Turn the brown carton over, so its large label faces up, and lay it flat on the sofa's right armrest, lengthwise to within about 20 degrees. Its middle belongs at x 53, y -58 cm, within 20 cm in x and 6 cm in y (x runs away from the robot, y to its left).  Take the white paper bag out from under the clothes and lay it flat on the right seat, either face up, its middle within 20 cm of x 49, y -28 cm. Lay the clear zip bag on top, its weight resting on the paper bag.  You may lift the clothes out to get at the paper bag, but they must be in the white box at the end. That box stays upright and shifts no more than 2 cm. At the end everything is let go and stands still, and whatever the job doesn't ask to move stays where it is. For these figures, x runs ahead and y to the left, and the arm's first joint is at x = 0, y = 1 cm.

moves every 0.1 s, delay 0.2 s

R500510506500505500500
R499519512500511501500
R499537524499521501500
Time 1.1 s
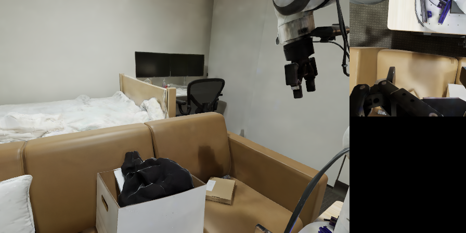C517 R596526392528595485420514442088e606452287

R498552534499529502500
R499568544498537502500
R499578551497542502500
R500583555496546502500
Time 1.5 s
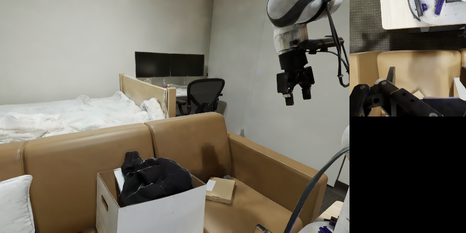C517 R595536398523596481411513457088e603449295

R500583559496548501500
R501583562496548501500
R501583564496548500500
R502584564496548500500
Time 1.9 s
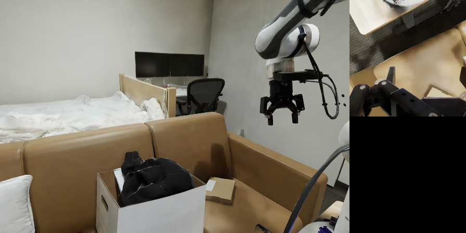C517 R594560411508596472400509499088e595445320

R502584565496548500500
R502585565497548500500
R503585565497547500500
R502585564497547500500
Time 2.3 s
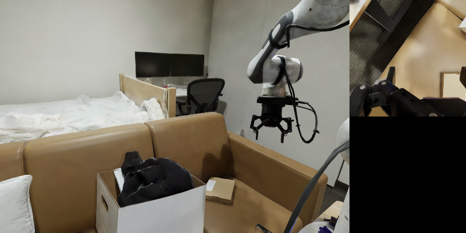C517 R593584427491595469411507545088e587452350

R502586564497547501500
R500586564497547501500
R499587564497547502500
R499587565497547502500
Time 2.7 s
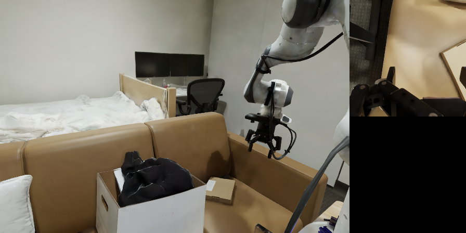C517 R593608443476594475442507581088e585467373

R498587565497547503500
R498586565498547503500
R498586565498547503500
R499577560498542503500
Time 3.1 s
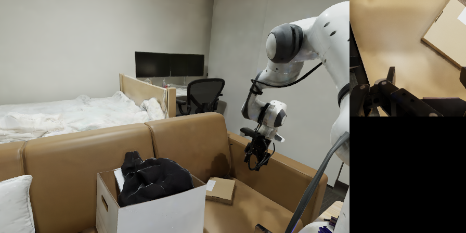C517 R592633459466593486484509598088e586487389

R499569555499538503500
R499554545499530503500
R499541538500524502500
R500524528500516502500
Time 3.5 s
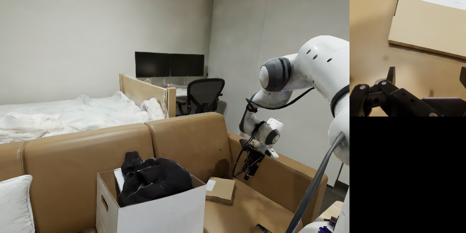C517 R592655472461592499524511596088e588507397

R500511521501510502500
R500504515501506502500
R500500511501505502500
R500500508501504502500
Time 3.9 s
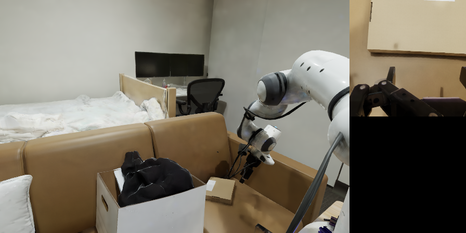C517 R591663478461592503537512592088e589518399

R500500506501504502500
R500501504501503501500
R501502502
hold
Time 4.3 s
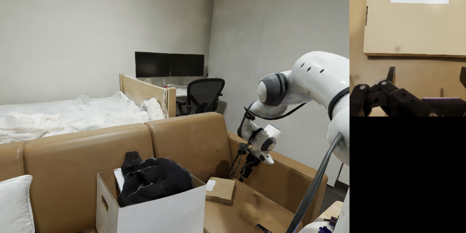C517 R591663480460592505539512591088e590518399

hold
hold
hold
hold
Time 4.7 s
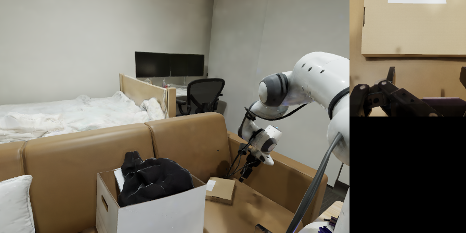C517 R591663480460592506540511591088e591519399

hold
R499513503
R497527507
R496544510
R496556513
R497554512
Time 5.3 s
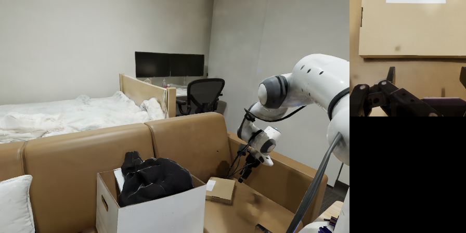C517 R591666481460592506541511591088e591522399

R499547511
R501537508
R502529507
R499522506
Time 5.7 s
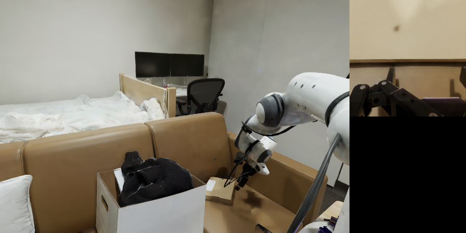C517 R589680483460592507541511590088e591537399

R495518505
R489512506
R485508506
R489504504
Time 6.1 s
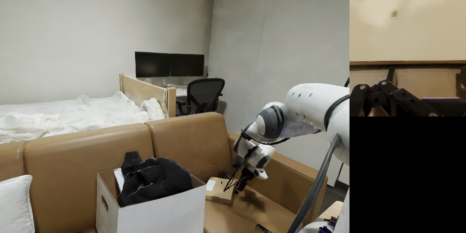C517 R589687484461592508542510590088e592546397

R492503501499497501500
R492502501
R492501500
R492501500
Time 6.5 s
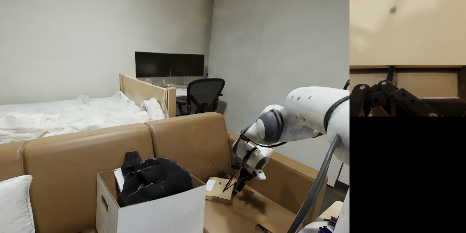C517 R588688485461592508542510590089e592549396

R492500500498498501500
R492500500
R492500500
R492500499
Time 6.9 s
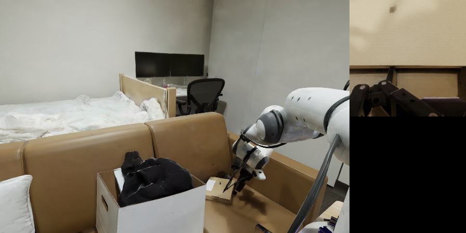C517 R588689486461592508541510591089e592549396

R492500499
R492500499
R492500499
R492500499
R492495500503496502500
R492490500507494502500
R492486500512492504500
R491481501516491505500
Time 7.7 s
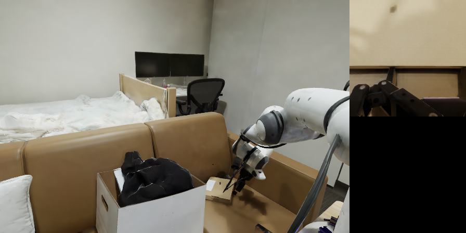C517 R588689486461592507541510591089e592550396

R490478502519491508500
R489477503520491510500
R487478503520494511500
R485479504520497512500
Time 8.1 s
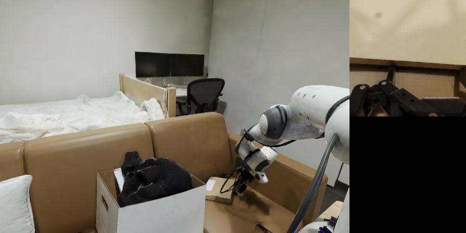C517 R588688486456588517535499594088e596547396

R483481504518503511500
R481483503516507510500
R480485502514510509500
R479488501513512509500
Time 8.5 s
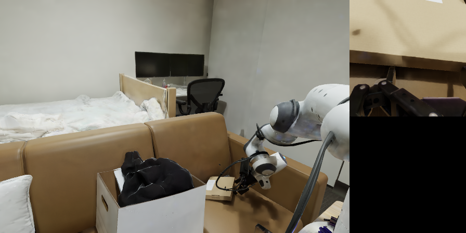C517 R587686489446577534538487591088e605546396

R483490499513513506500
R488491499513514504500
R493490498515510499500
R499490495515506494500e521493495
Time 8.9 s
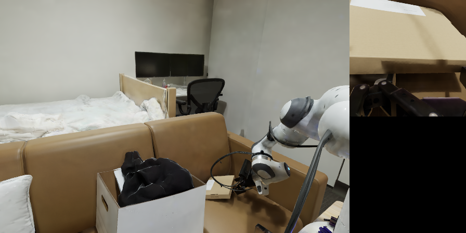C517 R585683491446566552554479582088e612546394

R498487494518496487500e512487499
R494485495520487481500
R486482496521479477500
R483480496521475475500
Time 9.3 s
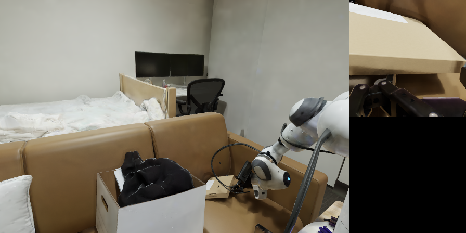C517 R586680494453557568558462572088e618547392

R481481494520471474500
R479484493518468474500e481471513
R477487490516466473500e474470514
R475489489514465472500
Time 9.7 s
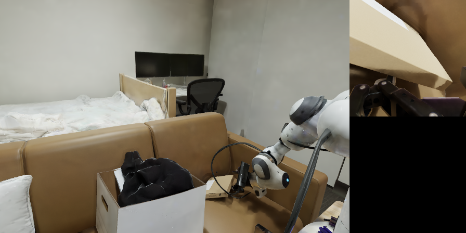C517 R583675497451551571532435569088e617545393

R475489488513464471500
R476490487512464471500
R479492485512465472500
R482494484512465472500
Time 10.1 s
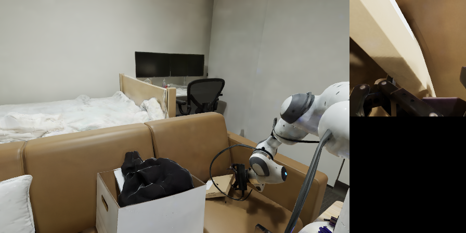C517 R577673498444553563494421561088e610542395

R486496483510470476500
R490497483508474479500
R495498484504482485500
R498498485502488490500
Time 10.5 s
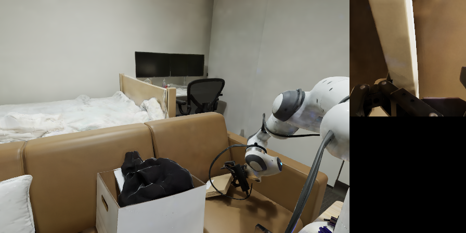C517 R572671498440560553459420544088e604539397

R500499485500492493500
R502499485500494494500
R502499485499495495500
R502499485499495495500
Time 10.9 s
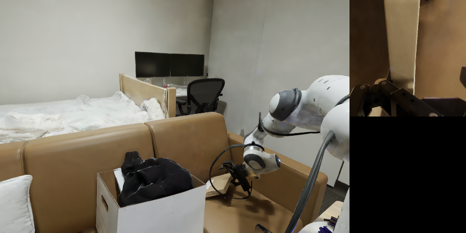C517 R570671498439562550451421537088e602537398

R501499486499496496500
R499500487498497497500
R498501489
R498503491
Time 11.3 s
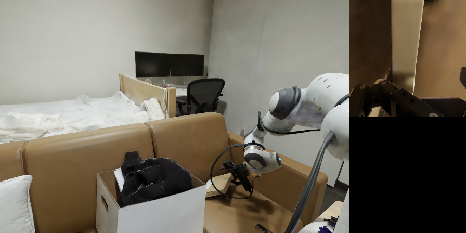C517 R571670496440564549447423535088e602536398

R498503495
R499503498
R500502501
R500501502
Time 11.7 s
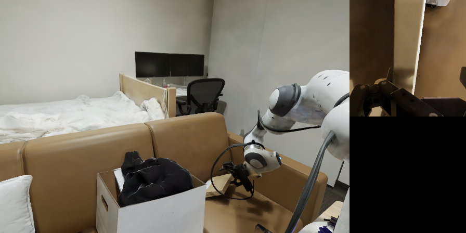C517 R571670494440565546445424536088e601533398

R500501503
R500501503
R500501503
R500501503
R500501503
R500501503
R500501503
R500501503501501500460
R500501503501501500460
R500501502501501501460
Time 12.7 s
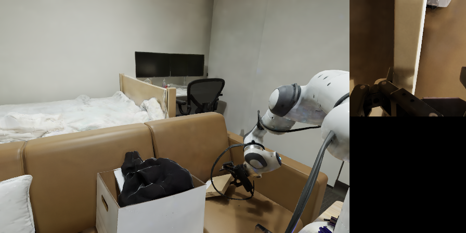C517 R571670493440565546445424536088e601533398

R499501502501500501460
R499501501500500501460
R499501500500500501460
R499501500500500501460
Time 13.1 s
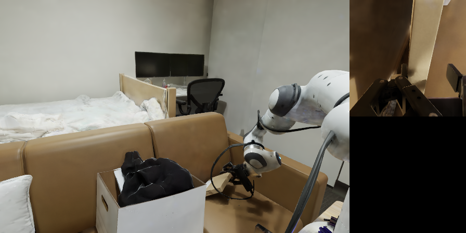C517 R571670494440565547445424536053e601533398

R499500500500500501462
R499500500500500501472
R498498501501500501477
R497496502501500501478
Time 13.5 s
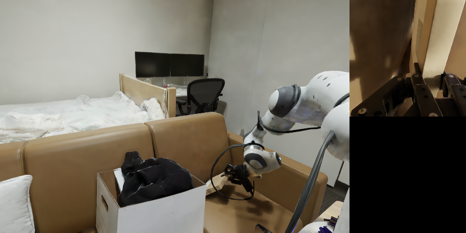C517 R572671493441566547445425536023e601534398

R496496502501500501479
R496496502501499501479
R496496502
R496496502
R496496502
R496496502
R496496502
R497496502
R497496502
R497496502
R497496502
R497496502
R500483496
R504470491
R509453483
R514438476500499500490
R518431468497496492490
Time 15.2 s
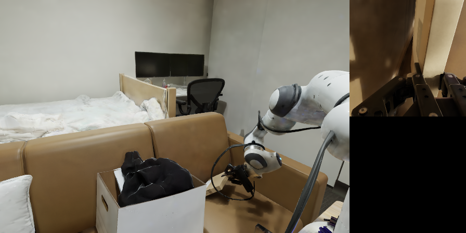C517 R572670493441565547445424536022e602532398

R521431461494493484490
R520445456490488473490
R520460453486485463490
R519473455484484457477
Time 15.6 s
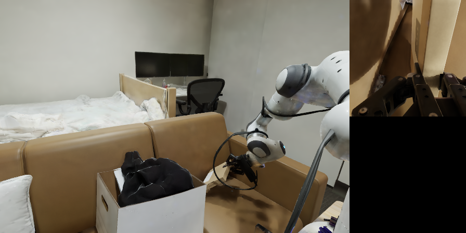C517 R572652492441567546440426530022e602515397

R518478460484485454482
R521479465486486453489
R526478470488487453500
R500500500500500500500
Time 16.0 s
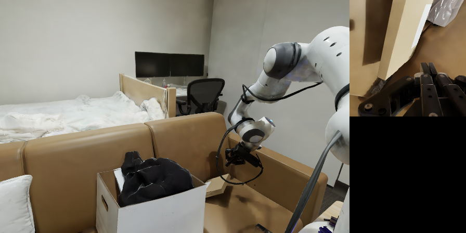C517 R571643484462589526412456520003e587499395

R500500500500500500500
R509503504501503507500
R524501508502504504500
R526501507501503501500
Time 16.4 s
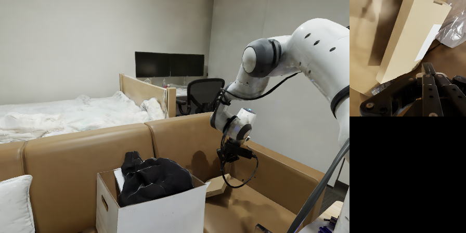C517 R564641479476596517404474512000e570496391

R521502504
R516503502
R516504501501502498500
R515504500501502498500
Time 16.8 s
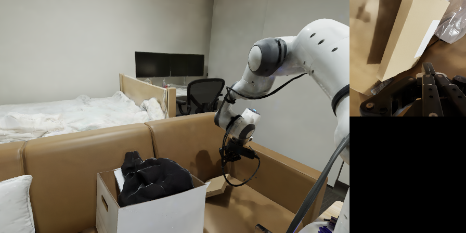C517 R566641481473595518405470513000e575496392

R514503501
R510501501
R506500502
R502499501
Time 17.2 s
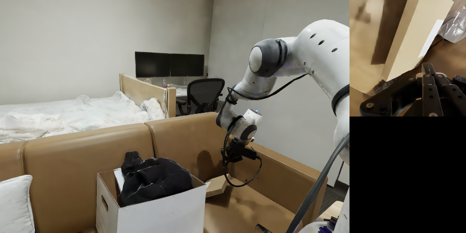C517 R569642481473595518405471514000e576496392

hold
hold
R498500499
R498500499
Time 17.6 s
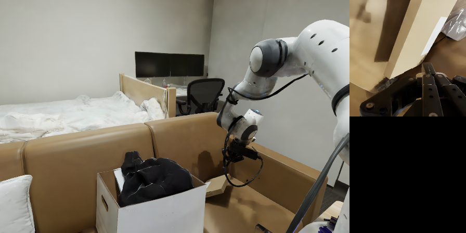C517 R571641481475595520405472514000e576496392

R498500498
hold
hold
hold
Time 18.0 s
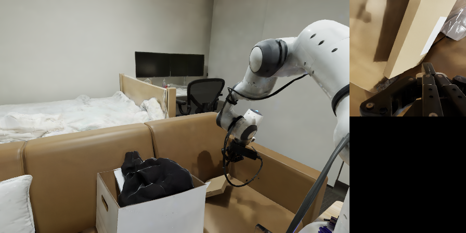C517 R570641481475595520405472514000e576496392

hold
hold
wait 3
R505504503500503505540
R510508507500506510540
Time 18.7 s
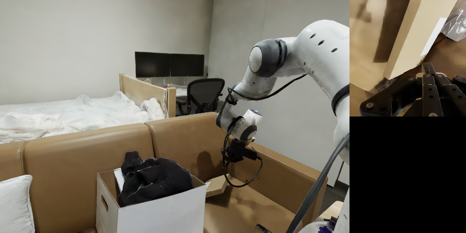C517 R570642481475595520405472514000e576496392

R519516513500510519540
R525523520501512527540
R530529527501514534539
R533532533502516537530
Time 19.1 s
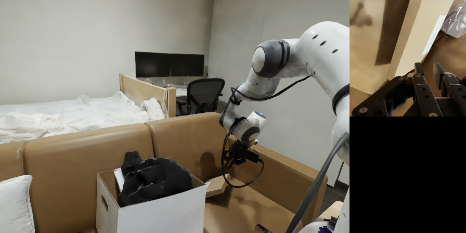C517 R573644481469593521409465521026e581498394

R530535532503517537521
R524537529504516535512
R515539520504514530500
R509539514504512526500
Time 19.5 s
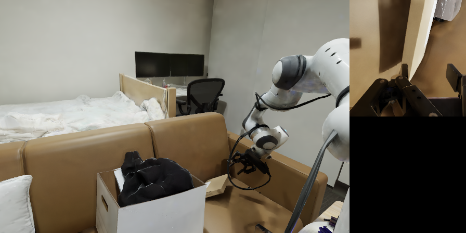C517 R584653485445578528430438535059e601510397

R504533510504509521500
R502526509504507518500
R501514511503505512500
R500504512503503508500
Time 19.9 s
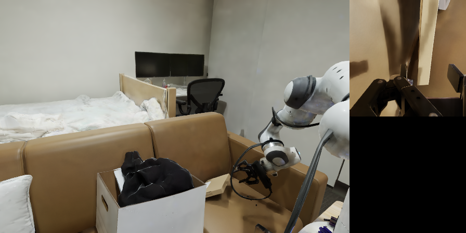C517 R588665485432564537450424542060e613526396

R499497512503502506500
R498493511503501505500
R499494508502500505500
R500495506502500504500
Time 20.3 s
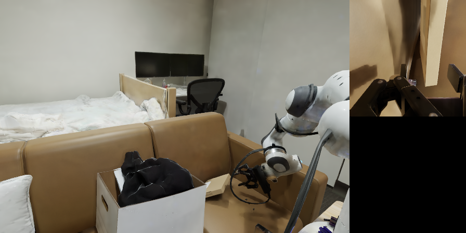C517 R588669486431560540456421542060e615533395

R502497504501500504500
R502499502
hold
hold
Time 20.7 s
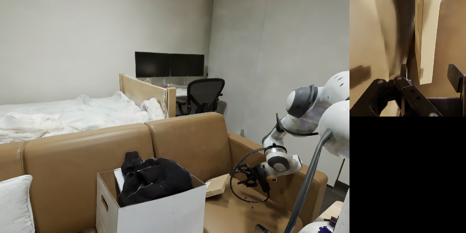C517 R588667488429557541458419541060e616534395

R498501499
R498500499
hold
hold
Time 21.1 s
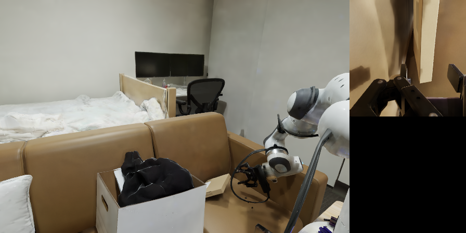C517 R588667488428556542460418540060e616535395

hold
hold
R491501498499499499500
R481503497
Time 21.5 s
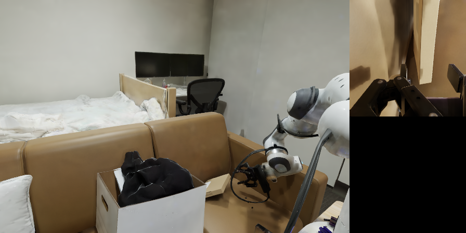C517 R588667488428556541459418540060e616535395

R474506497499498498500
R469510497499498497500
R472514500499499496500
R477517504499500496500
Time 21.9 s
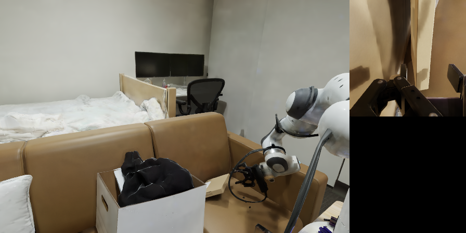C517 R583667488427555540460418540060e615535395

R481519508500501497500
R484520512500502497500
R486521514500502497500
R486521514500503497500
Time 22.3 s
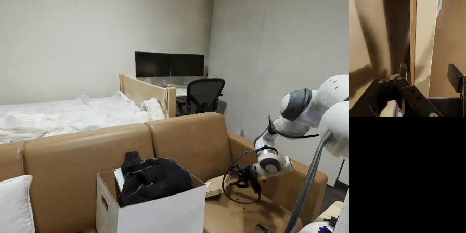C517 R575670488426556537458418539060e611538396

R491517512500502497500
R496513509501502497500
R500509507501502497500
R503507505500502497500
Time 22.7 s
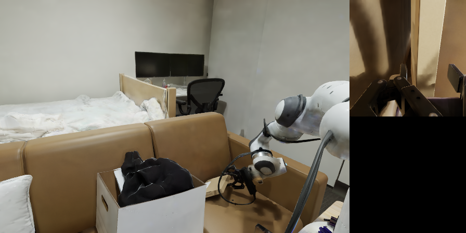C517 R570674490426556537458418540060e607543396

R503506504500502497500
R502505504500502497500
R500505503
R499503502
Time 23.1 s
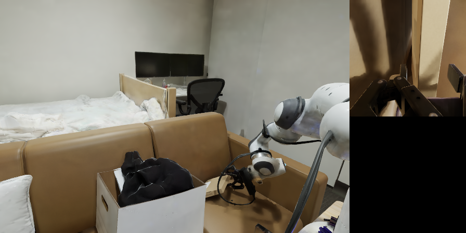C517 R571675491427557538458419540060e607544396

R499502501
hold
hold
hold
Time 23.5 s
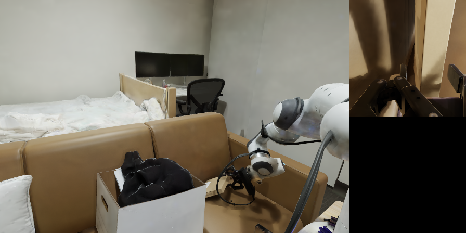C517 R571676492428558538456420540060e606545396

hold
hold
hold
R501500499500500500460
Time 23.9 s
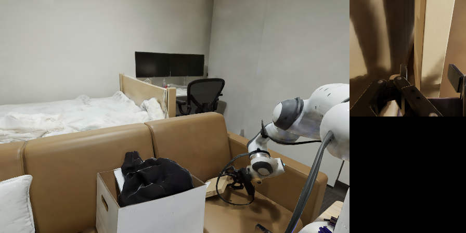C517 R571676492428558539457419540060e606545396

R501500499500500500460
R501500499500500500460
R500500499500500500460
R500500499500500500462
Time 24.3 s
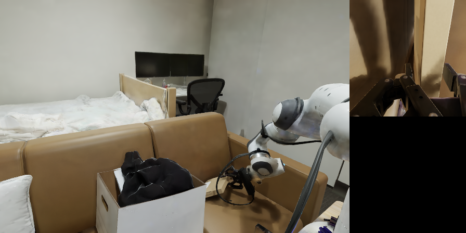C517 R571676492428558539457419540043e606545396

R500500499500500500472
R500499499500500500478
R500499500500500501479
R500499500500500501479
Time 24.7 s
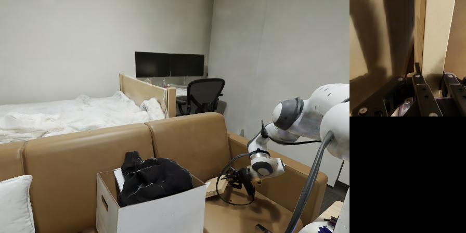C517 R571676492429558539457420541022e606545396

R500499500500500501479
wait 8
R502495497
R505492495
R507490492
R508488490
R507488491
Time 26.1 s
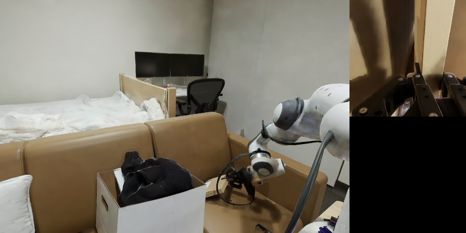C517 R571676492428557539458419541022e606545396

R504490491
R502491492
R500493493
R499493494
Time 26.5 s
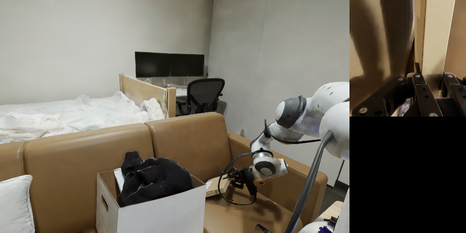C517 R573675491428557540459419541021e608543396

R499494494
R499494495
R498495497
R498496499
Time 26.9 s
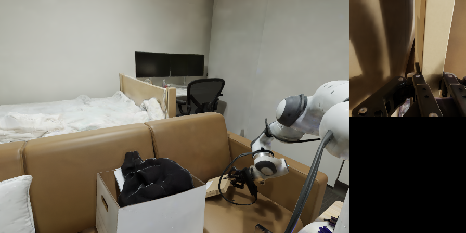C517 R574674490428557539458419541021e609542396

R499498500
hold
R500502502
R500503502
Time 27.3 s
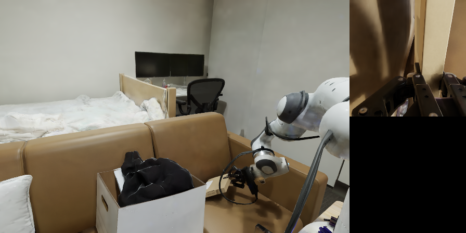C517 R573672489428557539458419540021e609539396

R499502502
R499502502
R499502502
R499502502
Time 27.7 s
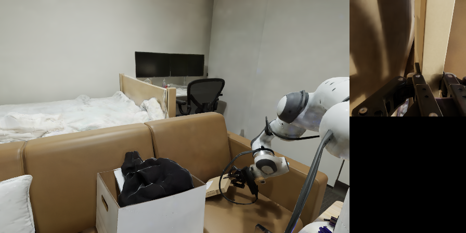C517 R573672489428558539457419541021e609539396

R500502501
R500502501
R502489497
R505476494
R508458488500499499490
R511442482
R512433477498496493490
R512429472497492487490
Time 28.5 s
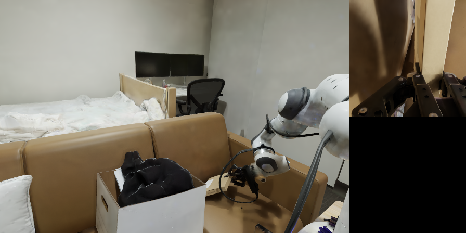C517 R574668489428558539457419540021e610534397

R507439469494487476490
R503451467491482468490
R501462468489480462490
R500469471488480460490
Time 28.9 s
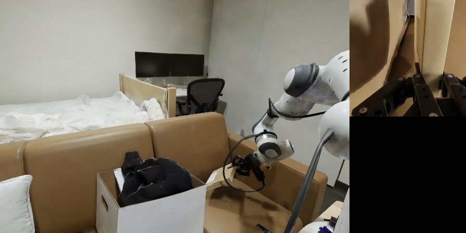C517 R578652486434567535444426537021e608515396

R501471475489481459490
R504473478490482459490
R508473480491483459490
R510473481491483459490
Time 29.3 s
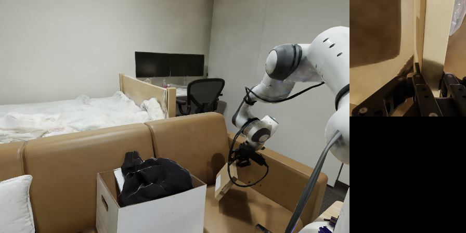C517 R576644480460590516413457525021e588499394

R512473483492483459490
R511472484492483459490
R511472484491483460490
R512473486491483459490
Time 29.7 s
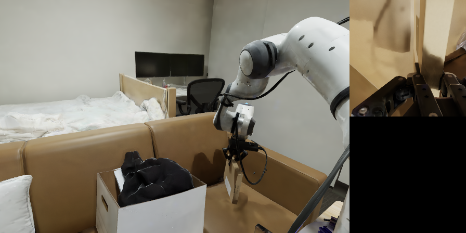C517 R576638476498600505400497507021e565495388

R514474489493483458490
R516475493494483457490
R519474501498483456490
R521472510502483456490
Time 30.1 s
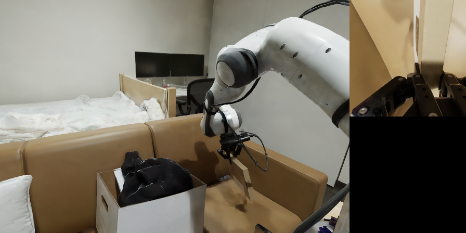C517 R576631471534594500407534486021e545497379

R526470524509484456490e454552470
R529468534514484457490e459561471
R532467544520484458490
R532466551524482459490
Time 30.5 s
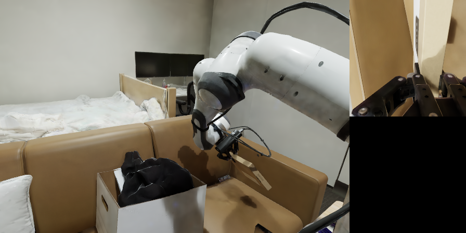C517 R580625471567574511431567472021e530508369

R530466556526480460490
R527467558527479461490e492593481
R525471557525480464490e505587491
R525475556522482468490
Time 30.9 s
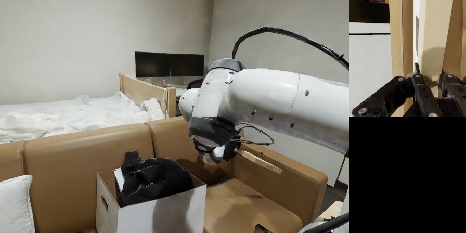C517 R591618481585542533463591479021e522527361

R532486555517485476490
R538495555513488482490
R545506553509491489490
R550511551506495494490
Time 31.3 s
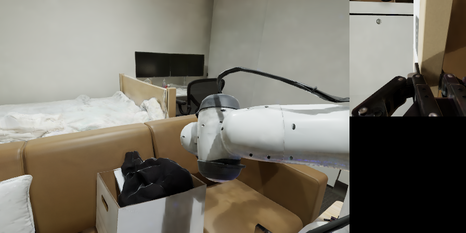C517 R601615492586510550492600494021e525546361

R546512547505497497490
R540514543504498498490
R526511534504498498490
R514509527504498498490
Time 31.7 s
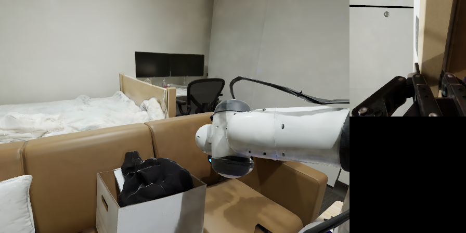C517 R618621503584503554498600497021e537552374

R503508521504498497490
R497509517505498497490
R495510515505498497490
R496509514504499497490
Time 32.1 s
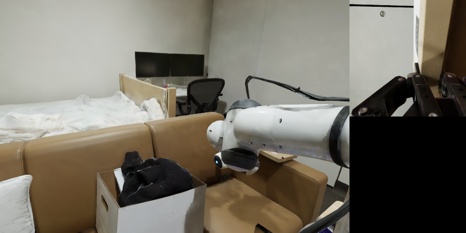C517 R626627508584504554498600496021e547552382

R497506514503498498490
R497503513
R497501513
R496500511
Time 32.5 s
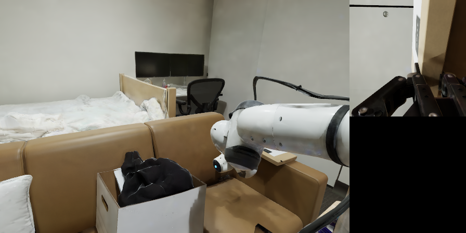C517 R626630508584501554500600499021e551554384

R496500510
R496499510
R496499509
R497499507
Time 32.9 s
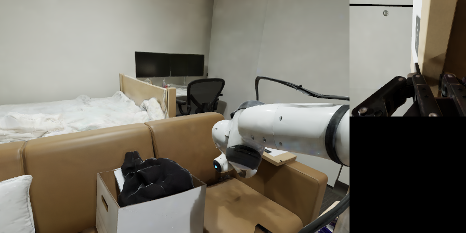C517 R626631509584500555501600499021e553554385

R497499504
R498499501
R498499499
R499499498
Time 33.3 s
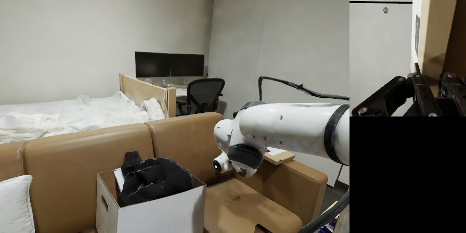C517 R625631512583500556501600500021e555554386

R499499498
R499499498
R499499498
R499499498
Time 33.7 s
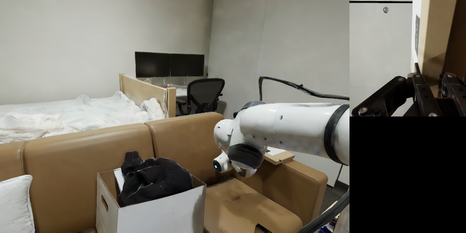C517 R625631512583500556500600500021e555554386

R500499498
R500499498
R500499498
R500499498500501500527
R500499498500501500527
R500499498500501500527
R502499498500501500519
R504499498500501499509
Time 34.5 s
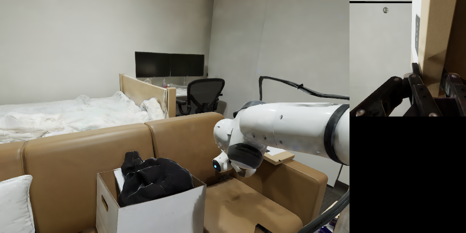C517 R624631512583500556500600500034e555554386

R504499498
R503500498
hold
hold
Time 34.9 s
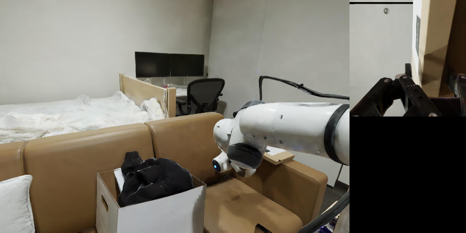C517 R624630511583500556500600500049e555554386

hold
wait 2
R488500493
R476500485
R461499475499500501500
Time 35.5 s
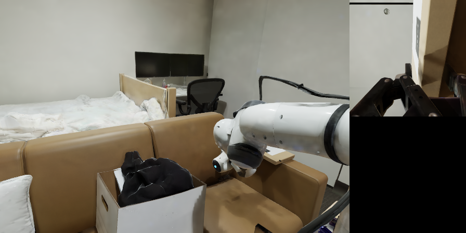C517 R625630511583500555500600500048e554553386

R451497467e463467488
R446492466492503507500e463444493
R445488468485505512500
R443481472474509520500
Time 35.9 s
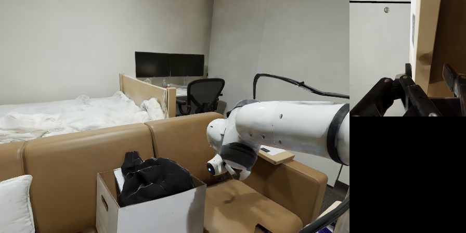C517 R614632505583500556501600499048e547550383

R441476473465511525500
R438476472459512531500
R436477472457512534500
R437477473457512535500
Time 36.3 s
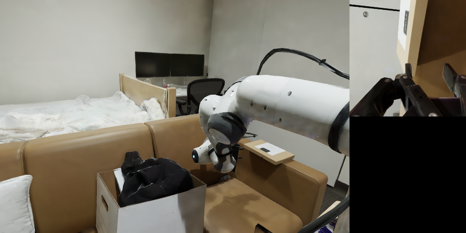C517 R594629497586524546485596478048e541530382

R439478473457511534500
R441481474458511532500
R442484478460510530500
R444490483464508530500
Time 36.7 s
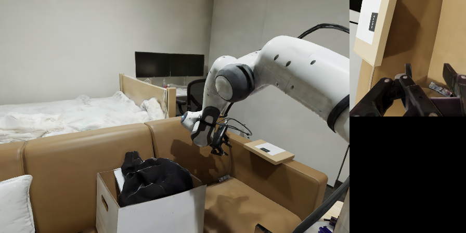C517 R572622488574565514451568446048e549508386

R445496488468507530500
R442504493474505534500
R437510497479505539500
R436517502488504543500
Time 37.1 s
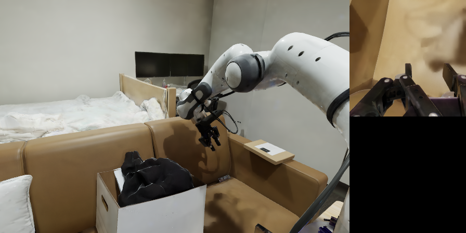C517 R552614478550584479430525433048e558507390

R438519505495503545500
R442520507503503546500
R445520508508504546500
R447519503511504546500
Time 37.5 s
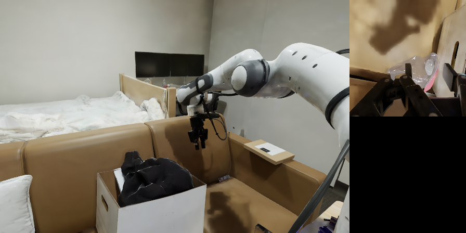C517 R529615476509593465427483434048e565512394

R449516499512504546500
R451515496513505546500
R453516496514506546500
R455520498513506542500
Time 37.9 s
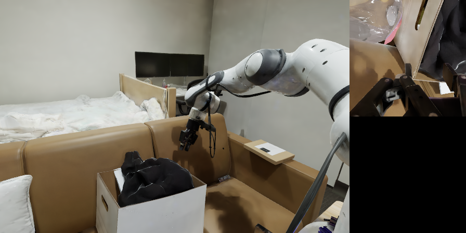C517 R506619478460588474442454433048e575509396

R456526502512506539500
R457533506509506529500
R456540510507507519500
R463541514504507510500
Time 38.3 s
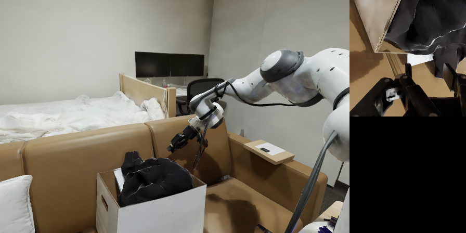C517 R487619475425564483466440427048e586514398

R469539516503506504500
R484533517502505500500
R497528518502505499500
R507524517502505498500
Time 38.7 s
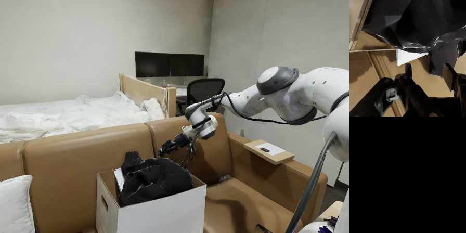C517 R473624473416553486473438426048e585527399

R513523515501505498500e494511499
R514523512501505497500
R514524510501504497500
R511522507501503497500
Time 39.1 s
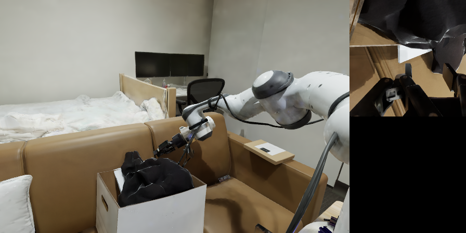C517 R471625476415552487473438426048e581530399

R507516505501502498500
R502508503
R500502502
hold
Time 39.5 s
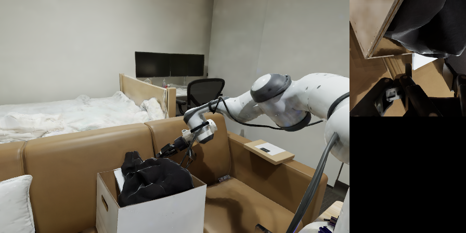C517 R474630477416554490470439427048e581532399

R500498500
R501498499
R502499498
R502499498
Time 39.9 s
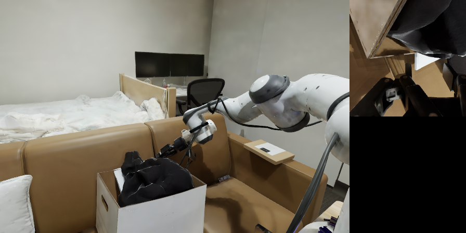C517 R473631478416554491469440426048e580532398

R502499498
R502499498
R501499498
R501499498
R495503498
R489507498
R483511497
R478514498
R475517500
R474518501
R476519502
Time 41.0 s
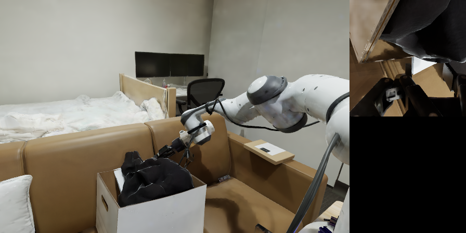C517 R470632476417554489470440426048e577534398

R477519503498502500500e468527488
R484515504498502500500e474522490
R489511504
R494505503
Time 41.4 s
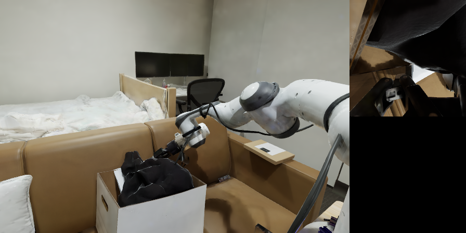C517 R464636475417555490470441425048e571538396

R498503503
R500504502497500501500
R500504500497500501500
R499505500497501501500
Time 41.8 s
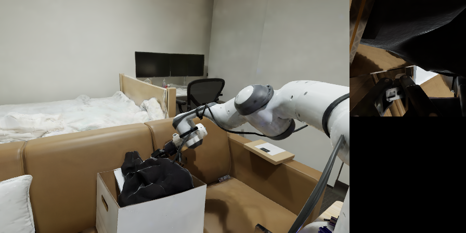C517 R461637476417555491469442425048e568540395

R499503500
R498501500
R498499501
R499498501
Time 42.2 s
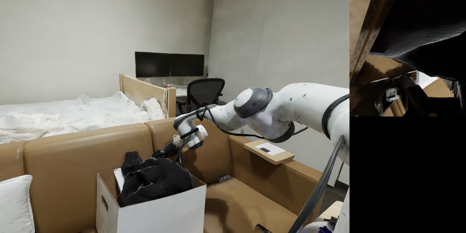C517 R462638476417554490469440426048e567542395

R500498500
hold
hold
hold
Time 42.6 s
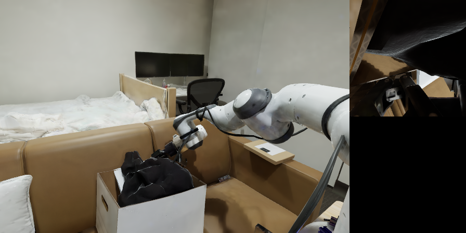C517 R461638476417554490469439427048e567542394

R501499499500500500460
R501499499500499500460
R501499499500499500460
R502500500500500500464
R501501501501500499466
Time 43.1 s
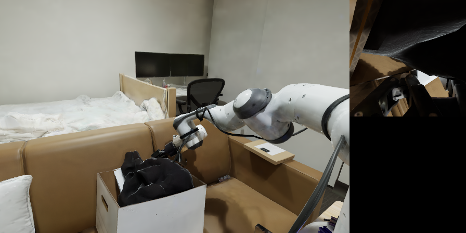C517 R461638476416554490470439427036e567542394

R501501501501500499467
R501501501501500499467
R501501501501500499468
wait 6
R500493501503498500490
R499486502506496501490
R498478503509494502490
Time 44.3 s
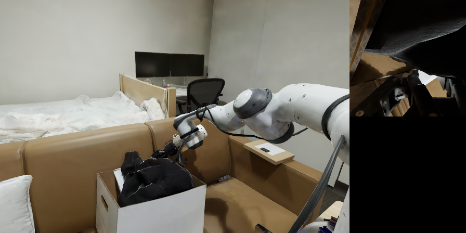C517 R461638476416554489470439427033e567542394

R497471504511492504490
R495465506513492504490
R493458506513491505490
R490452507514490504490
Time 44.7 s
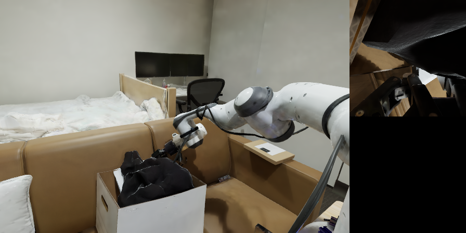C517 R461636476417554488473443423032e568540395

R489450507513491504490e499469503
R488447507513491504490
R487445508513490504490
R486441509513490505490
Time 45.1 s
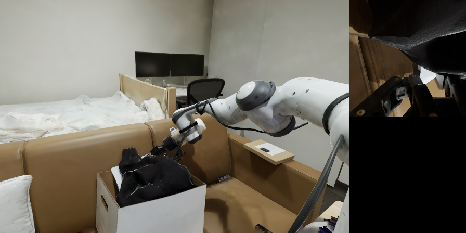C517 R459629475417554487481450415029e568536396

R485439509514490506490
R483438505513489507475
R482439503513489507477
R481434503513488509478
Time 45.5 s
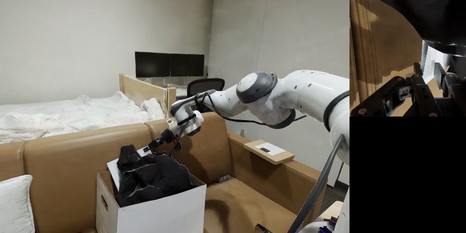C517 R456618476417555485489459410024e568530396

R479427504514488510479
R478423503514488511479
R480424500513488511480
R483430496511488510481
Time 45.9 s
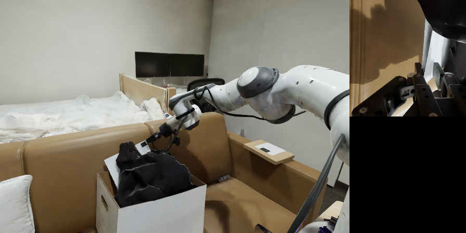C517 R452608476417553484498469405020e567525396

R484433494510488510482
R485432494509489511483
R485428494508489511483
R486426494506490511490
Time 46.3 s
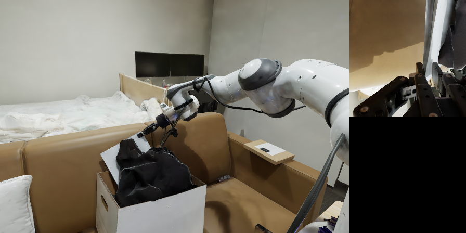C517 R448596474417552481509479403017e567520396

R486423494505490510490
R487424493505491509490
R489430493504492508486
R490431493503493508487
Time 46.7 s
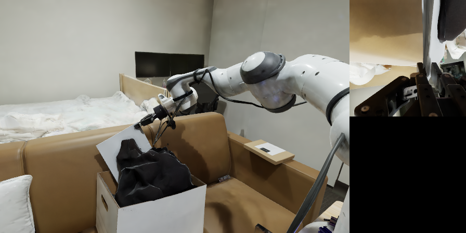C517 R444583473416549477518486403015e567515395

R490429493503493508487
R491426493503494507490
R492424493502495507490
R495423492502495506490
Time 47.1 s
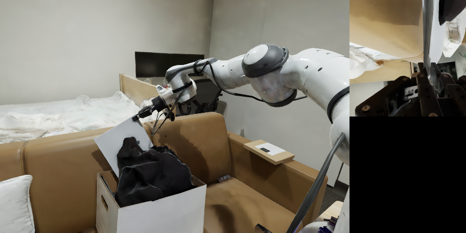C517 R443572471417549474524490404013e567510394

R497426491501495505490
R501428490500497504490
R503425490500498503490
R508418488499500501490
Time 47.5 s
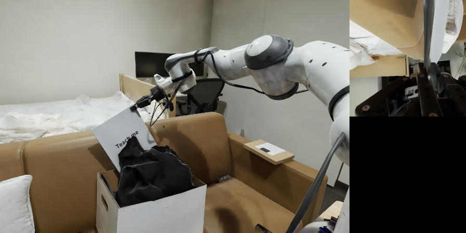C517 R441559469417549473529495404012e567504393

R513412486499502499490
R519405485499505496490
R523401483498507494490
R523410483498507494491
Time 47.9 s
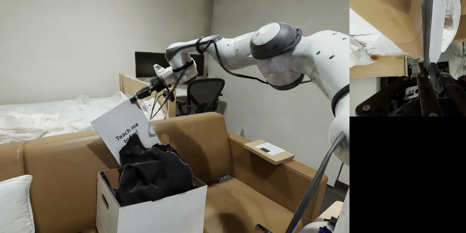C517 R443546467419552473528496404011e569496390

R521433479497506494495
R515464479496503496500
R509485482495501498500
R505495487495499500500
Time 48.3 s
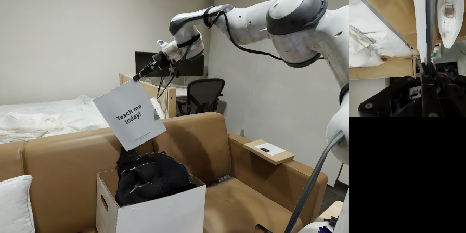C517 R448522466420557481520497402003e574481384

R502497491496499502500
R501494493496499503498
R500491493497499503498
R500490494498499502498
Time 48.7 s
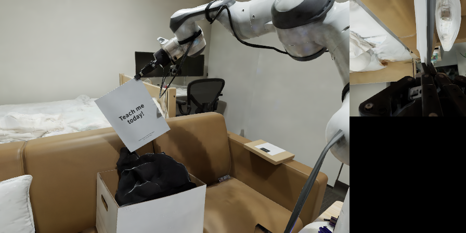C517 R450522464422559481519494402003e575477381

R501492495
R501494495
R502498496
R502500498
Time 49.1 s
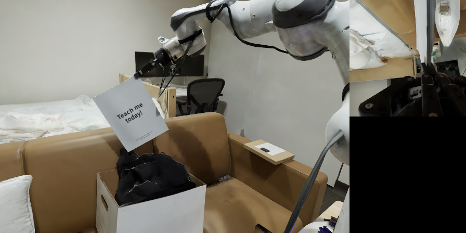C517 R449519463420557480519492402003e575477381

R501502500
R501502500
hold
hold
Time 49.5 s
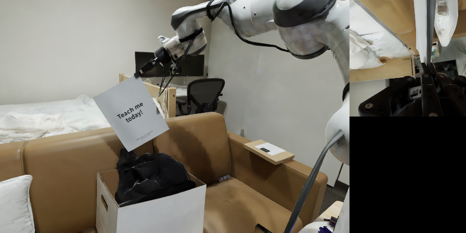C517 R450519462421558479520492402004e575476381

hold
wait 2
R508496500496505502497
R517492499492509504497
R535487498486518507497
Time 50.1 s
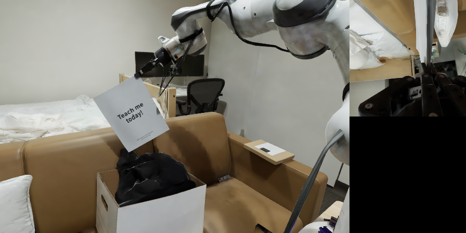C517 R450519462421557479520492402004e576476380

R547483498482525509497
R559486494478530509497
R566492490475533508497
R569501487474534507497
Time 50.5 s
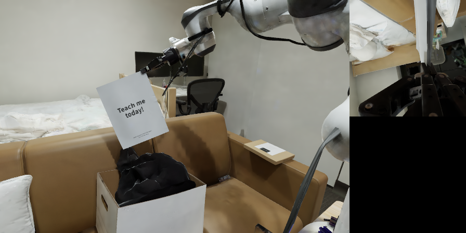C517 R459513463412545484507478403003e584469376

R569507486474535506497
R569510486473535505498
R568510487473535504498
R566509487473533504498
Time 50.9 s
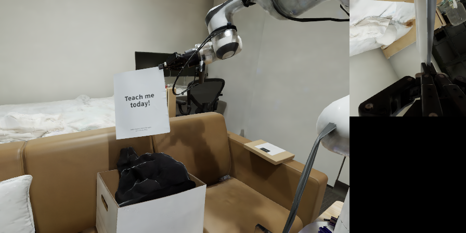C517 R479509462404529503482449416003e593457360

R564507485472532504498
R568511487471531504498
R571513489471531504498e430498426
R572519493473528503498e452501447
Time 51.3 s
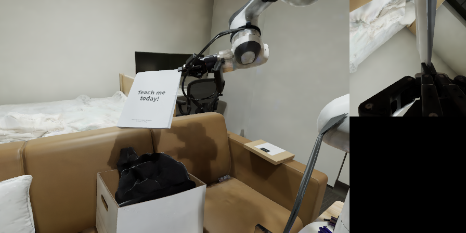C517 R500512462407522528465426443003e585448339

R571524496475524504498
R565532501478519504498
R562539506480515504498
R561546512481513504498
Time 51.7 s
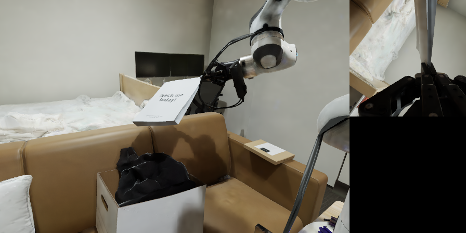C517 R526520462418530549454415475003e572447325

R561550517482511503498
R561552520482510503498
R560552523482509504498
R559552525483509504498
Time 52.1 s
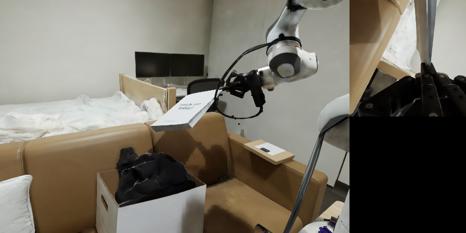C517 R549534464427537557452412496003e576447328

R559550528483509505498
R559549531484510505498
R559549533484510505498
R558552532485510505498
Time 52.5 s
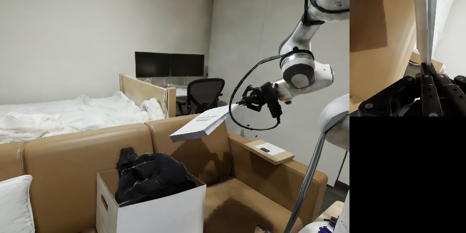C517 R572550467434546559453413515003e592447338

R557555532485510504498e560532546
R549564527486509504498e554536547
R542573522486508502498
R526583514488506501498
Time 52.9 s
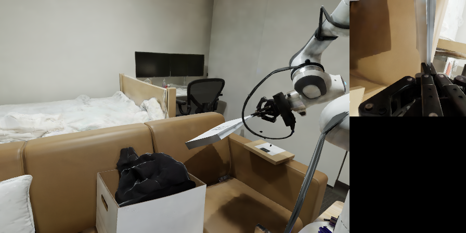C517 R593566471441553560457416532003e609453348

R516589508489504500498
R508593503490502499498
R505596500492500498498
R504597499493500498498
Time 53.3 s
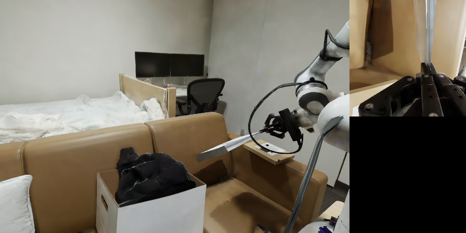C517 R606588470445560559461420545003e621462358

R503598499493500498498e527563545
R503597499494501497498e522566544
R503597500494501497498
R500586503495501497498
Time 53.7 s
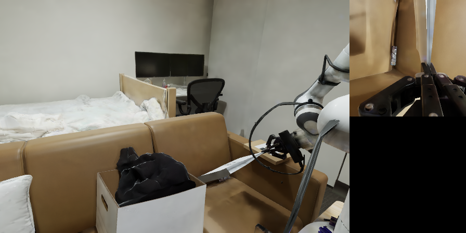C517 R610614464447565554460425552003e630476368

R498576505496501498498
R496565509497500498498
R495558510
R497554507
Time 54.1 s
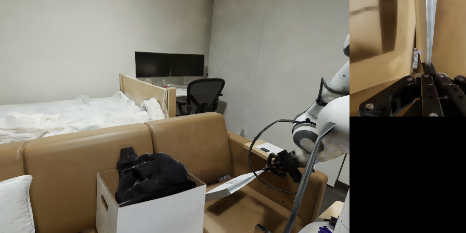C517 R613637461450569552459428556003e635490376

R499552503
R503550498
R503551492498499498498e501540513
R502553488498498498497e500541513
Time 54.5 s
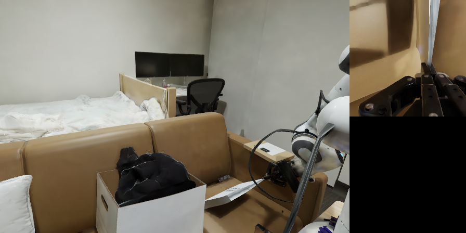C517 R615649460451570552459429557003e638500379

R502556487497498498497
R500560487497497497497
R499562488497496497500
R497564490497496497495
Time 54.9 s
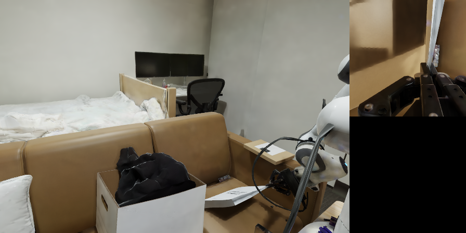C517 R620658456452570552460429558006e640507380

R495565491497496497494
R492564493496496497493
R490562495496496498492
R487550498497495498491
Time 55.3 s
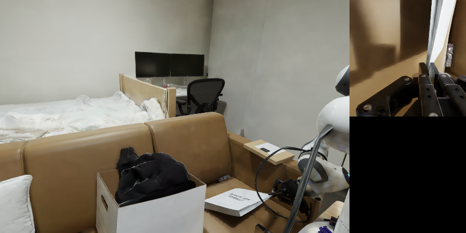C517 R624669453453571552459430559009e641516381

R484538500497495498490
R483529500498495499490
R482523500498495499490
R482521499498495499490
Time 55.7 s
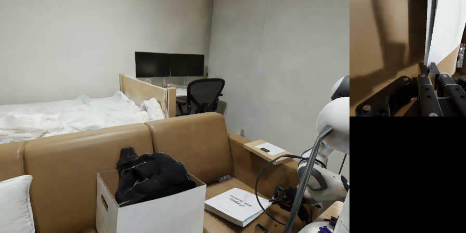C517 R625678452454572551459431560011e641523382

R483520499497495499490
R483519498497496499490
R487516496497497499490
R494511495497499499490
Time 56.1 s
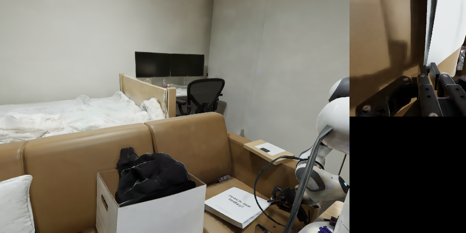C517 R623680453453572550457431558012e640526383

R500505495
R502501496
R502499497
R502498498
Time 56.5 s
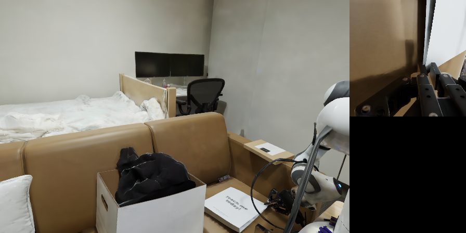C517 R620683453452573548456432559012e638529384

R502498498
R502498498
R502497498
R502497498
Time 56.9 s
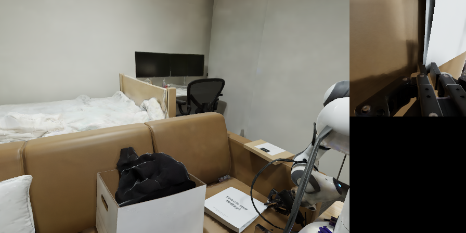C517 R620684452452574548455433559013e638529384

R502497499
R502497499
R502497499
R508487493500500500540
R514478486500500500540
R513469485501496498540
R507459491504492497532
R486455506506481492522
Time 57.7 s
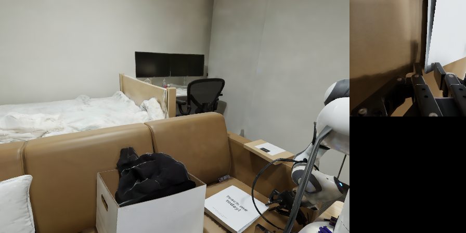C517 R622683449454576545453436561028e638526384

R467455517507471487513
R447455527507460481500
R433456533507453477500
R426456535507449475500
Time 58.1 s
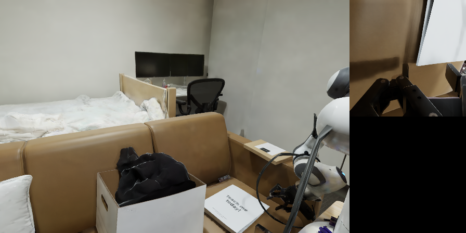C517 R622675448454580539436440548056e636517385

R426456533507447474500
R430459529507447474500
R434462526507447475500
R433470522509448479500
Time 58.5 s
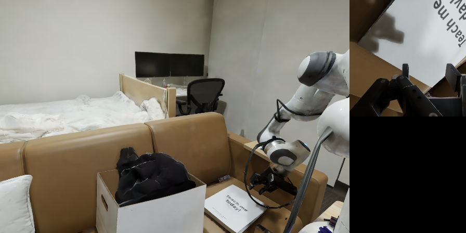C517 R601664459463590522408461502056e615507393

R431477519510447482500
R428490513512446488500
R427501510513444493500
R426512507514443499500
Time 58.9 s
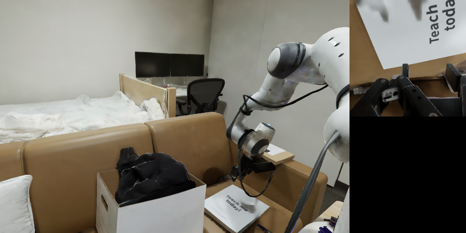C517 R579655467476596516415487448056e592501395

R424521508515442503500
R422528511516442506500
R420531514516443507500
R422532517516445508500
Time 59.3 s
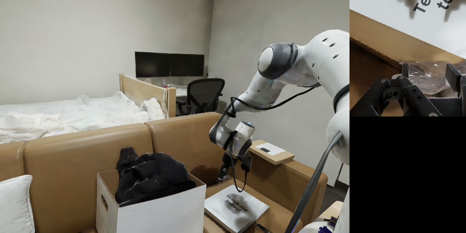C517 R556656468473595514459502409056e585504396

R423531518515446508500
R431528516512453508500
R440525515510458508500e498556504
R454520513507468507500e498547502
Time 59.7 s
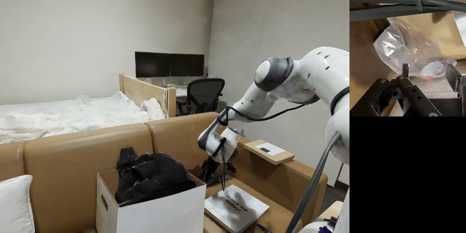C517 R532663470463592511515518403056e584515398

R465517510504475506500
R480513508501485504500
R489509506499491504500
R494506503497495503500
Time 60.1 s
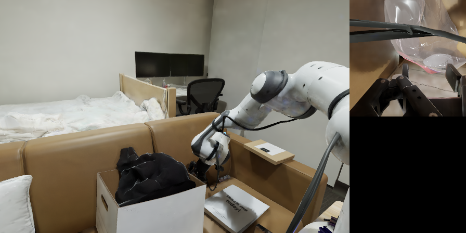C517 R519667472457590507544528415056e583526399

R496504501497496503500
R496503500496497503500
R496503499496497503500
R497503499496498503500
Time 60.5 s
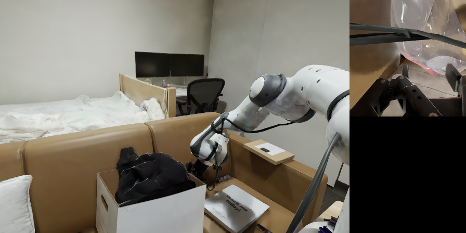C517 R517668474456590507547530417056e582529399

R497503498497499502500
R498502498
R499501498
R499500498
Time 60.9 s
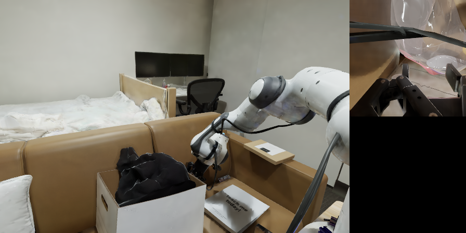C517 R517669474455589504549528417056e582530399

hold
R500498499
R501498499
R501498499
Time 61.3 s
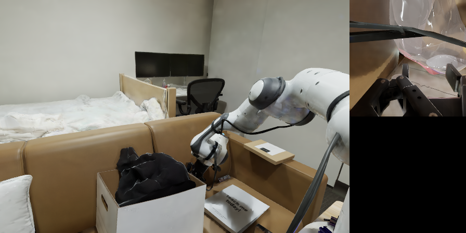C517 R516670474454589503549528417056e582531399

R501498499
R501498499
R501498499
R501499499
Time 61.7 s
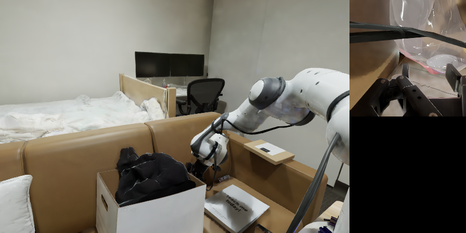C517 R516670474454589503548528417056e582531399

R496507499
R491516499
R486524499
R483532501
R481535503
R481536505
R483535507
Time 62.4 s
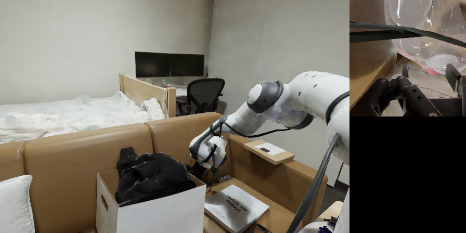C517 R514674472453588502548527417056e580535398

R485533508
R491525509
R495517508
R498511508
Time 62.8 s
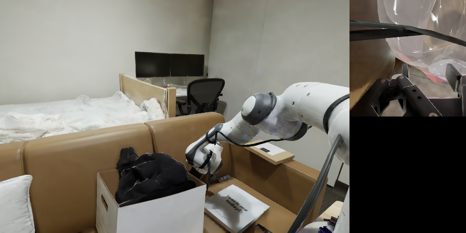C517 R509681472452588502548528417056e576544396

R500508506
R500506505
R500506503
R500506502
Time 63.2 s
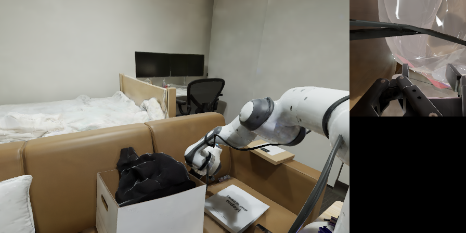C517 R508683473452588503548529417056e575548395

R500506501
R500504500
R501502500
hold
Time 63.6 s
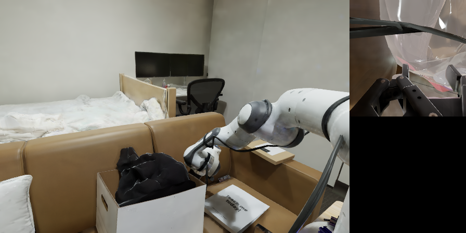C517 R508685474453588503548528417056e574549394

R502499500
R502499500
hold
hold
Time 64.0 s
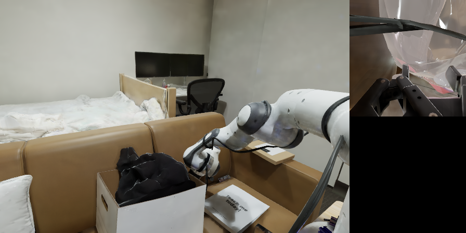C517 R508685474454589503548528417056e573550394

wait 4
R501499499500500501460
R500499499500500501460
R500499499500500501460
R499499499501500501460
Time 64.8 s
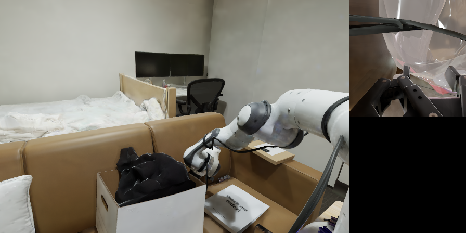C517 R508685474454589503548528417048e573550394

R499500498501499500466
R499500498501499500467
R499500498501499500468
R499500498501499500468
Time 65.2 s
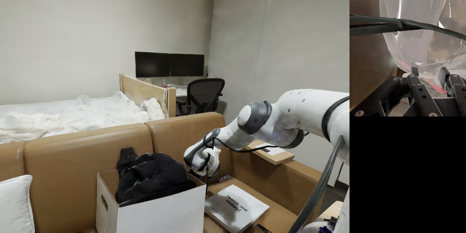C517 R508685474454589503548528417033e573550394

R499500498
R499500498
hold
hold
hold
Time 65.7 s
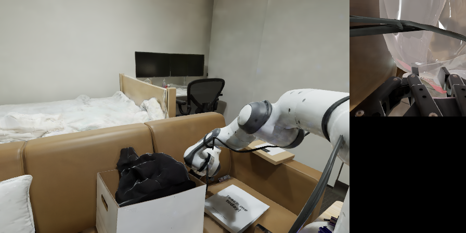C517 R508685474454589504548529417032e574550394

hold
R504490496
R509480494
R514470492
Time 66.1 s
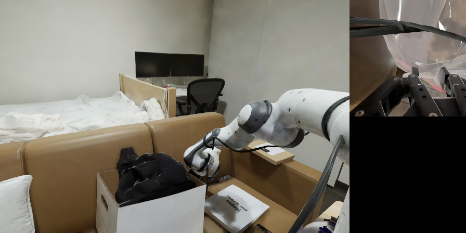C517 R508685474454589504549529418032e574549395

R517460493
R518447498
R519438501
R521427502499502501490
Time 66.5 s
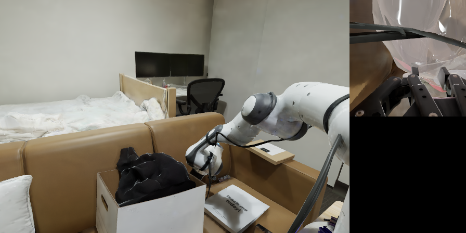C517 R511681471454589503550529418032e578541397

R524420501
R539429492500503503490
R554441482501504505490
R569461470502505507490
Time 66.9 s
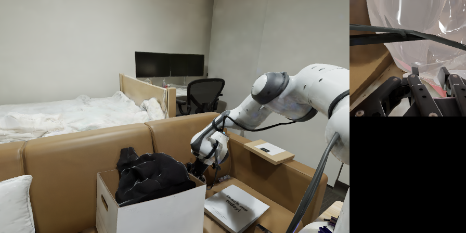C517 R516664471453588503549529418032e586525399

R579477463503506509490
R582486461504507510490
R580490463504507511490
R576490467504507511490
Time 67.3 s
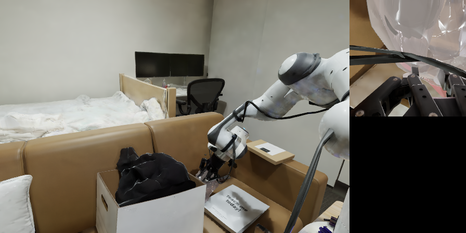C517 R535654462447585506545534417032e607513396

R572491472505507511490e597517446
R560496481505506510490e582524447
R551500487505507509490
R535507497503508508490
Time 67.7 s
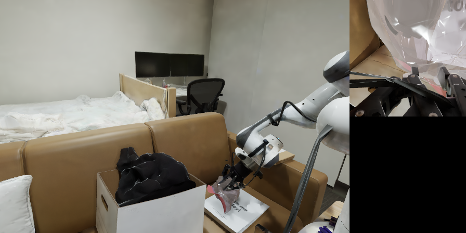C517 R560653447440579510539540417032e634513385

R522513504502506505490
R510518512501504503490
R505523516501503502490e507536494
R505527518e504538497
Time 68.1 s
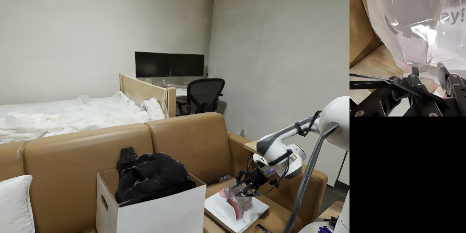C517 R571654440435574514532545417032e651519372

R508531518500504500490
R511527516499505500490
R512520517498505500490
R512513517498505500490
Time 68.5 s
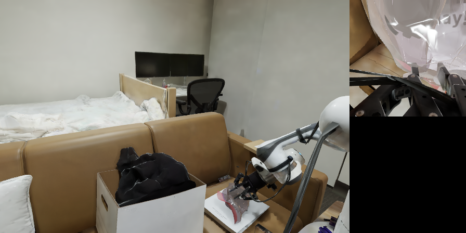C517 R569659440434573515534547418032e652525371

R513509517498505499490
R512508515498504499490
R512508514498504499490e500509499
R510507512498503500490
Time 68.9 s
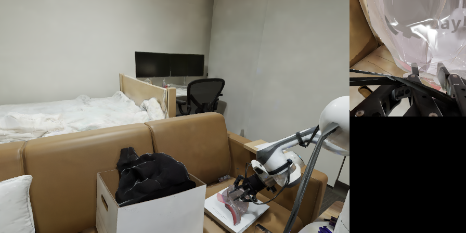C517 R569661441433573515533547418032e652528371

R506507507
R503505502
R501503500
hold
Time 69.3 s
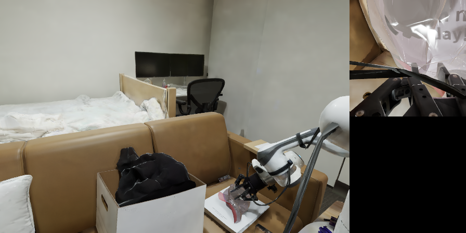C517 R572663445434574517530546416032e652530371

R500498498
R500498498
R500498498
R500498498
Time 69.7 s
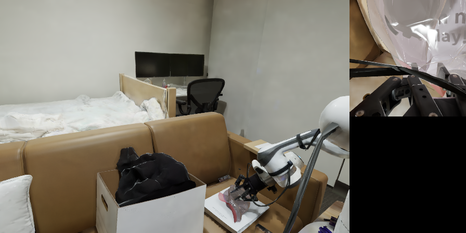C517 R572664445434573516530545416032e652531371

R499498499
R499498499
R499498499
R499498499
R499498499500500500529
R499498499500500500529
R499498499500500500529
R500499499500500499521
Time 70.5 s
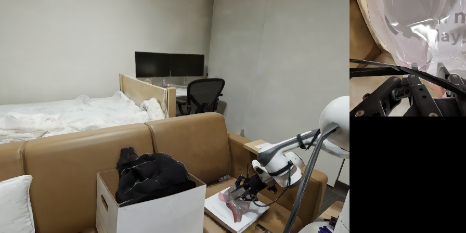C517 R572664445434573516530545416036e652531371

R502500500500500499512
R503501500
R503501500
R503501500
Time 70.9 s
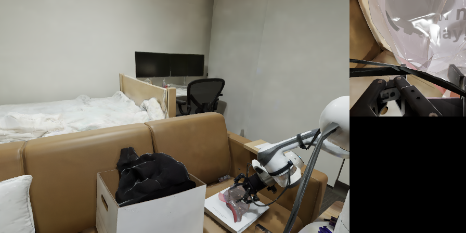C517 R571663445433573516530546416061e652531371

R502501500
R502501499
R501501499
R501502499
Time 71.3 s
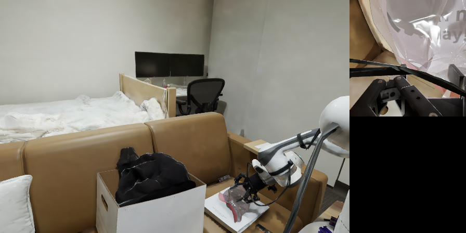C517 R572663445434573516530546416061e652531371

hold
R506491498
R511480497
R515467498
R516457498
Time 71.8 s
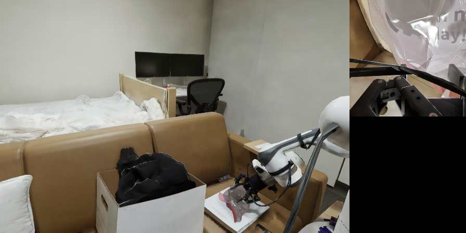C517 R573662444434574516530545416061e653529370

R508446503
R500440506e507457485
R494445507e503462489
R493453506
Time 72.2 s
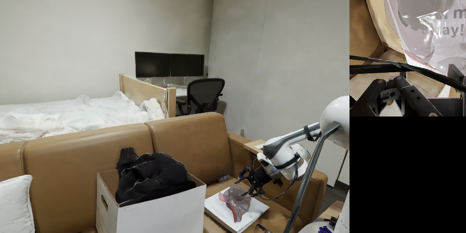C517 R577652446435574518530546416061e655521367

R495470502
R498483500
R500492500
R500495501
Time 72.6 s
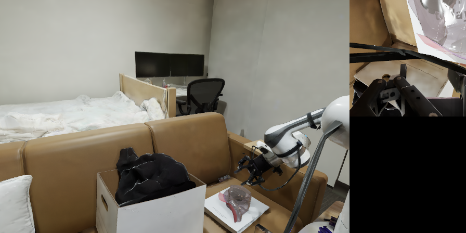C517 R575640448435574517530545416061e655512366

R500496502
R500496503
R500496503
R499498503
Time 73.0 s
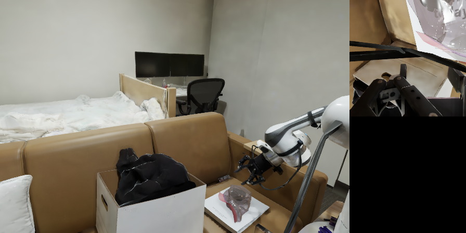C517 R575639447435574516530545416061e655511365

R499499502
R499501502
R499501501
R499501501
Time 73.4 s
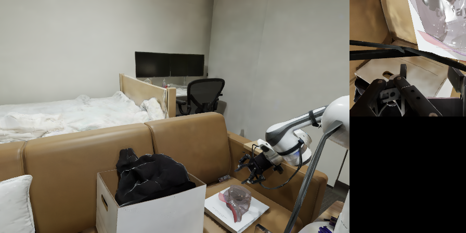C517 R575638447434574516530545416061e656511365

R499501501
R499501501
R499501501
R499501501
R499501501
R499501501
R500501502
R500501502
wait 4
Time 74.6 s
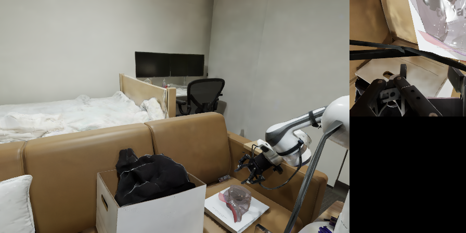C517 R575638448434573516530545416061e656511365

hold
hold
hold
hold
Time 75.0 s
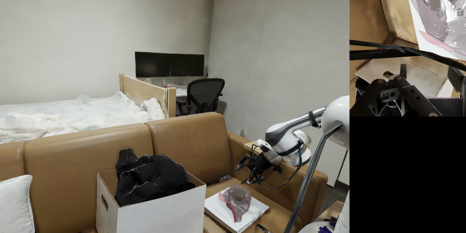C517 R575638448434573516530545416061e656511365

hold
hold
hold
hold
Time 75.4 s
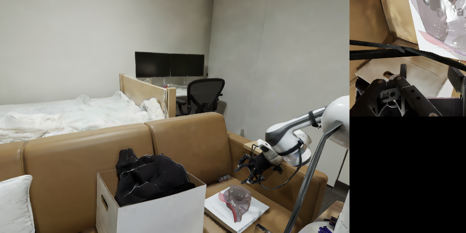C517 R575638448434573516530545416061e656511365

hold
hold
hold
hold
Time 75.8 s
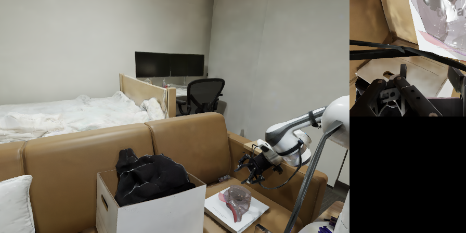C517 R575638448434573516530545416061e656511365

done
